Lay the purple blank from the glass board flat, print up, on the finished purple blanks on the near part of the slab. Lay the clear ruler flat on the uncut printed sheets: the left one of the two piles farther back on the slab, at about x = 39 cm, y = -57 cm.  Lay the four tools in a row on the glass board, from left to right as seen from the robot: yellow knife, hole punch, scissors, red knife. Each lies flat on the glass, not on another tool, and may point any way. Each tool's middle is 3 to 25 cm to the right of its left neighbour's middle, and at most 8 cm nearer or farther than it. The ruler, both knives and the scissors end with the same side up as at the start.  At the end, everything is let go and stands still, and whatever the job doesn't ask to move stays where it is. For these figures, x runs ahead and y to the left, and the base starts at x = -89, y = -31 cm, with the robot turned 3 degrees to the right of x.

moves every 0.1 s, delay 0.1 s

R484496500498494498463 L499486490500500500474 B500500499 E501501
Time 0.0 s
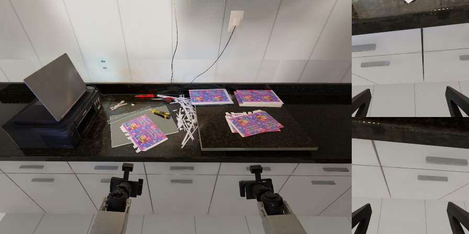C538 R587685365508561579599487500089e579654214 L445684368494563578599513497089e451654216 E500538

R469493500496488496463 L496470480501500500474
R453487501494480494476 L494456465501500500485
R449482502494477492500 L491451455
R448480503494476491500 L489458444501502499500
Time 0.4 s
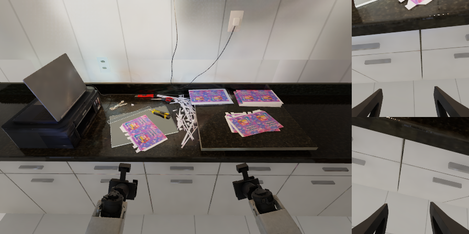C538 R570683365495567574596482522050e585653217 L445673358494563578599512497061e450653208 E500538

R449479505494477490500 L491467438502503498500
R448480506494477491500 L489478430501503498500
R449479507494476491500 L489483423501504497500e483475420
R450481508494476491500 L489483418501505496500e482466412
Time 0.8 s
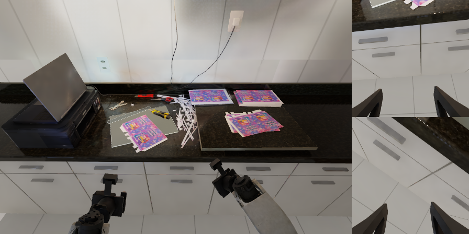C538 R545677364478575562578475557051e597649231 L441662337498562579599510495061e445650188 E500538

R448484508494477491500e479495542 L488480411502505496500e483456404
R437487505493476492500 L487477403502506496500e486444395
R433491502492474493500 L487476394502507495500e491431387
R442489508493473491500e495475565 L486474386502507495500e499417380
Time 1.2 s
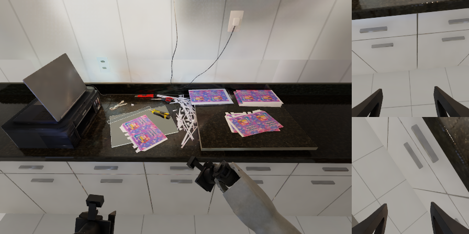C538 R523673364469584546553475581051e595645247 L438659318503561579599506491061e442642168 E500538

R444490511493471489500e487471569 L485472377503508495500e511403375
R437493509492468488500e476468570 L487471380503508495500e523402382
R431495506491466488500e465466570 L488471384502507495500e551411395
R425496505490464488500e453464569 L491474401502506496500e556426415
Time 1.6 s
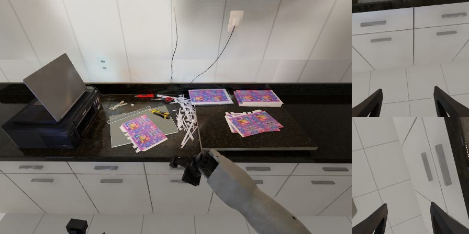C538 R508673365468590530525478594051e592638265 L435656301508560580599503488061e443630150 E500538

R424496506490463488500e443460568 L492477419501505497500e556441434
R424497507490463487500e434456565 L494482438501504499500e551456454
R423497507490462487500e424452560 L495487459e541473472
R423497506490462487500e414449554 L498494480e528489490
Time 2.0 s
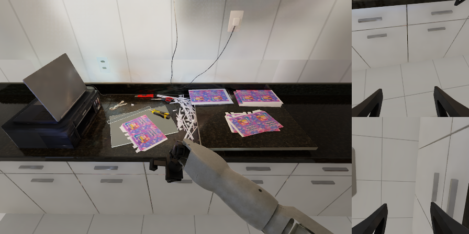C538 R489675366472596509489488599051e578629282 L433651281515558580598499482061e455618134 E500538

R422496505490463487500e404444546 L501496498
R431494504492468489500e409447535 L500495504
R439495502493472491500e414449526 L500496504
R457495501495480494500e437462516 L500496503e509505505
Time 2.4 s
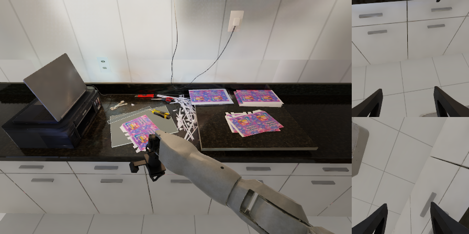C538 R471676367483598493457499590051e557616294 L433651277514559580599498483061e462615132 E500538

R472493501497488496500e459475509 L500497502e509505504
R484492500499496499500 L500497502
R494496499
R503504499
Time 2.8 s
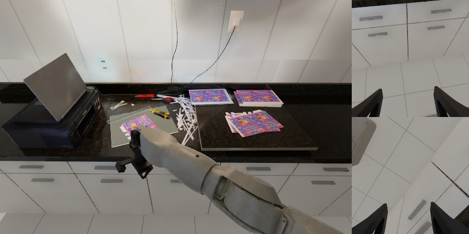C538 R460673368489599489444503583051e543607298 L433650278515558580598499483061e463616133 E500538

R502504498
R499502497
R498501498
R498500499
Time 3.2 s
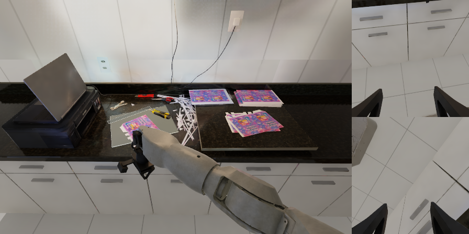C538 R462674368489599488445504583051e543608298 L433650278515558580598500483061e463616133 E500538

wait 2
B505501500
B509502500
B514503500
B518504500
B519505500
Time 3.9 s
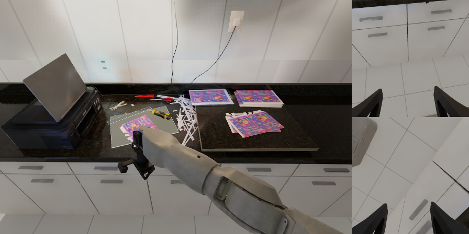C539 R462678369489599488444504583051e545612300 L434653280514558580599499483061e466620134 E500538

B520505500
B520505500
B519504500
B519504500
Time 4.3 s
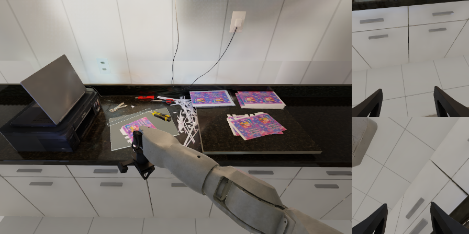C538 R462675366489599488445504583051e544609296 L433651277515558580598499482061e464618131 E500538

B519504500
B519505500
B520505500
B520505500
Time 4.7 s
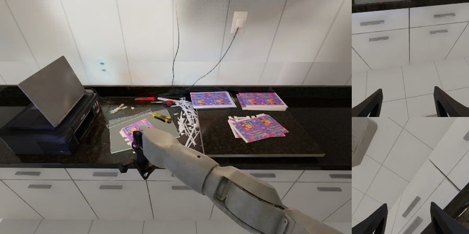C539 R462677366489599488445504583051e544611297 L433653277514558580598499483061e464619131 E500538

B520505500
B520505500
B519505500
B519505500
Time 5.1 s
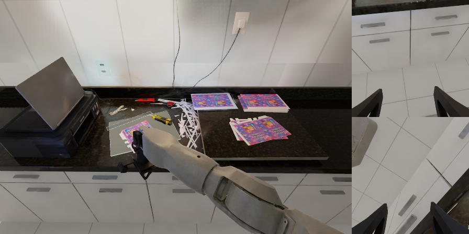C538 R461675365489599488445504583051e543609296 L432650276514558580599499483061e463617131 E500538

B519505500
B519504500
B520504500
B520504500
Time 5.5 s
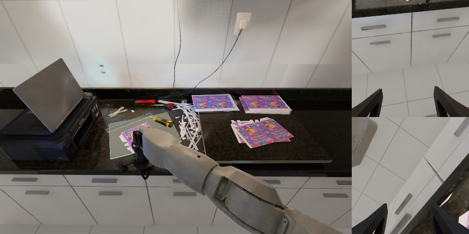C538 R461676366489599487444504583051e543610298 L433652277514558580599499483061e465618132 E500538

B520505500
B519505500
B519505500
B519505500
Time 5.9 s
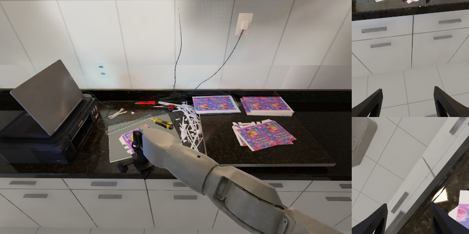C538 R466676367489599488444504583051e548610298 L438652278514558580599499483061e469618132 E500538

B519505500
B520505500
B520505500
B520504500
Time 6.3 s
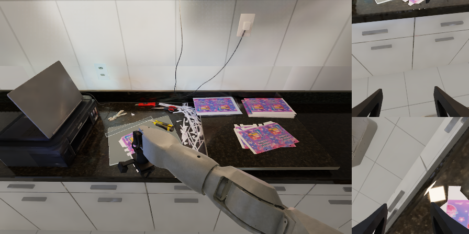C538 R461680366489599488445504583051e543613296 L432655276514558580599499483061e463622131 E500538

B519504500
B519504500
B519505500
B519505500
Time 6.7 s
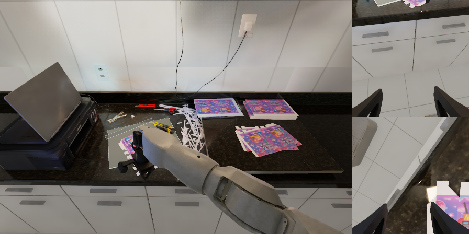C538 R460675367489599488445504583051e542609297 L431650278515558580598499482061e461617132 E500538

B520505500
B520505500
B520505500
B519505500
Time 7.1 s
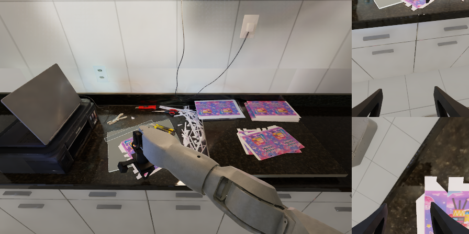C539 R460677366489599488446504584051e541610295 L431652277515558580598499482061e460619131 E500538

B519505500
B519504500
B519504500
B520504500
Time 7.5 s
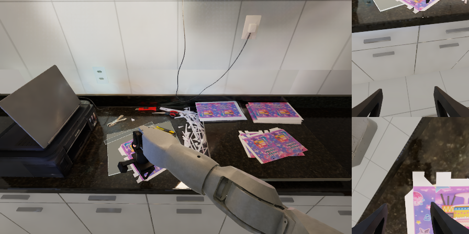C539 R461679365489599488444504583051e543613296 L432654275514558580599499483061e464621130 E500538

B520505500
B520505500
B520505500
B519505500
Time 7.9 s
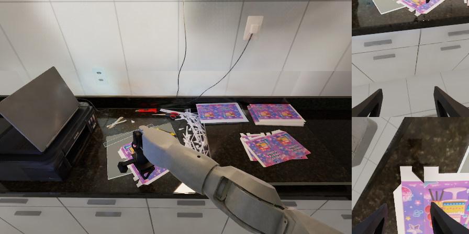C538 R462673362489599488444504583051e544607293 L434648273514558580599499483061e465615127 E500538

B519505500
B519505500
B519504500
B520504500
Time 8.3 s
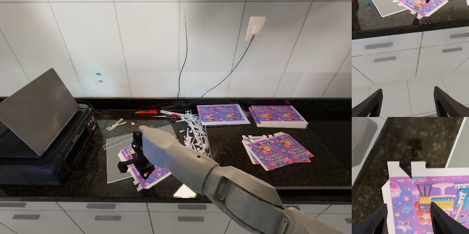C538 R465675370489599487444504583051e548609301 L437651280514558581599499484061e470618135 E500538

B520504500
B520505500
B519505500
B519505500
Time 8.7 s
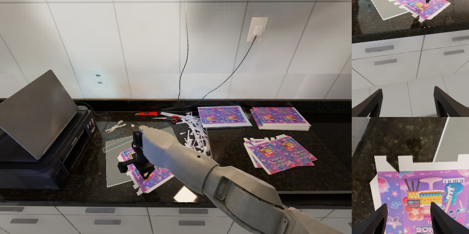C537 R457675364489599488445504583051e539609295 L428650275515558580598499482061e458617130 E500538

B519505500
B519505500
B520505500
B520505500
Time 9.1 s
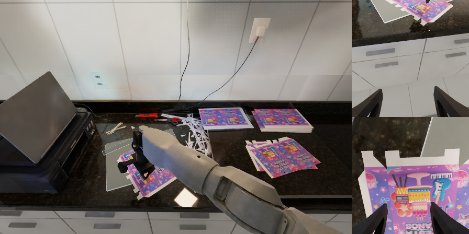C539 R461676363489599488446504584051e542610292 L431652274515558580598499482061e460619128 E500538

B520504500
B519504500
B519504500
B519505499
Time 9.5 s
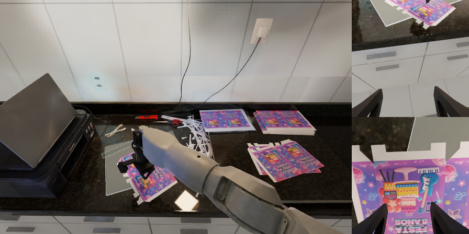C538 R462675367489599488445504583051e544609298 L433650278514558580599499483061e464617132 E500538

B519505500
B520505500
B520505500
B520505500
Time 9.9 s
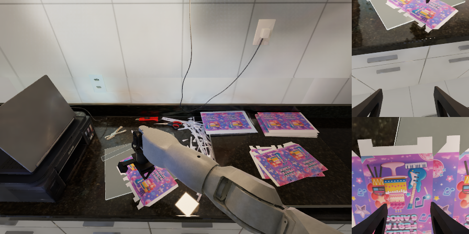C538 R460676366489599488445504583051e541610297 L431651277515558580598499482061e461618132 E500538

B520505500
B519505500
B519504500
B519504500
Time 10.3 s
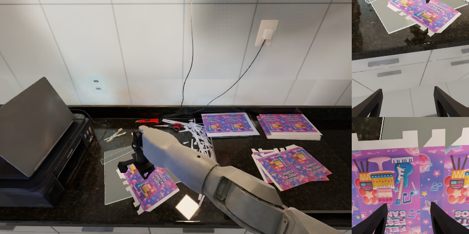C538 R463673365489599488444504583051e545607296 L434649275514558580599499483061e465615130 E500538

B519504500
B519505500
B519505500
B520505500
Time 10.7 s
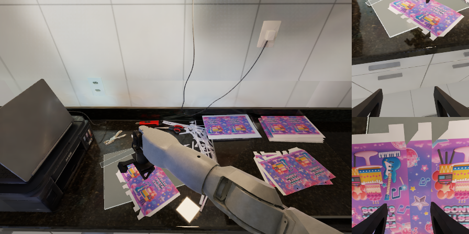C538 R462674363489599488445504584051e544607293 L433649274515558580598499482061e462616129 E500538

B520505500
B520505500
B520505500
B519505500
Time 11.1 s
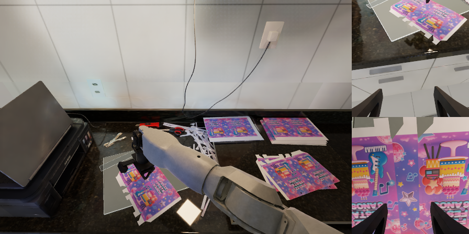C539 R460675365489599487444504583051e543608296 L432650276514558581599499484061e464617130 E500538

B519504500
B519504500
B519504500
B520505500
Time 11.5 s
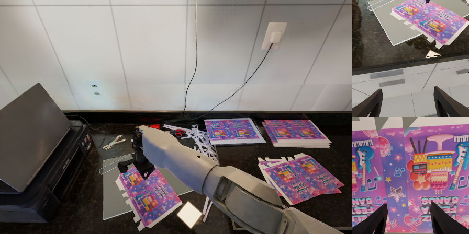C538 R461678364489599488445504583051e543612295 L433653275515558580598499483061e463620130 E500538

B520505500
B520505500
B520505500
B519505500
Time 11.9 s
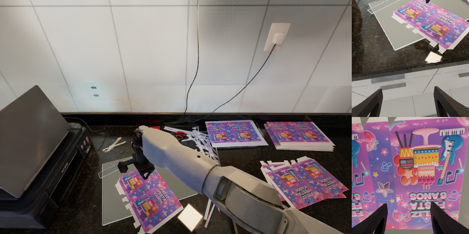C539 R460676364489599488444504583051e542610295 L432651275514558580599499483061e463618129 E500538

B519505500
B519505500
B519504500
B519504500
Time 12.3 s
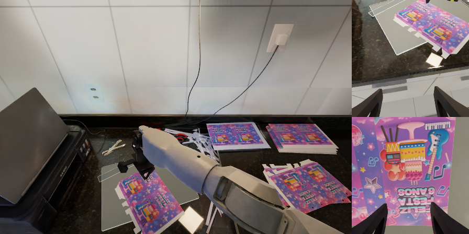C538 R461675365489599488445504583051e543609296 L433650276514558580599499483061e464617130 E500538

B520504500
B520505500
B520505500
B520505500
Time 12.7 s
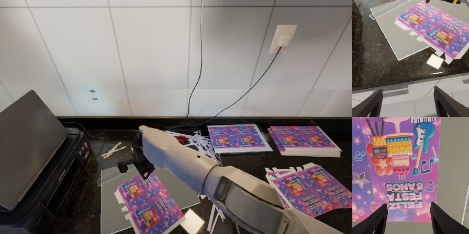C538 R459675361489599488445504583051e540609291 L430650271515558580598499482061e460617126 E500538

B519505500
B519505500
B519505500
B519504500
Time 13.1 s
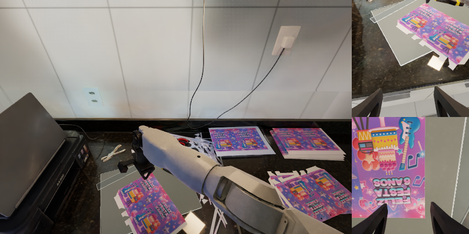C538 R462681366489599488444504583051e545615297 L434657277514558580599499483061e466623131 E500538

B520504500
B520504500
B520505500
B519505500
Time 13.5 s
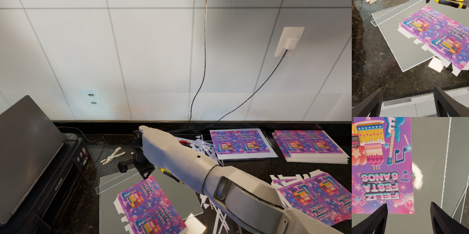C538 R457673369489599488446504584051e537607298 L426648280516558580598499481061e454615134 E500538

B519505500
B519505500
B519505500
B520505500
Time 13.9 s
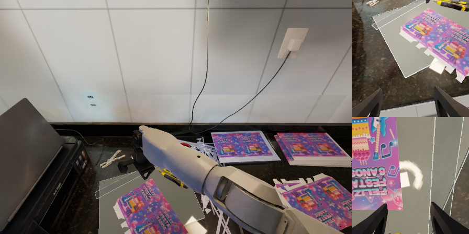C539 R462679361489599488446504584051e543612291 L432654272515558580598499481061e461621126 E500538

B520505500
B520504500
B519504500
B519504500
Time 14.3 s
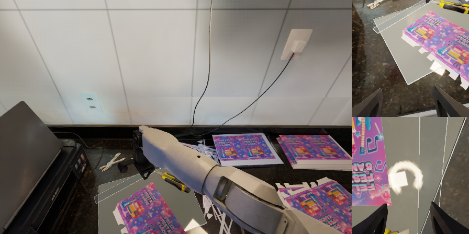C539 R462677364489599487444504583051e544611296 L434652275514558581599499484061e466619130 E500538

B519505500
B519505500
B520505500
B520505500
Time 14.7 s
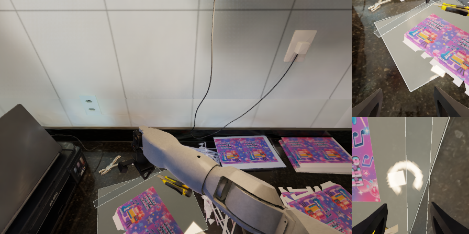C538 R464675368489599488444504583051e546609299 L436650279514558580599499483061e467617133 E500538

B515504500
B510503500
B505502500
hold
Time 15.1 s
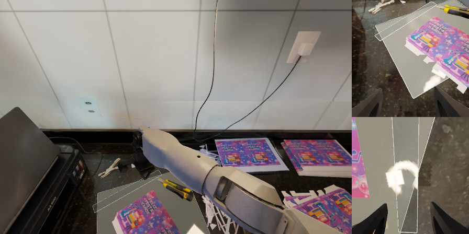C538 R463679364489599487444504583051e546613296 L435654275514558581599499484061e468621129 E500538

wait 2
R500503499
R499505497
R499507496
R499506497
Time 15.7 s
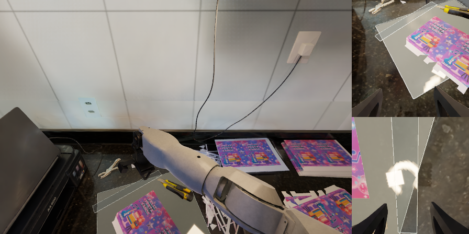C538 R463680364489599487444505583051e546613296 L435654275514558581599499484061e468621129 E500538

R499507497
R499507497e503497503
R499508496500499500500e504497504
R502504500
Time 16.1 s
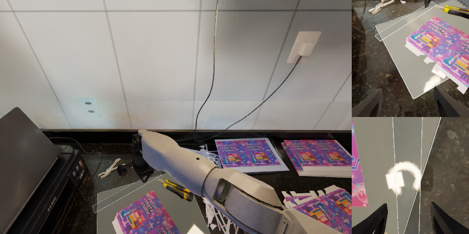C538 R462683361489598486443505582051e546613295 L435654275514558581599499484061e468621129 E500538

R501502503
R502505501500500500500
R501507498
R500505498
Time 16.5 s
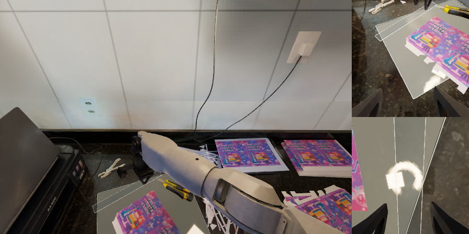C538 R462685361489598487443505582051e546613295 L435654275514558581599499484061e468621129 E500538

R500506498
R501508500e501497502
R501507500e501497503
R502505501
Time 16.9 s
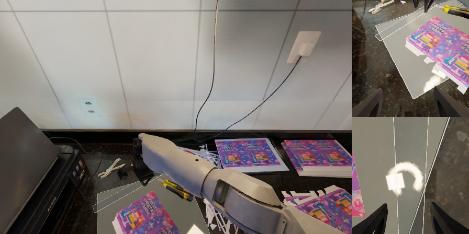C538 R462687361489598486443505582051e546613295 L435654275514558581599499484061e468621129 E500538

R501504503
R500504502
R499505500
R499506500
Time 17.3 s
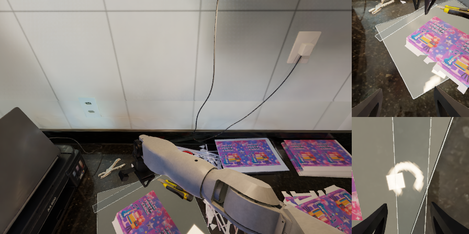C538 R462689361489598486443505582051e545613295 L435654275514558581599499484061e468621129 E500538

R500506500
R501506500
R500509500
R500500500
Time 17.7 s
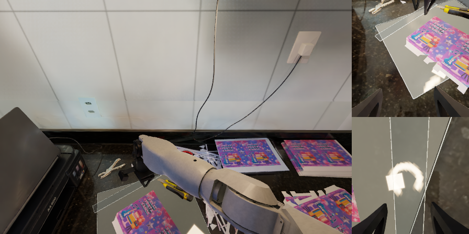C538 R462690361489598485443506582051e544613295 L435654275514558581599499484061e468621129 E500538

R500500500500500500500
R500502499
R501502500
R502502500500500500495
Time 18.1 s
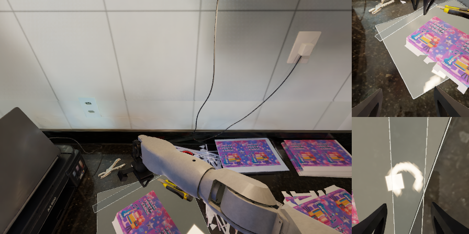C538 R461690361489598486442505582052e543613295 L435654275514558581599499484061e468621129 E500538

R502503500500500500495
R501503500500500500492
R500502501500500500492
R500502501501500500492
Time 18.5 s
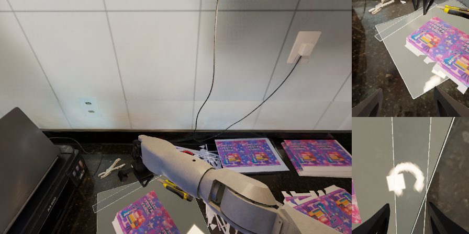C538 R462690360489598484442507581043e543613295 L435654275514558581599499484061e468621129 E500538

R500503502501500500492
R500502502501500500492
R500502501501500500492
R501502501501500500495
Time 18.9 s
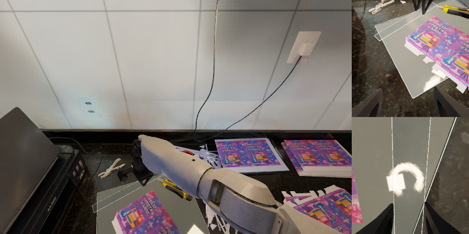C538 R461690361489598484442506581035e543613295 L435654275514558581599499484061e468621129 E500538

R500502500501500500495
R500493500500501500506
R500483500
R501477500
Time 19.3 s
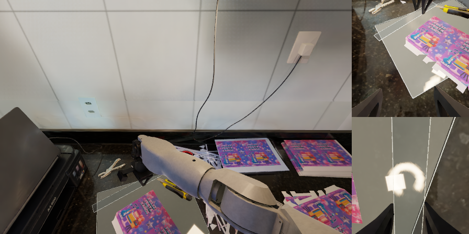C538 R461689361489598485442505581035e544613295 L435654275514558581599499484061e468621129 E500538

R501477501
R501484503
R501492501e505495505
R501497499
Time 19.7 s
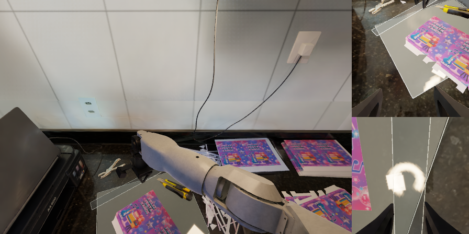C538 R461683361489598486442505581035e547612297 L435654275514558581599499484061e468621129 E500538

R502498500
R501497501
R500497500
R500498500
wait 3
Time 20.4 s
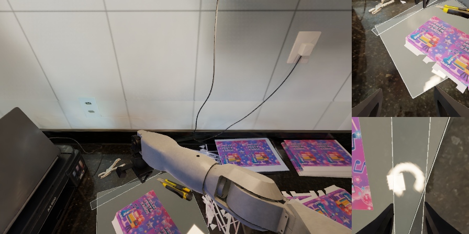C538 R461683361489598485442506581035e548611298 L435654275514558581599499484061e468621129 E500538

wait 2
R517496503500502500500
R533491505500503500500
R556487510500506500500
R572487515501509499500
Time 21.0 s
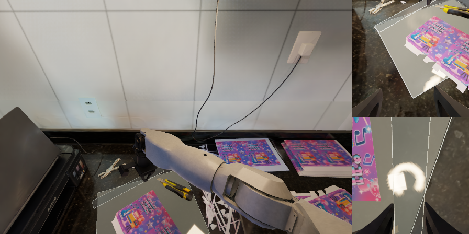C538 R467679361488598486444505582035e556612299 L435654275514558581599499484061e468621129 E500538

R578485515501509499500e574499504
R581484513500509500500e575496501
R585484514500510500500e575494498
R589484515500510500500e574492494
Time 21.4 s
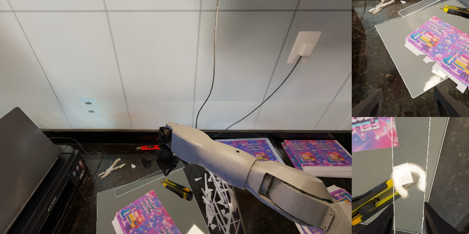C538 R490675365487598487452505588035e578612300 L435654275514558581599499484061e468621129 E500538

R593486516501510499500e573490491
R595489516501510499500e570489488
R594493514500510499500e566489485
R593496514500510499500e561489483
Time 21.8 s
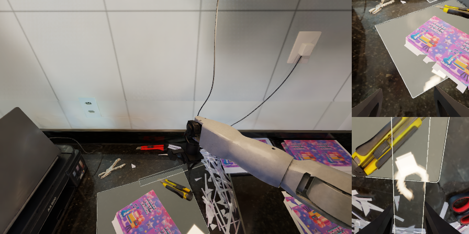C538 R518670370486598489462505592035e600609298 L435654275514558581599499484061e468621129 E500538

R592497514500510500500e556489481
R587498513500509500500e549490481
R580498512501508499500
R574500510500508499500
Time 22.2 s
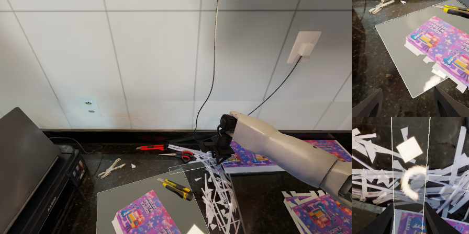C538 R551668376485599491474505597035e619605292 L435654275514558581599499484061e468621129 E500538

R570501510500507500500
R570502511500507500500
R571504517500507500500
R572506521500506500500
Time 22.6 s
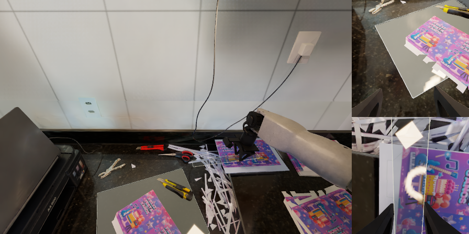C538 R578667381484599493483505598035e630602287 L435654275514558581599499484061e468621129 E500538

R566509527500505500500
R561509532500505500500
R543511528501504500500
R526514521
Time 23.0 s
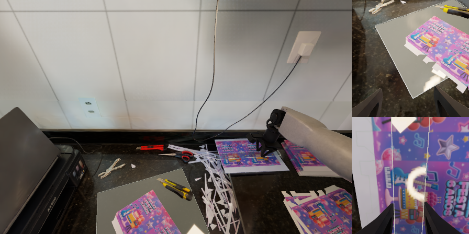C538 R606672391485599493492506599035e630600289 L435654275514558581599499484061e468621129 E500538

R508517510
R498516504
R496513500
R497511499
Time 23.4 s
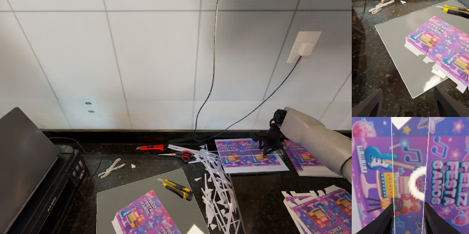C538 R610676396484599495492504600035e624600293 L435654275514558581599499484061e468621129 E500538

R499507499500500500515
R499503499500500500515
R500502500500500500510
R500502499
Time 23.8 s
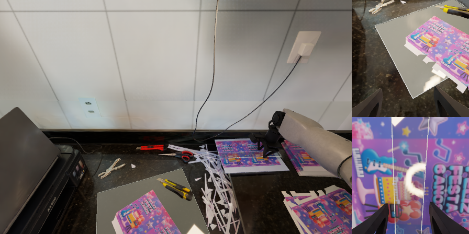C538 R610678395484599494492504600048e623600293 L435654275514558581599499484061e468621129 E500538

hold
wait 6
R497485496500499500500
R494470491
R477468478500490500495
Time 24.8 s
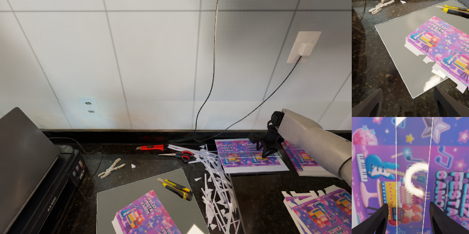C538 R607676394484599494490505599049e625600291 L435654275514558581599499484061e468621129 E500538

R466472469502484500495
R454485461502479500492
R448498457500477500492
R445503456500476500493
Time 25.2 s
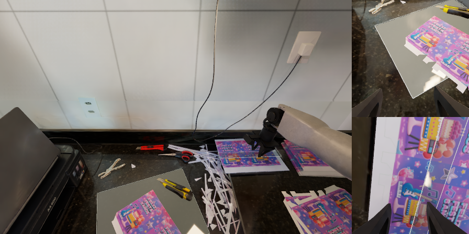C538 R593665383485599493469502595039e635598285 L435654275514558581599499484061e468621129 E500538

R444500459501475500500
R445498461501474500500
R447498463501474500500
R448499467501473501500
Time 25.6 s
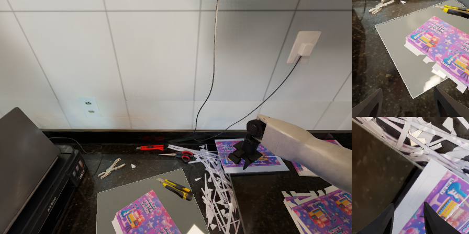C538 R571667366489599489437502578035e636601282 L435654275514558581599499484061e468621129 E500538

R448500469501472501500e490498510
R448500471502472500500e487497514
R450497476502473500500
R451495479503473501500
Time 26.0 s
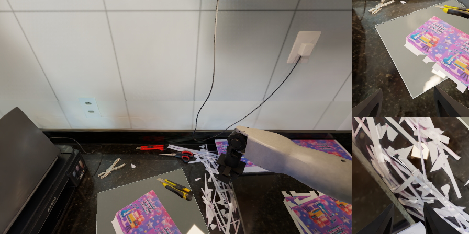C538 R552669352494599486412502548035e633601285 L435654275514558581599499484061e468621129 E500538

R451498477502473501500
R451501474501472501500
R451502474501472500500e475496520
R450501474502473500500e473493521
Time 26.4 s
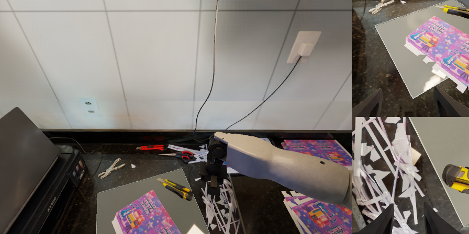C538 R534669342499599487401500512035e624603290 L435654275514558581599499484061e468621129 E500538

R450496478503473501500
R450494480503472501500
R451498476502472501500
R451501474501473501500e464494519
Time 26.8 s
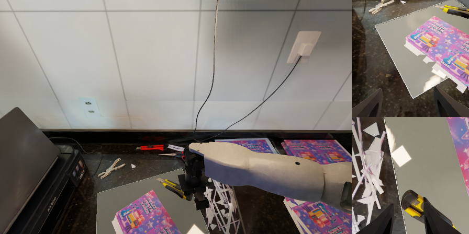C538 R518669334502599490402500478035e615602296 L435654275514558581599499484061e468621129 E500538

R451501474501474500500e462492519
R461497483502479500500
R467493490502484501500
R484498495501492500500
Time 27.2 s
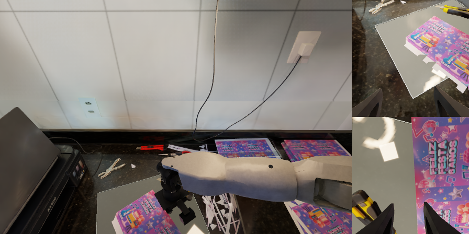C538 R498670322505600493418500443035e601601303 L435654275514558581599499484061e468621129 E500538

R497501500
R502501502
R502500502
R502500501
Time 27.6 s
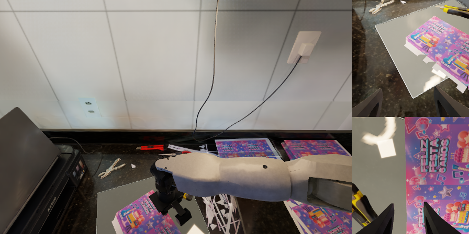C538 R495670322505600494420500440035e597601303 L435654275514558581599499484061e468621129 E500538

hold
R495515508500499500500
R489530515
R490541512
R490543500
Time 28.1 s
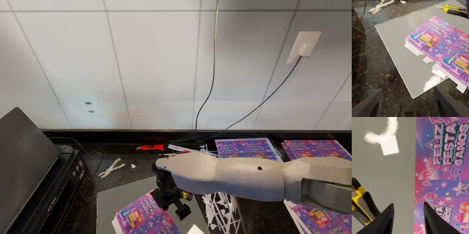C538 R495677328506600495420502440035e595604303 L435654275514558581599499484061e468621129 E500538

R494532496
R498522497e493506498
R498511498e496499501
R499504503
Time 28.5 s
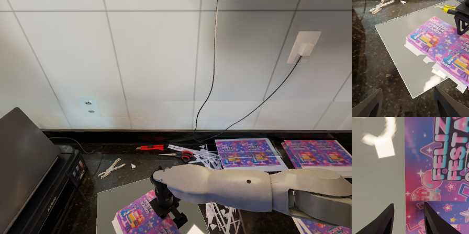C538 R493689326505600493421500439035e591610300 L435654275514558581599499484061e468621129 E500538

R499503502501499500465
R499502500500499500465
R501502500500500499480
R500502498500500499492
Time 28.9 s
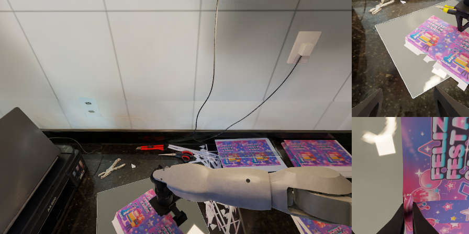C538 R492689328505600494421500439009e591609300 L435654275514558581599499484061e468621129 E500538

R500502498500500500492
R500502498500500500492
R500487498
R499472498
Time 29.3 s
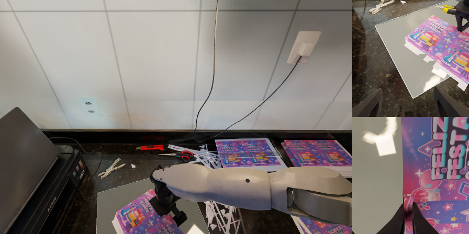C538 R493689327506600494421501439009e591609301 L435654275514558581599499484061e468621129 E500538

R499458499
R500450508
R500448510
R500449507
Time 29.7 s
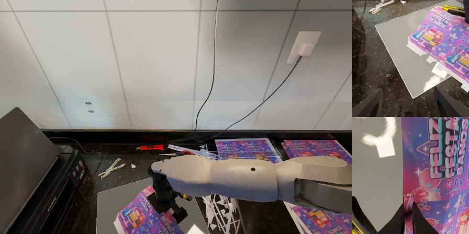C538 R492675325506600492422500438009e593602304 L435654275514558581599499484061e468621129 E500538

R499450504
R499450504
R500450505
R500450505e504458514
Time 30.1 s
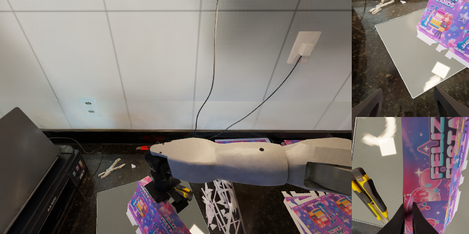C538 R492657325506600492422500438009e595590309 L435654275514558581599499484061e468621129 E500538

R500450505e503454513
R500447506
R499453505
R500461504
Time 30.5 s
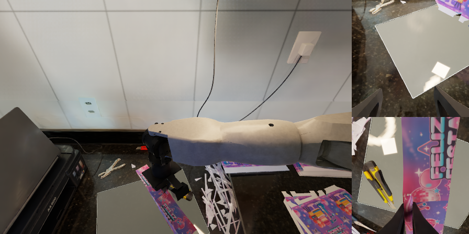C538 R492639326506600493422500438009e596576313 L435654275514558581599499484061e468621129 E500538

R500478503
R501492502e500487502
R500498501e500492501
R500497501
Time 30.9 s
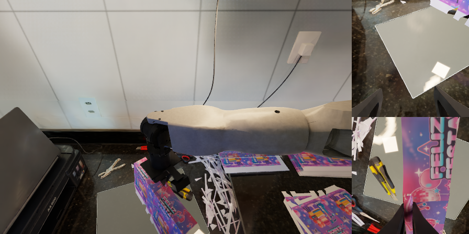C538 R492633326506600493422500438009e596569314 L435654275514558581599499484061e468621129 E500538

R498495502
R499496502
R500498501
hold
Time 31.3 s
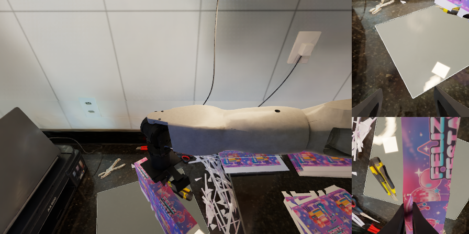C538 R492632326506600493421500438009e596568315 L435654275514558581599499484061e468621129 E500538

hold
hold
R516498504500505500492
R532496507500511500492
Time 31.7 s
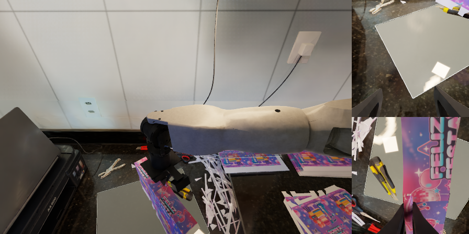C538 R492632326506600493421500438009e596568315 L435654275514558581599499484061e468621129 E500538

R550494513500517500492
R559493516500520500492 Le509504503
R562493516500520500492 Le510504504
R562493515500520500492
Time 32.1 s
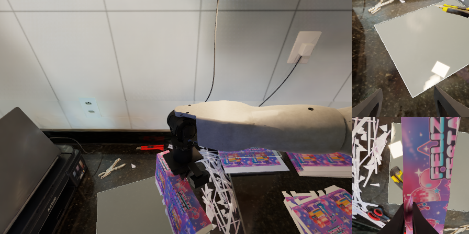C538 R510630331504600493409500458009e613566309 L435655274514558580599499483061e468622130 E500538

R561493514500520500492
R561493514500520500492
R561493514499521500492
R561493514499521500492e542502467
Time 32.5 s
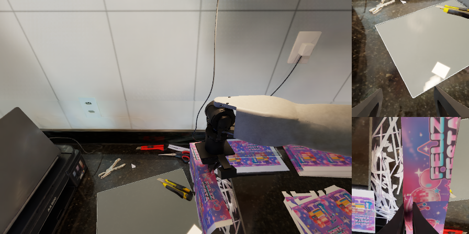C538 R534627336502600492401500484009e632564299 L435654274513558581599499484061e470622130 E500538

R561494514500521500492e539504466 Le507503503
R560497512500521500492 Le507503503
R562501509499521500492
R561499511499521500492
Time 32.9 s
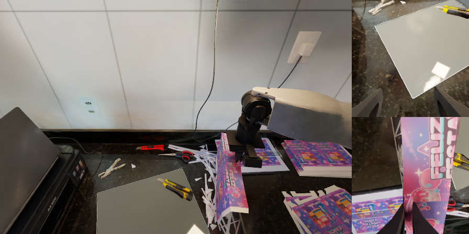C538 R556624342499600493401500513009e647564287 L436654275514558581599499484061e471623131 E500538

R562498513499522500492
R561499513500522500492
R560499512500522500492
R560500512500523500492
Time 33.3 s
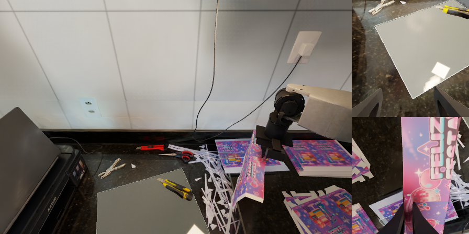C538 R580624347498600492409501542009e658563275 L435654275514558581599499484061e471623131 E500538

R560500513500523500492
R560500512500523501492
R561500512500523501492e513504476
R561500512500523500492e511504479
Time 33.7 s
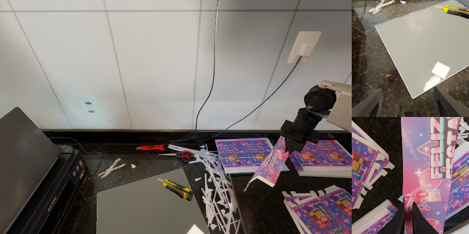C538 R603623352495600494427500568009e664563265 L435654275514558581599499484061e472623131 E500538

R561504510499523500492
R560506509498522500492
R558508503499521500492
R558510497500521500492
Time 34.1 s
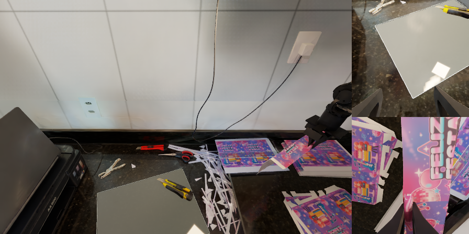C538 R626623357493600496451500587009e668563257 L435654275514558581599499484061e471624132 E500538

R545518480500514500492 L498504515497502502489e486517515
R534524468499508500492 L495508530494504503489e468531529
R522529458498503500492 L492508552494507505494
R517529457 L490510564492510507500
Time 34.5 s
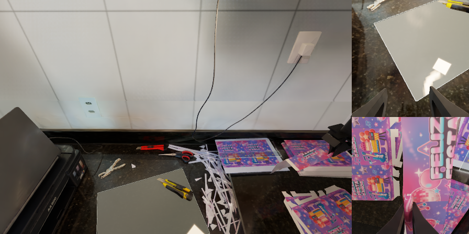C538 R642629350493600498467499594009e672563247 L434657281514562577598501481050e465630138 E500538

R515528457 L488513570490511508500e418542576
R516528457 L486515577489511509500e412536589
R515529457 L483516586487512510500e407529602
R515530458 L481517594486513511500e431533618
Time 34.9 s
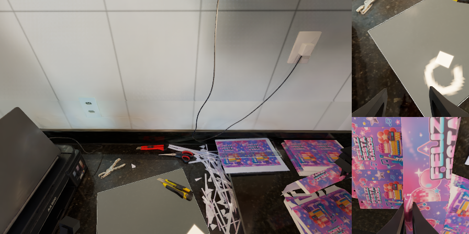C538 R648640334493600498468500595009e676563233 L432661298518570569596503471050e445642156 E500538

R514532460 L477518601485514513500e454534634
R513534461 L475519609483514513500e461529645
R512535462 L475521619482515513500e461520656
R512536463 L473522628480516515500e454508667
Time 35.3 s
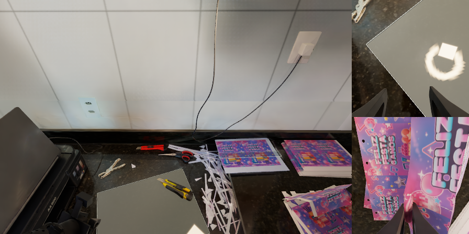C538 R653653320493600498468500595009e678562221 L430667314520577560592507461050e434649177 E500538

R511536467 L468522639478517517500e449495677
R510537470 L465522647476518518500e450483688
R507534476 L463523654475519519500e455471696
R506532480 L459523661473519520500e462460705
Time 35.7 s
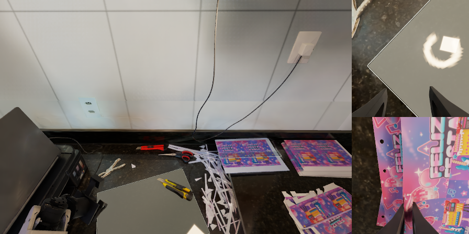C538 R657667308493600498468500595009e678562215 L429672331521583551587507452050e429652198 E500538

R505527485 L457520657474519521500e470454700
R503523488 L456518652475518521500e478449695
R500513493500499501519 L457514635477516519500e481452674
R499504497500499501519 L459510618479514517500e483454654
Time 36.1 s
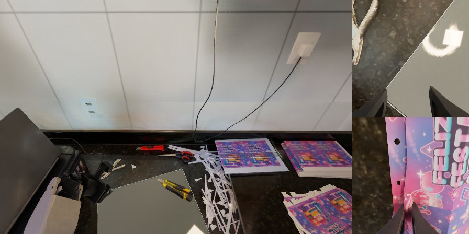C538 R656673305493600498469500595010e675557218 L425673350521588543583507445050e422646221 E500538

R499500499499499500515 L461504602482512516500e485457633
R500500499 L463499586484509514500e487460613
L466495571487507512500e488465594
L470493556490505510500e489470574
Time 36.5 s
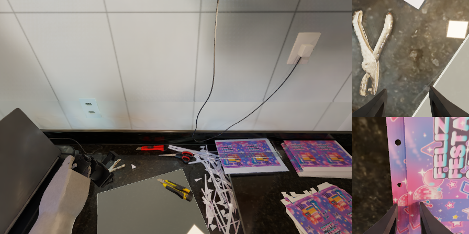C538 R656673305493600497468500595026e675557218 L422677365518593533578507438050e420641240 E500538

L475492542492504508500e491476555
L480491528495502506500e493482537
L487492516498501503500e496490519
L493497504
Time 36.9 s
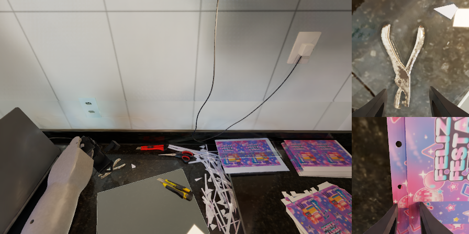C538 R659679302493600497468500595026e678563216 L419679375512596525575508434050e421640254 E500538

L498503498
L498505497
L498504497
L498504497
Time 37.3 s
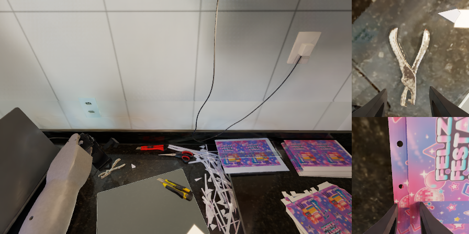C538 R659679302493600497468501595026e678563215 L418678376512596525575508434050e421639255 E500538

L498503498
L499502499
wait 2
L500504501
L500507502
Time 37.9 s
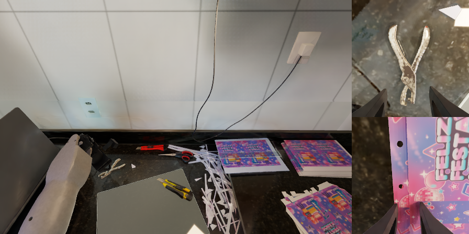C538 R659679302493600497468501595026e678563215 L418679375512596525575508434050e421639255 E500538

L501509502
L502506502e513506502
L503506502e515507503
L507508503
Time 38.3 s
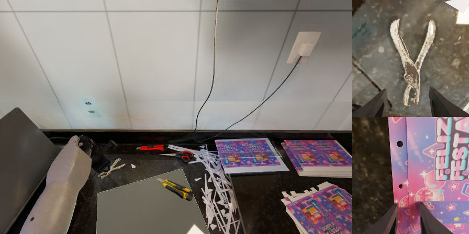C538 R659679302493600497468501595026e678563215 L416681376510596524575509434050e422640255 E500538

L507510503500501499500
L504507503
L503506503
L503506503e513505503
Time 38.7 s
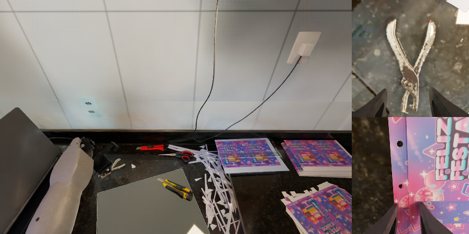C538 R659679302493600497468501595026e678563215 L417684376511597524574508434050e425641256 E500538

L504507503501501499500e515505504
L507506503
L507507502
L503508502
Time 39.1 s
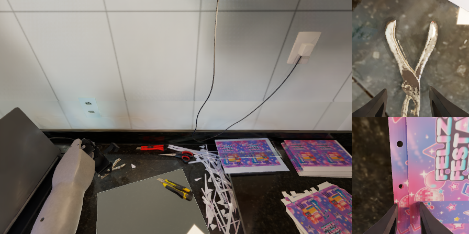C538 R659679302493600497468501595026e678563215 L417686376511596524574508433050e428642257 E500538

L502507501
L503506501
L504507501e513504503
L504506501e514505503
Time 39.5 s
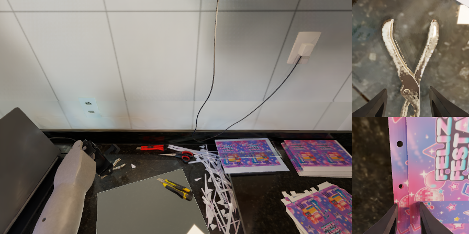C538 R659679302493600497468501595026e678563215 L417688377511596525574509433050e430642257 E500538

L506508501
L507509501
L504507501
L503506501
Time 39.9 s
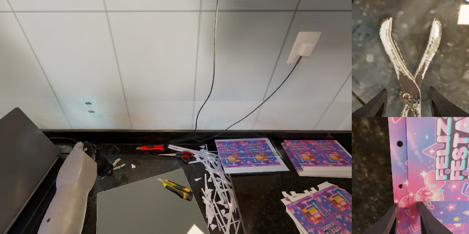C538 R659679302493600497468501595026e678563215 L417691377511596525574509433050e433643257 E500538

L503508501
L500500500
hold
hold
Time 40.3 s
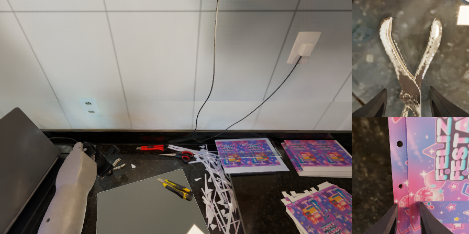C538 R659679302493600497468501595026e678562215 L417691377512596525574508433050e433643257 E500538

L501502500
R500487500 L502503500500500500494
R500472500 L501502500500500500494
R501463501 L500502500500500500489
R502463501 L500501501500500500489
R501479499 L500490501500500500489
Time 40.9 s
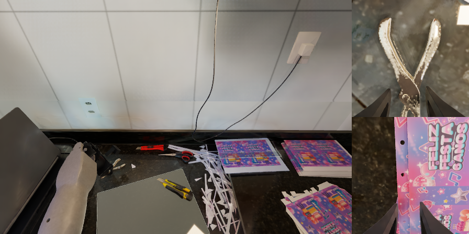C538 R659669302493600497467501594026e679561211 L417691377512596525574508433041e433643257 E500538

R500494500e500492499 L500479500500500500489
R500502498e500493503 L500474501500500500489e498499502
R498506496e500495504 L496473502501500501489e498499503
R498509494 L497484503501499500489
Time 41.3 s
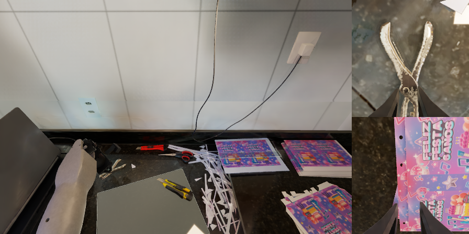C538 R660661304493600499468499595026e679558209 L418685376512596523573507432020e432643257 E500538

R499509493 L500493502501500500490
R499503500 L500498501500500500493
R500498504 L500499501500500500495
hold
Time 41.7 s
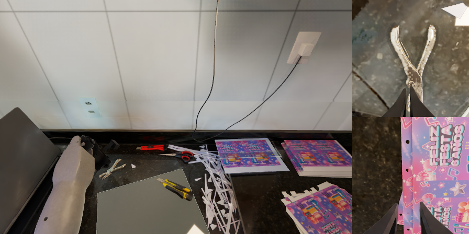C538 R659663302493600497467501595026e679558209 L418682377512596525573508432002e432643258 E500538

R500503498
R500503497
hold
hold
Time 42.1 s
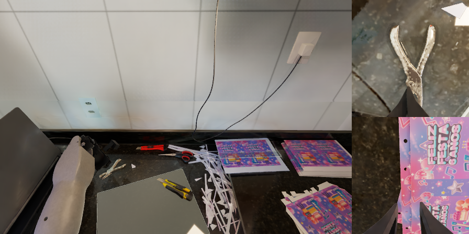C538 R659664302493600497467501595026e679558209 L418682377512596525573508432000e432643258 E500538

hold
L500501500500500500540
L500501500500500500540
L499501500500500500539
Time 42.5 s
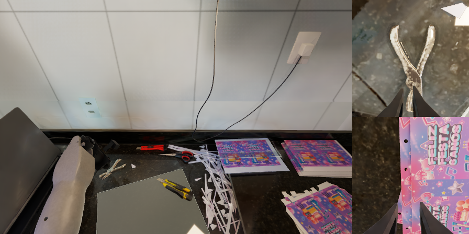C538 R659664302493600497467501595026e679558209 L418682377512596525573508432022e432643258 E500538

L500501500500500500518
L500501500500500500507
hold
hold
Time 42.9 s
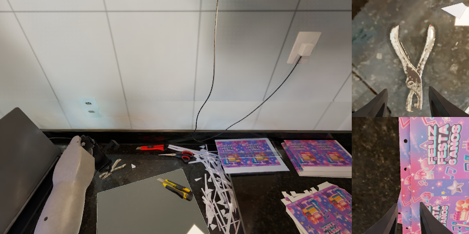C538 R659664302493600497467501595026e679558209 L418682377512596525573508432049e432643258 E500538

hold
L505512500500497500500
L510523500500495500500
L510526499499497500500
L510525497
L504517498
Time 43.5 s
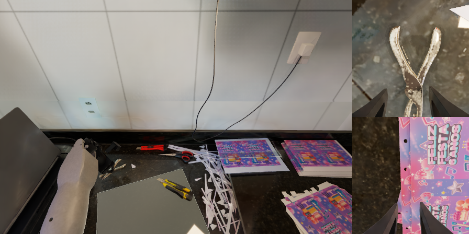C538 R659664302493600497467501595026e679558209 L419687377510596525576509436049e435644258 E500538

L501510499e512504501
L501507499e512504501
L505508500
L508507500500501499494
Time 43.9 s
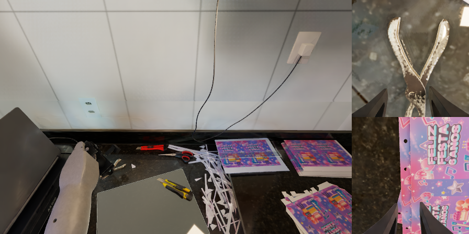C538 R659664302493600497467501595026e679558209 L417690377509596525577509437049e438644258 E500538

L505505499500501499494
L503504499500501499489
L503504499500501499489
L503504499500500499489
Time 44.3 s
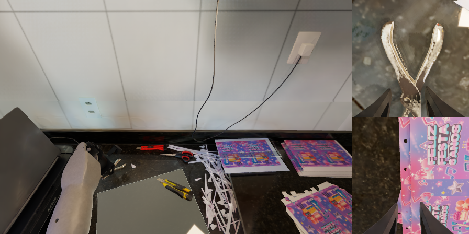C538 R659664302493600497467501595026e679558209 L419691377510596525577509436037e439645258 E500538

L503503499500500499489
L502503499500500500489
L501503500500500500489
L501503499500500500489
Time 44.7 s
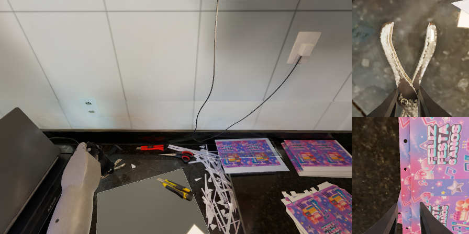C538 R659664302493600497467501595026e679558209 L419691377510596525577508436026e439645258 E500538

L500502499500500500489
L501503499500500500494
L501502499500500500494
L500491499499500500494
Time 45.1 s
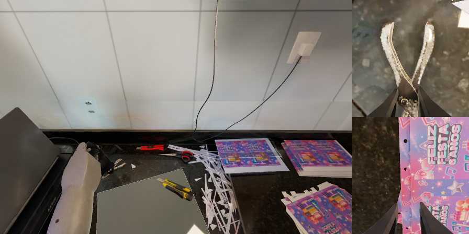C538 R659664302493600497467501595026e679558209 L419691377510596525577509436025e439645258 E500538

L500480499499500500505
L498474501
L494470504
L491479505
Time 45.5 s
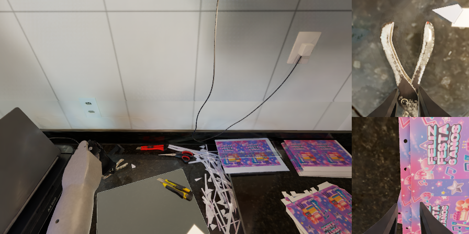C538 R659664302493600497467501595026e679558209 L422687375512597522576505435024e438645258 E500538

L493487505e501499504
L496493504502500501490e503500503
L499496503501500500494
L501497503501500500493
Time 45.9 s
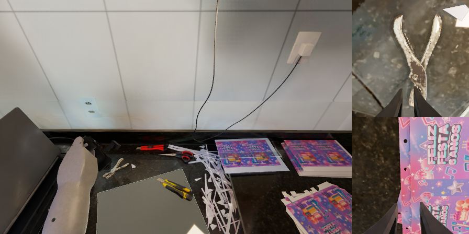C538 R659664302493600497467501595026e679558209 L419683376510597524577508436011e437644258 E500538

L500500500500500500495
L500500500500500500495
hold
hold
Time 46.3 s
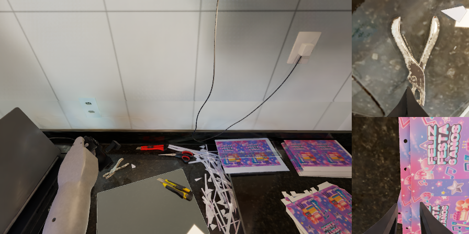C538 R659664302493600497467501595026e679558209 L419683376510597524576508436000e438644258 E500538

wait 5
L504501501501499497540
L508502503502498493540
L512503503503498490540
L513504503503498490519
L509512502502499494507
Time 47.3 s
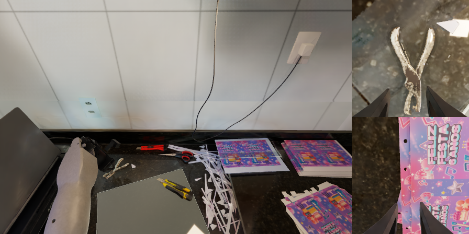C538 R659664302493600497467501595026e679558209 L422682378519594528579503438046e440645259 E500538

L506519500501500497500
L503515498
L503508498
L500502500
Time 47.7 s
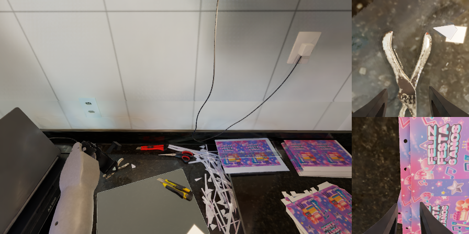C538 R659664302493600497467501595026e679558209 L424687378523593529579500439049e443645258 E500538

hold
L499504500
L500507500
L500507500
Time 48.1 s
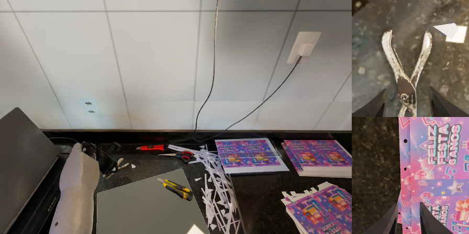C538 R659664302493600497467501595026e679558209 L424687378522593529579500439049e443646258 E500538

L502507500
L501508500
L501507500
L501508499
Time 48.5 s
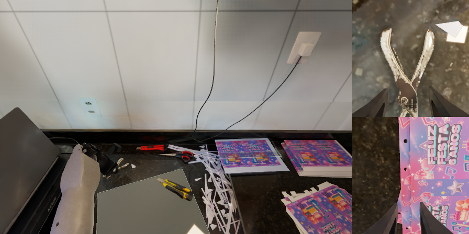C538 R659664302493600497467501595026e679558209 L424689378523593529579500439049e443646258 E500538

L501508500
L501507500e508501503
L501508500e508501503
L502510499
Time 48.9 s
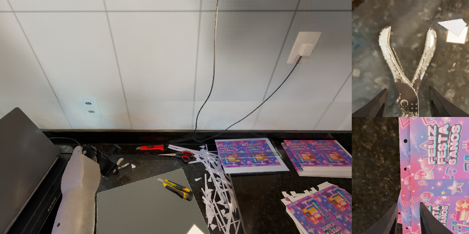C538 R659664302493600497467501595026e679558209 L424691378523592530579500439049e445646259 E500538

L501510499
L500500500
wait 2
L500502500
L500503499500500500494
L500504499500500500494
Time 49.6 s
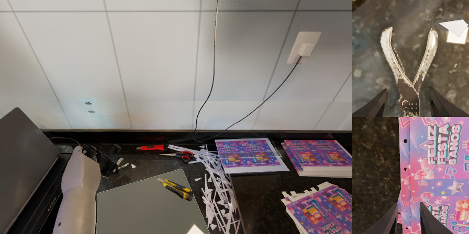C538 R659663302493600497467501595026e679558209 L424691378523592530579500439048e445646259 E500538

L500503499500500500489
L500502500500500500489
L501502499500500499489
L501502499500500499489
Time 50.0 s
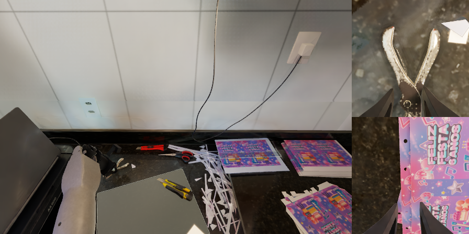C538 R659663302493600497467501595026e679558209 L423691379522592531579501439033e445646259 E500538

L501502499500500499489
L501503499500500500489
L501503499500500500489
L501502499500500500489
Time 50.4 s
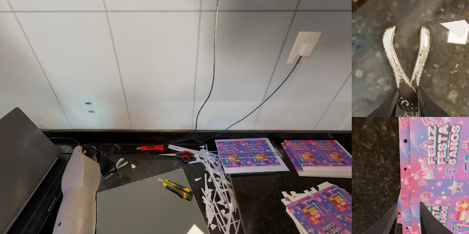C538 R659663302493600497467501595026e679558209 L423691378523592531579501439024e445646259 E500538

L501502499500500500494
L500502500500500500494
L500502500500500500494
L500502500499500500505
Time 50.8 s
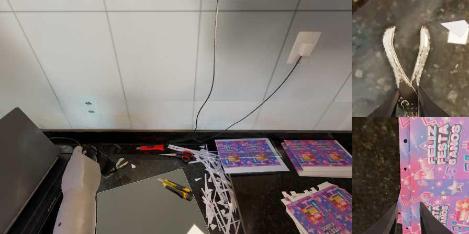C538 R659663302493600497467501595026e679558209 L423691378523592531579501439024e446646259 E500538

L501502499
hold
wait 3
L500493500
L500484500
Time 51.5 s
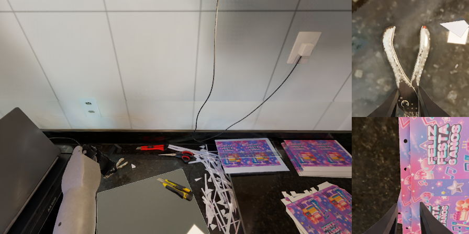C538 R659663302493600497467501595026e679558209 L424691378523592530579500439024e445646259 E500538

L499474501
L496468504
L492475505503499502500
L491484506503499502500
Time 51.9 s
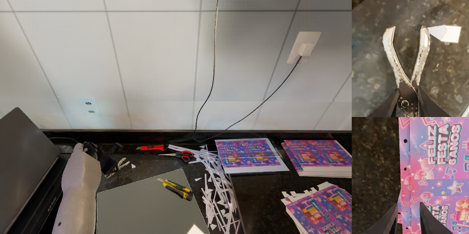C538 R659663302493600497467501595026e679558209 L427686376525593527578497438024e445646259 E500538

L494492504
L496494504
L496494504
L496494504
L496494503
L497495503
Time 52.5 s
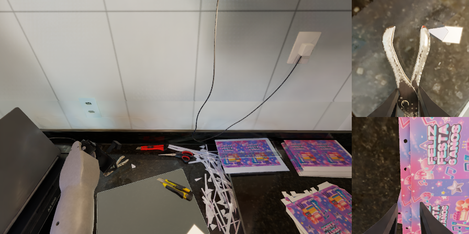C538 R659663302493600497467501595026e679558209 L425684377525593528578498438024e444646259 E500538

L498498502
hold
hold
hold
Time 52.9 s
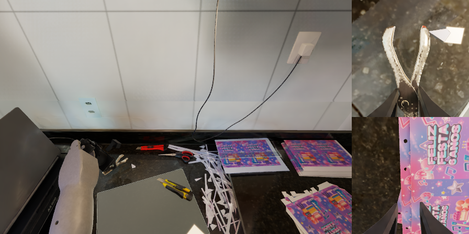C538 R659663302493600497467501595026e679558209 L425683378524593529579499438024e443645259 E500538

L504501493500507500500
L509500487500513500500
L511499480500521500500
L514502474500525500500
L514503472500526501500e469501480
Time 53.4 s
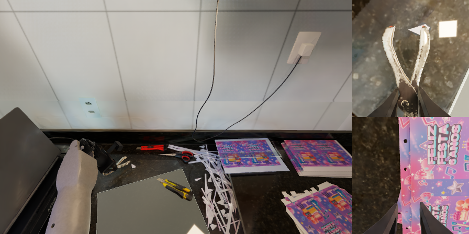C538 R659663302493600497467501595026e679558209 L429681373530592524564500423024e440646256 E500538

L513502472500526501500e465499481
L510501470499527501500
L507499472500526501500
L512500474500526501500e468493488
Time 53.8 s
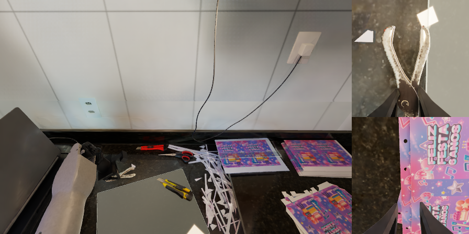C538 R659663302493600497467501595026e679558209 L435681362536592511531500405024e429646250 E500538

L517501474500527500500e463490489
L512501471500529501500e463488490
L504498472500527502500
L507498474500526502500
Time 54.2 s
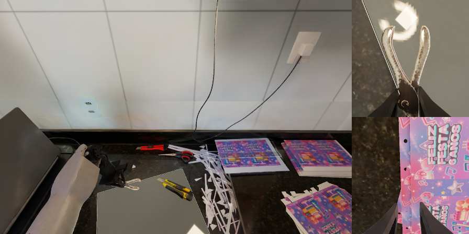C538 R659663302493600497467501595026e679558209 L443681352538592497492500400024e419642246 E500538

L514499474500526500500e471486496
L520501473500527500500e468482498
L513500471500529501500e468481499
L503494477501527502500
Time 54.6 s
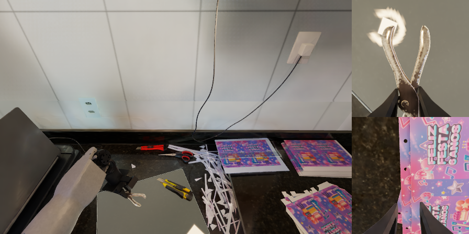C538 R659663302493600497467501595026e679558209 L451682340535592482455499411024e410638244 E500538

L507493480501525501500
L515497478500526500500e475478508
L516500476500526500500e474476509
L504510487501518501500
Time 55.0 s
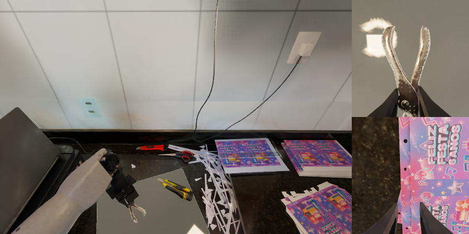C538 R659663302493600497467501595026e679558209 L457681329525592470425499434024e402632246 E500538

L497519497502510500500
L499524498500504500500e492492505
L502523496e489488507
L499513499
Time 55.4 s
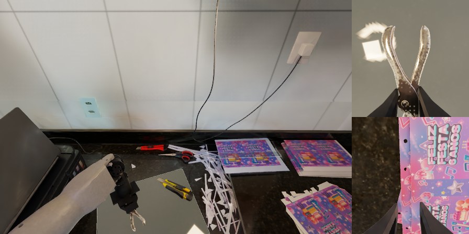C538 R659663302493600497467501595026e679558209 L458688326521592468416500445024e398628247 E500538

L500500500500500500500 B500500500
L500500500500500500500
hold
hold
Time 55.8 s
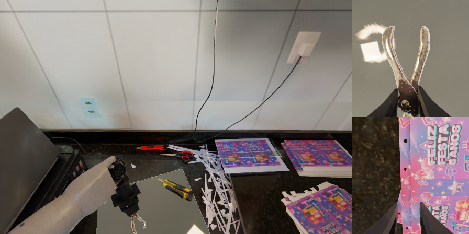C538 R659663302493600497467501595026e679558209 L458689326520592468416499445024e397627248 E500538

L500502499
L500503499
L501502499
L501502499
hold
L500501499500500500516
L500501500500500500516
L500501500500500500511
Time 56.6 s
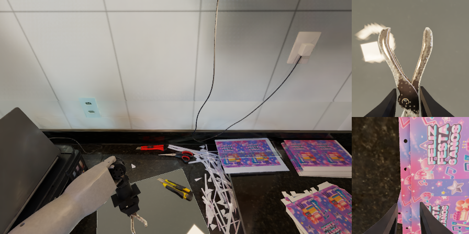C538 R659663302493600497467501595026e679558209 L458689326520592468416499445033e397627248 E500538

hold
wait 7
L500483500
L501464501
L522461514504492503524e493483520
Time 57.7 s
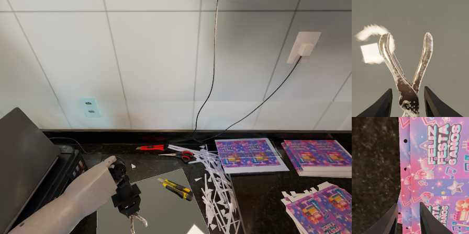C538 R659663302493600497467501595026e679558209 L459686325521592466416499445038e397626249 E500538

L537466531508484507524e504485533
L556480541510479510514e523496542
L569489545510477509500
L575496543510478508500
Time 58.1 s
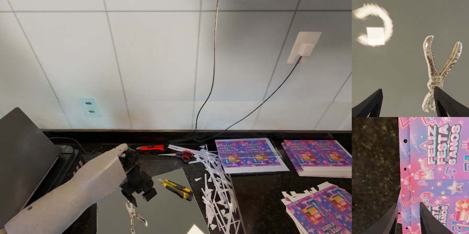C538 R659663302493600497467501595026e679558209 L472676336516596479432495427062e400622259 E500538

L573501539509478508500
L560503532507481507500e541498539
L551500528506485505500e533491537
L528494521505492504500e519491525
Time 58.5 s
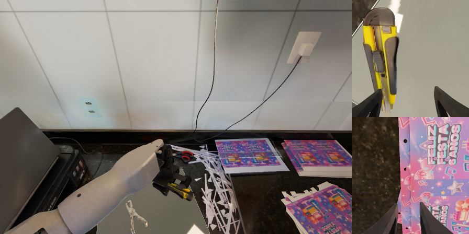C538 R659663302493600497467501595026e679558209 L497678347510599491454497411062e417626271 E500538

L508491516504497501500
L497497506
L496503500
L497504499
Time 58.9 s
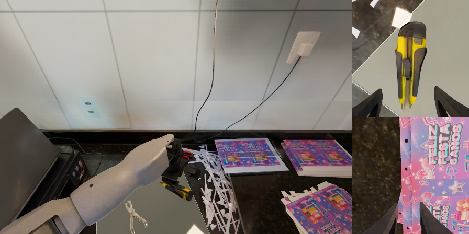C538 R659663302493600497467501595026e679558209 L502674352509600496459500409062e421624277 E500538

L498503499
L498502500
L499502500
hold
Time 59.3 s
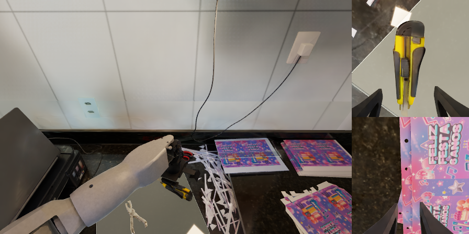C538 R659663302493600497467501595026e679558209 L501675352509600496459500409062e421624277 E500538

hold
L499511501
L498521502500501500500
L499528501
L500530499e502501501
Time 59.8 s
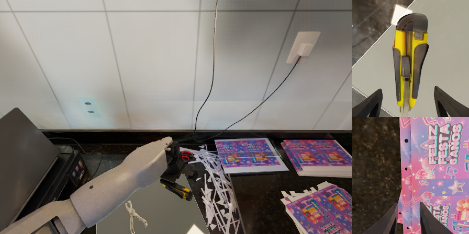C538 R659663302493600497467501595026e679558209 L499680353508600497459500409062e421625276 E500538

L504523499e502499503
L502515500
L502506505
L503506503
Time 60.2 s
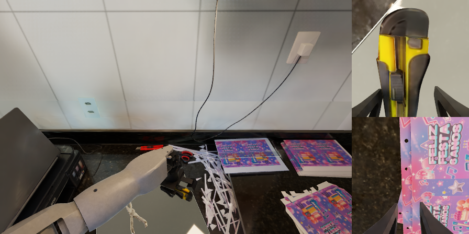C538 R659663302493600497467501595026e679558209 L499689352507600495459499409062e421625276 E500538

L504503501500501499494
L504500501500502499494e501498504
L503500500500501500489
L502500500500500500489
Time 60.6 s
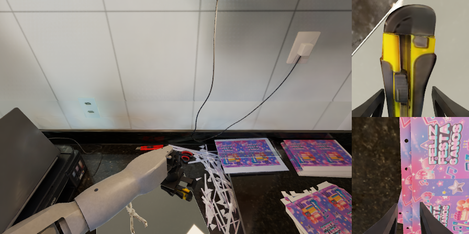C538 R659663302493600497467501595026e679558209 L499690353508600496458500409055e421625276 E500538

L502499501500500499489
L502500501500500499489
L501500500500500500489
L501501500500500500494
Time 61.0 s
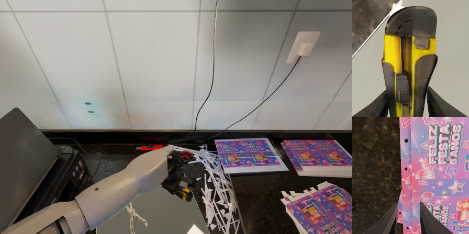C538 R659663302493600497467501595026e679558209 L500690352508600496457500410044e421625276 E500538

L501501500500500500494
L501491500500500500494
L500481500500500500505
L500477501
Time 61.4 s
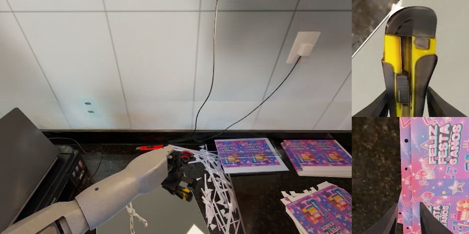C538 R659663302493600497467501595026e679558209 L500690352508600496457499410044e421625276 E500538

L500475504
L498485504e493490507
L499494502e495493505
L498499502
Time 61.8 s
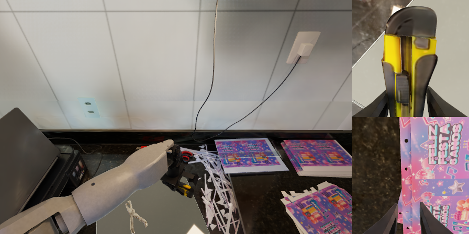C538 R659663302493600497467501595026e679558209 L500682352508600495457499410044e419622278 E500538

L499499502
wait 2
L484500492500504500500
L468499484500508500500
L446499475500512500500
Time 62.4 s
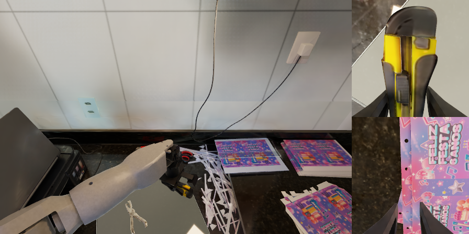C538 R659663302493600497467501595026e679558209 L498681351508600496454500411044e416620277 E500538

L433501469499514501500
L427501464499516501500e438474464
L426499461500517501500e437468460
L422497460500518501500e438464456
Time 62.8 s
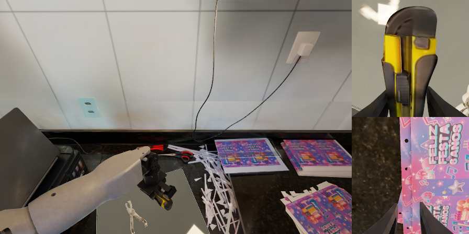C538 R659663302493600497467501595026e679558209 L478681341507600494439500421044e398614267 E500538

L417496456500520501500e438461449
L415497456500520501500e441459446
L432500463499515501500e455467456
L432501461499516501500e458466455
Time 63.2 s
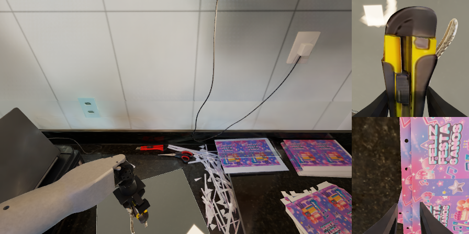C538 R659663302493600497467501595026e679558209 L460679332506600494427500432044e384606257 E500538

L451501472499511501500e471475467
L465514480499507501500e484487478
L476527487500505500500
L493527492499503499500
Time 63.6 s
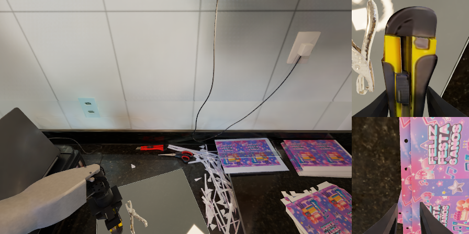C538 R659663302493600497467501595026e679558209 L440681322505600494417500444044e373596244 E500538

L497523492
L500514498
L503508503
L502504502501501500514
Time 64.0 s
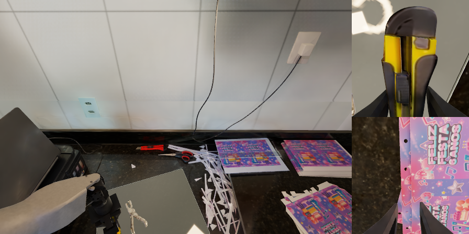C538 R659663302493600497467501595026e679558209 L438689319505600491417499445044e373598243 E500538

L502503500500501500515
L501502499500501500510
L501502500
L501502500
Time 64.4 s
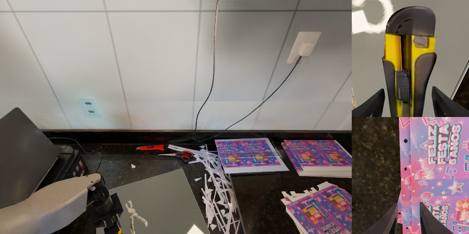C538 R659663302493600497467501595026e679558209 L439689320505600492416500445056e374598243 E500538

L501502500
L501502500
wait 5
L500484500
L500466500
L513459517499494498496
L520460536499488496500
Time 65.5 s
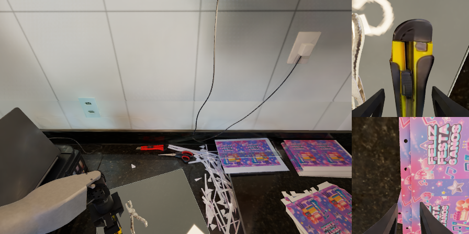C538 R659663302493600497467501595026e679558209 L440683319505599490416499445056e374598244 E500538

L534479552499483494500
L547495556498481492500
L551503558497480491500
L552504559496479491500e548533543
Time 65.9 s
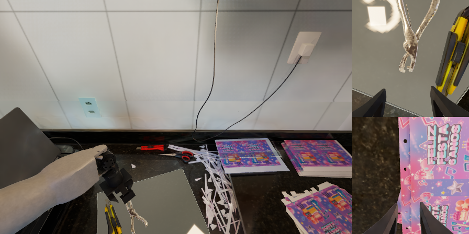C538 R659663302493600497467501595026e679558209 L451674338515599492431504428053e381602256 E500538

L552503562496479491500e552530544
L554501567496477491500e557526545
L556502569496476490500e562522546
L557502568496476490500e565519545
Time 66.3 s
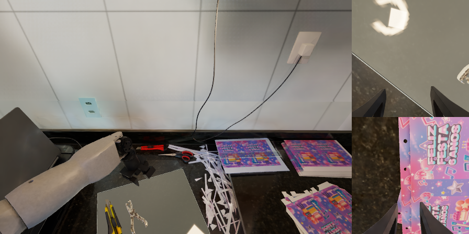C538 R659663302493600497467501595026e679558209 L464676355524597492448506415053e395610267 E500538

L545501550497483492500e550513534
L544500550497483492500e552510533
L531499533498488495500
L531499533498488495500
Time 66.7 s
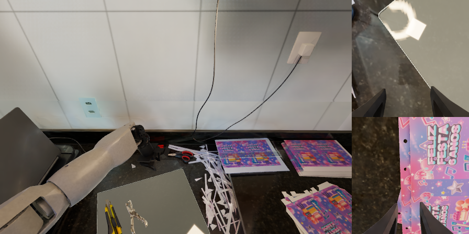C538 R659663302493600497467501595026e679558209 L481677377536593497473507404053e415615281 E500538

L521500524498491496500
L522502533498488496500
L522499524498492497500
L527499532498490496500
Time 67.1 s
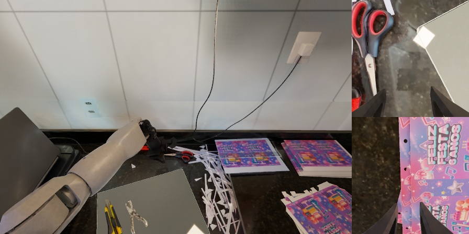C538 R659663302493600497467501595026e679558209 L488677388541591500488505401053e427616288 E500538

L524498524498492496500
L523499526499491496500
L525498525498491495500
L512501518498493497500
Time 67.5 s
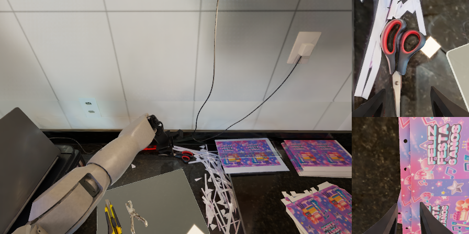C538 R659663302493600497467501595026e679558209 L497677399545589503500504400053e439614294 E500538

L507498506
L504498500
L498501500
L498501500
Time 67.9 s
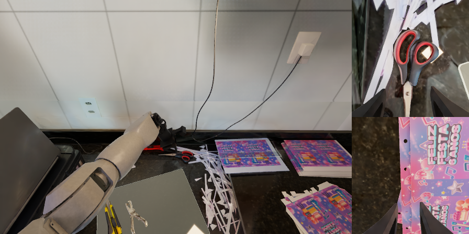C538 R659663302493600497467501595026e679558209 L501677402547588504503503400053e445613297 E500538

L498501500
hold
L498501500
hold
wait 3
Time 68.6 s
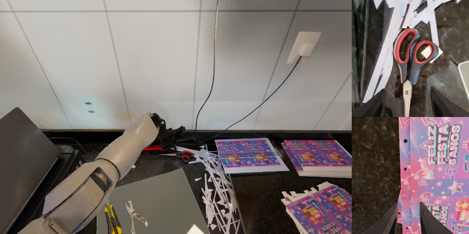C538 R659663302493600497467501595026e679558209 L500677402547588504504503400053e445613297 E500538

hold
L502511501501501500500
L505521501501502501500
L506528500500503501500
L511527498500503500500
L512522499
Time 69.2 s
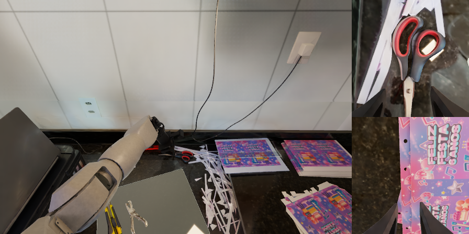C538 R659663302493600497467501595026e679558209 L499684402546588504503502400053e448612297 E500538

L506518500
L503513500
L502508500
L504505501
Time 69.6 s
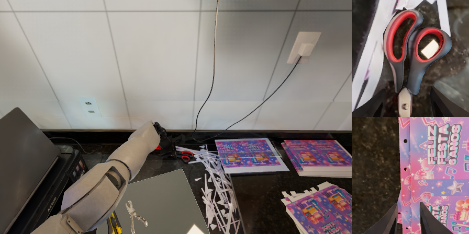C538 R659663302493600497467501595026e679558209 L500691402547588503502502400053e454613298 E500538

L504506501
L504505500501501500494
L504503500501501500494
L504504500500501500489
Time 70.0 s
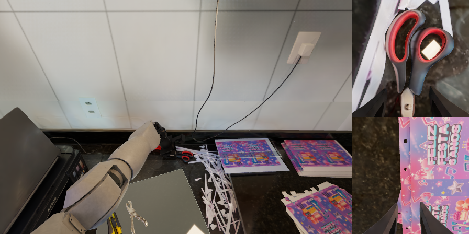C538 R659663302493600497467501595026e679558209 L500691403547588503502502400049e455612299 E500538

L504503499500501500489
L504503499500501500489
L503504498500501500489
L502504498500500501489
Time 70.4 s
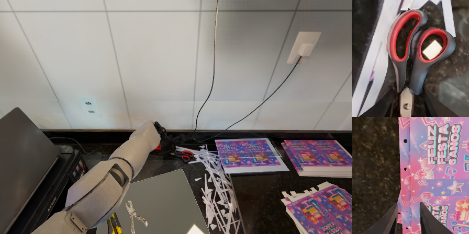C538 R659663302493600497467501595026e679558209 L500691404547588504502503400032e456612299 E500538

L503503497500501500489
L501504497500501500494
L500504498499500500494
L500492498499500500494
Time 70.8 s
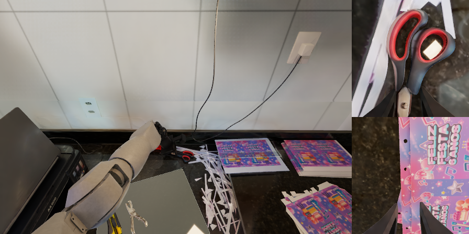C538 R659663302493600497467501595026e679558209 L501691403547588504502504400029e456612299 E500538

L500480499500500500505
L499475500
L494473505
L493481507
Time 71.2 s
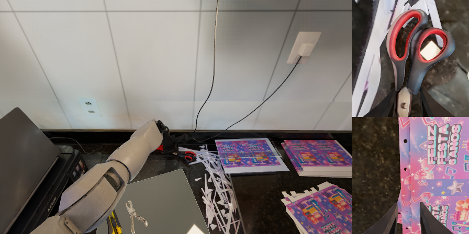C538 R659663302493600497467501595026e679558209 L503686400547588501500502400029e452613297 E500538

L495489507
L498494505
L499495505
L499495505
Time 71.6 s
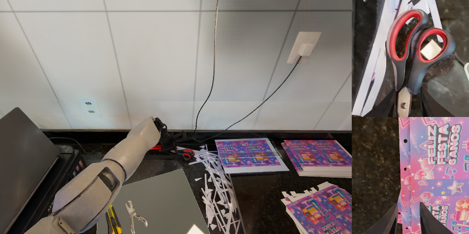C538 R659663302493600497467501595026e679558209 L501684401546589502500503400029e449613297 E500538

L499495504
L499496503
hold
hold
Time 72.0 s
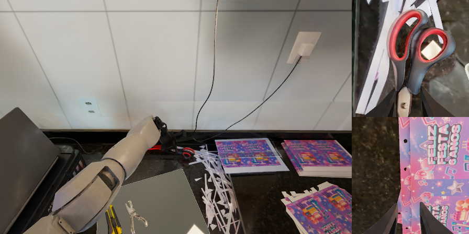C538 R659663302493600497467501595026e679558209 L501683402547588503501503400029e449612298 E500538

hold
L497500485500505500500
L493499471500511500500
L485501452500517500500
L477506440499520501500
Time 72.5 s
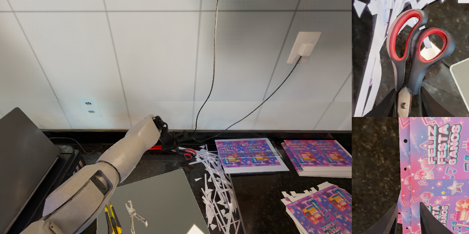C538 R659663302493600497467501595026e679558209 L503679396548588499490504401029e442615294 E500538

L474507432499522501500
L476505434500522501500
L479501436500522501500
L480500436500522500500
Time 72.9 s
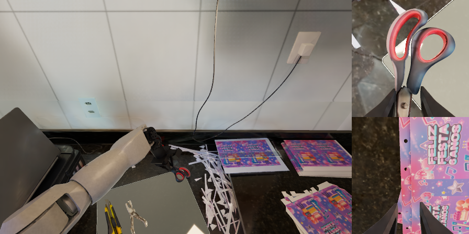C538 R659663302493600497467501595026e679558209 L495680370544588484461503408029e423619283 E500538

L481499436500522500500
L480500435500522500500
L480504436500521501500
L481506437500521501500
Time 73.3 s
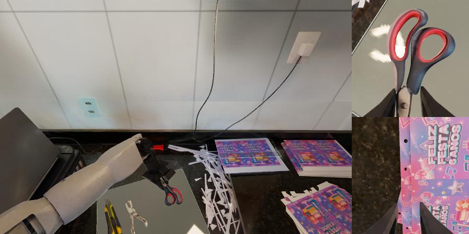C538 R659663302493600497467501595026e679558209 L489678346538588472435504425029e408619272 E500538

L486517456499515501500e477493485
L491527476499508500500e489496493
L494525494
L498516501
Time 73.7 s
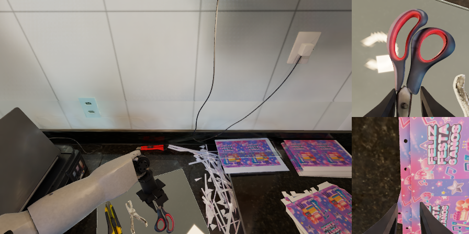C538 R659663302493600497467501595026e679558209 L484685329531588463422502438029e400617266 E500538

L500512501
L502510499
L501507498500501500520
L501505498500501500520e498498502
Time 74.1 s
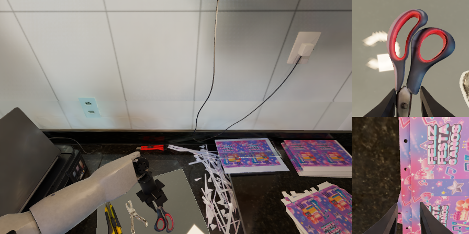C538 R659663302493600497467501595026e679558209 L484688330532588464422503437032e401618266 E500538

L501503499501500500513e498497502
L499502500
hold
L498502500
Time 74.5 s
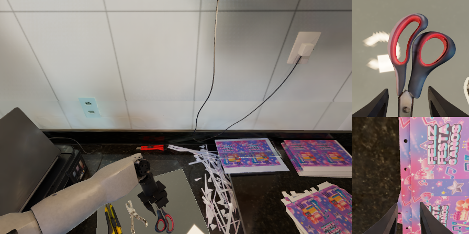C538 R659663302493600497467501595026e679558209 L485689330532588465422503438047e401618267 E500538

L498502499
L499502499
L499502499
hold
hold
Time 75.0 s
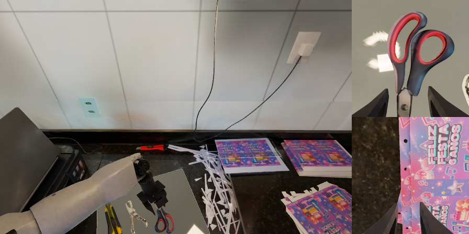C538 R659663302493600497467501595026e679558209 L484689330532588465422503438047e400617267 E500538

L500485500
L500468500
L496461519501494500507
L492460541504487499507
L488477558505481499500
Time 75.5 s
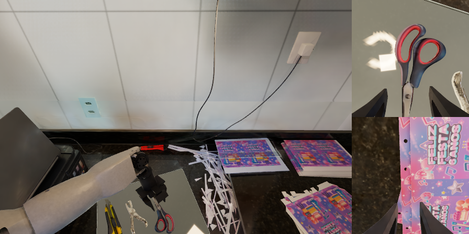C538 R659663302493600497467501595026e679558209 L484678333533588467425504434051e399614268 E500538

L485494564505478499500e506493514
L484504567505476500500e512498516
L488505564505477500500
L492503564505477499500
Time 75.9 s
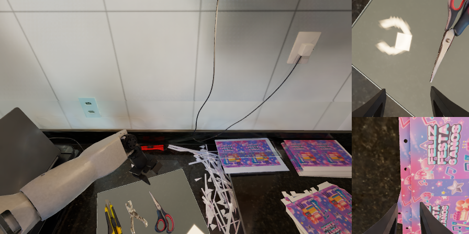C538 R659663302493600497467501595026e679558209 L476675359541590486450510414053e401611273 E500538

L492501566505477498500
L491500568505477498500
L489502566505477499500
L491502564505477499500
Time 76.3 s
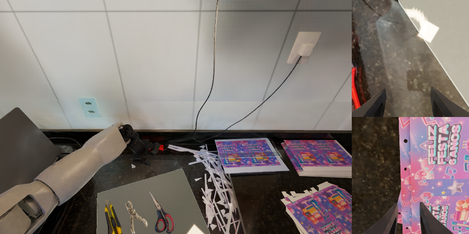C538 R659663302493600497467501595026e679558209 L470676386544590508481518404053e410612280 E500538

L493501563505478499500
L496501551504483499500
L500500539503487499500
L503500520501494499500
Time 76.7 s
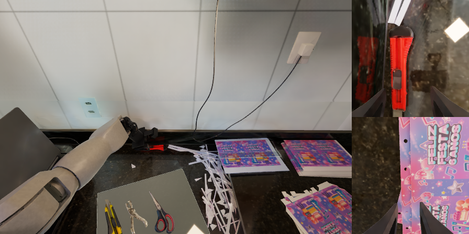C538 R659663302493600497467501595026e679558209 L465677408539588526509525404053e421611289 E500538

L505500506
L503501500
hold
hold
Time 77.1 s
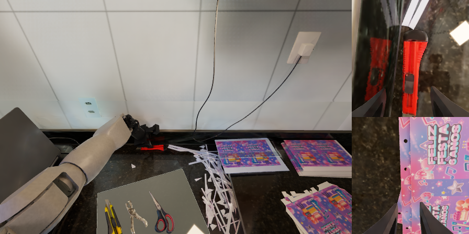C538 R659663302493600497467501595026e679558209 L466676412539588528512526404053e425610291 E500538

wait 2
L504510502500501500500
L506520504500503500500
L506526504500503500500
L511526502
L508521501
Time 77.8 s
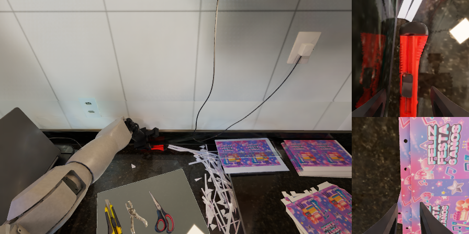C538 R659663302493600497467501595026e679558209 L465683413539588527510525404053e430611293 E500538

L505517501
L502513501
L500511500
L502508501
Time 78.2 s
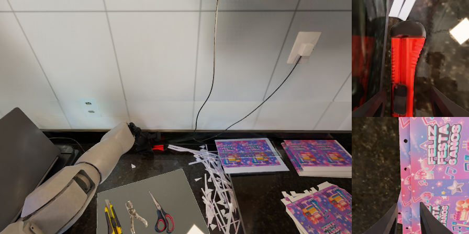C538 R659663302493600497467501595026e679558209 L467689413540588527510525404053e435612294 E500538

L502509501
L502507501500501500494
L502507501501500501494
L501507501501499501489
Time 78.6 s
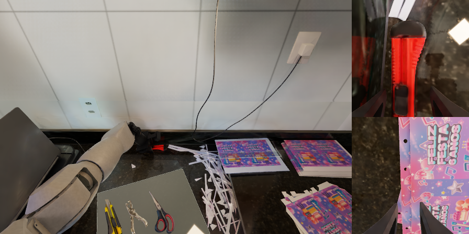C538 R659663302493600497467501595026e679558209 L467689413541588525508524403050e437611296 E500538

L501506500501499501489
L502506498500500500489
L502506499500500500489
L501505499500500500489
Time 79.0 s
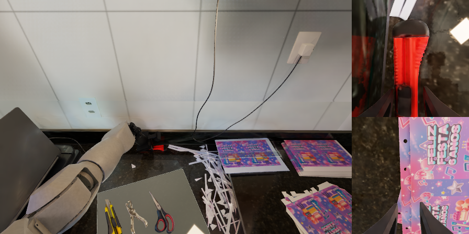C538 R659663302493600497467501595026e679558209 L467690414541587527509525404036e437611296 E500538

L501504498500500500489
L501505498500500500494
L500505498500500500494
L501493495499500500494
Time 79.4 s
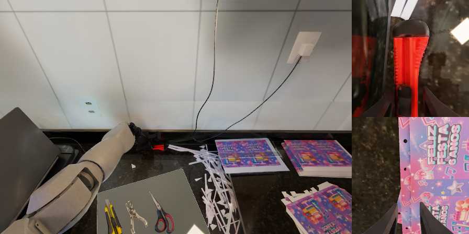C538 R659663302493600497467501595026e679558209 L467690414541587527509526404035e436611295 E500538

L502482492500500500505
L501476489
L493474490
L491481496
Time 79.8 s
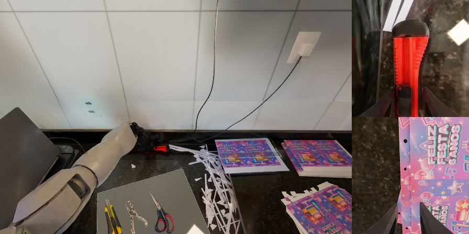C538 R659663302493600497467501595026e679558209 L471686410540588526508525404035e431613292 E500538

L492491500
L497496502
L501496502
L501496502
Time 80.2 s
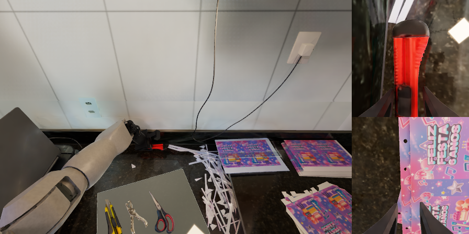C538 R659663302493600497467501595026e679558209 L467683409539588527509526404035e426613290 E500538

L501496502
L501497501
L501498501
hold
L508498486500506500500
L515498470500512500500
L524498451500520500500
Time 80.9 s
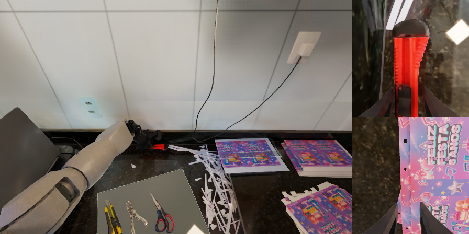C538 R659663302493600497467501595026e679558209 L471680407542587525504526404035e424613289 E500538

L521503438499523501500
L520505433499524502500
L523501435500524501500
L525499436500524500500
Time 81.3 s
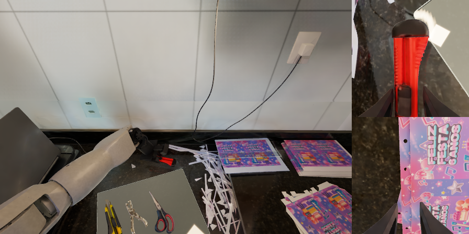C538 R659663302493600497467501595026e679558209 L483680383547588510473525407035e413615280 E500538

L526498436500524500500
L526499436501525500500
L526499437501525500500e490508484
L526500437500524501500e494510486
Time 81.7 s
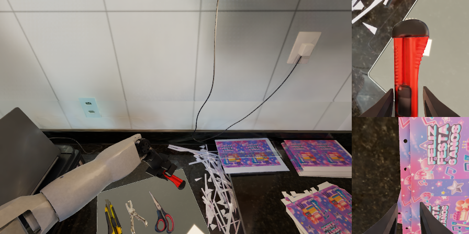C538 R659663302493600497467501595026e679558209 L495677358548587493442526422035e407616274 E500538

L528503436499523500500
L520515455500516500500
L510527475501509500500
L501528491500503501500
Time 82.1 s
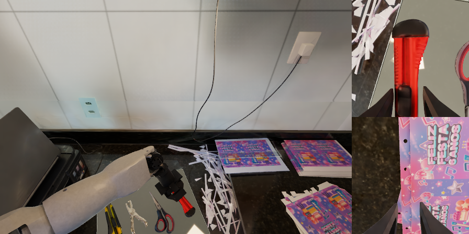C538 R659663302493600497467501595026e679558209 L505679337544587480423526441035e406619270 E500538

L499522496
L500514499
L502509500
L500506500500501499516
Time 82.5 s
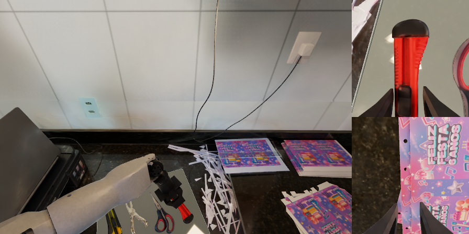C538 R659663302493600497467501595026e679558209 L504687336543588479422524442035e407621269 E500538

L500503500500501499516
L500503499500500500511
L500503499
L500502499
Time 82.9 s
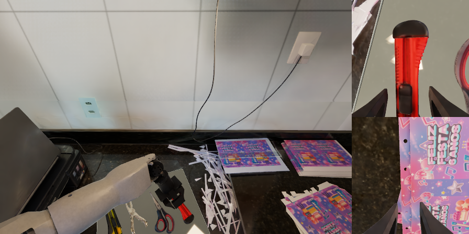C538 R659663302493600497467501595026e679558209 L504688336544587479422525443049e407621269 E500538

L499502499
L500502499
L500502499
L499502500
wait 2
L500487500
L500473500
L506456499
L508445501
L513452500
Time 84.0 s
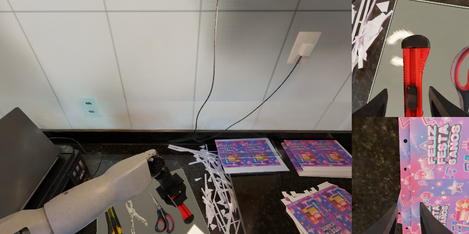C538 R659663302493600497467501595026e679558209 L506677334544587478422525443049e406619270 E500538

L517464497
L511483496
L505496497
hold
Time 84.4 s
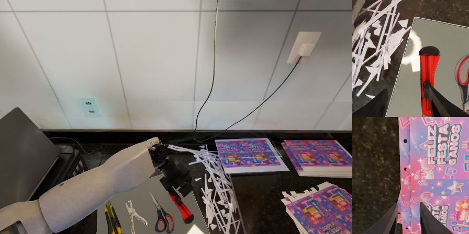C538 R659663302493600497467501595026e679558209 L511664334544588480422526443049e406616273 E500538

hold
hold
hold
hold
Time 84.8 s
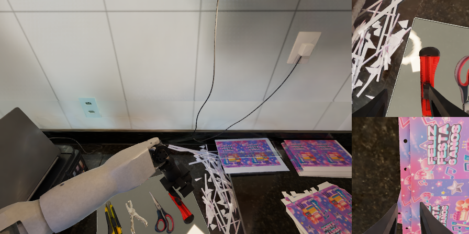C538 R659663302493600497467501595026e679558209 L511664334544588480422526443049e406616273 E500538

hold
hold
hold
hold
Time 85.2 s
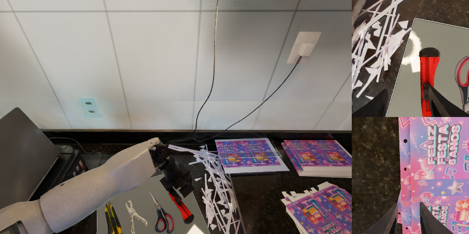C538 R659663302493600497467501595026e679558209 L511664334544587480422526443049e406616273 E500538

hold
hold
hold
hold
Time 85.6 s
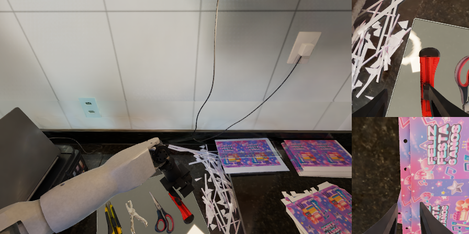C538 R659663302493600497467501595026e679558209 L511664334544587480422526443049e406616273 E500538

done
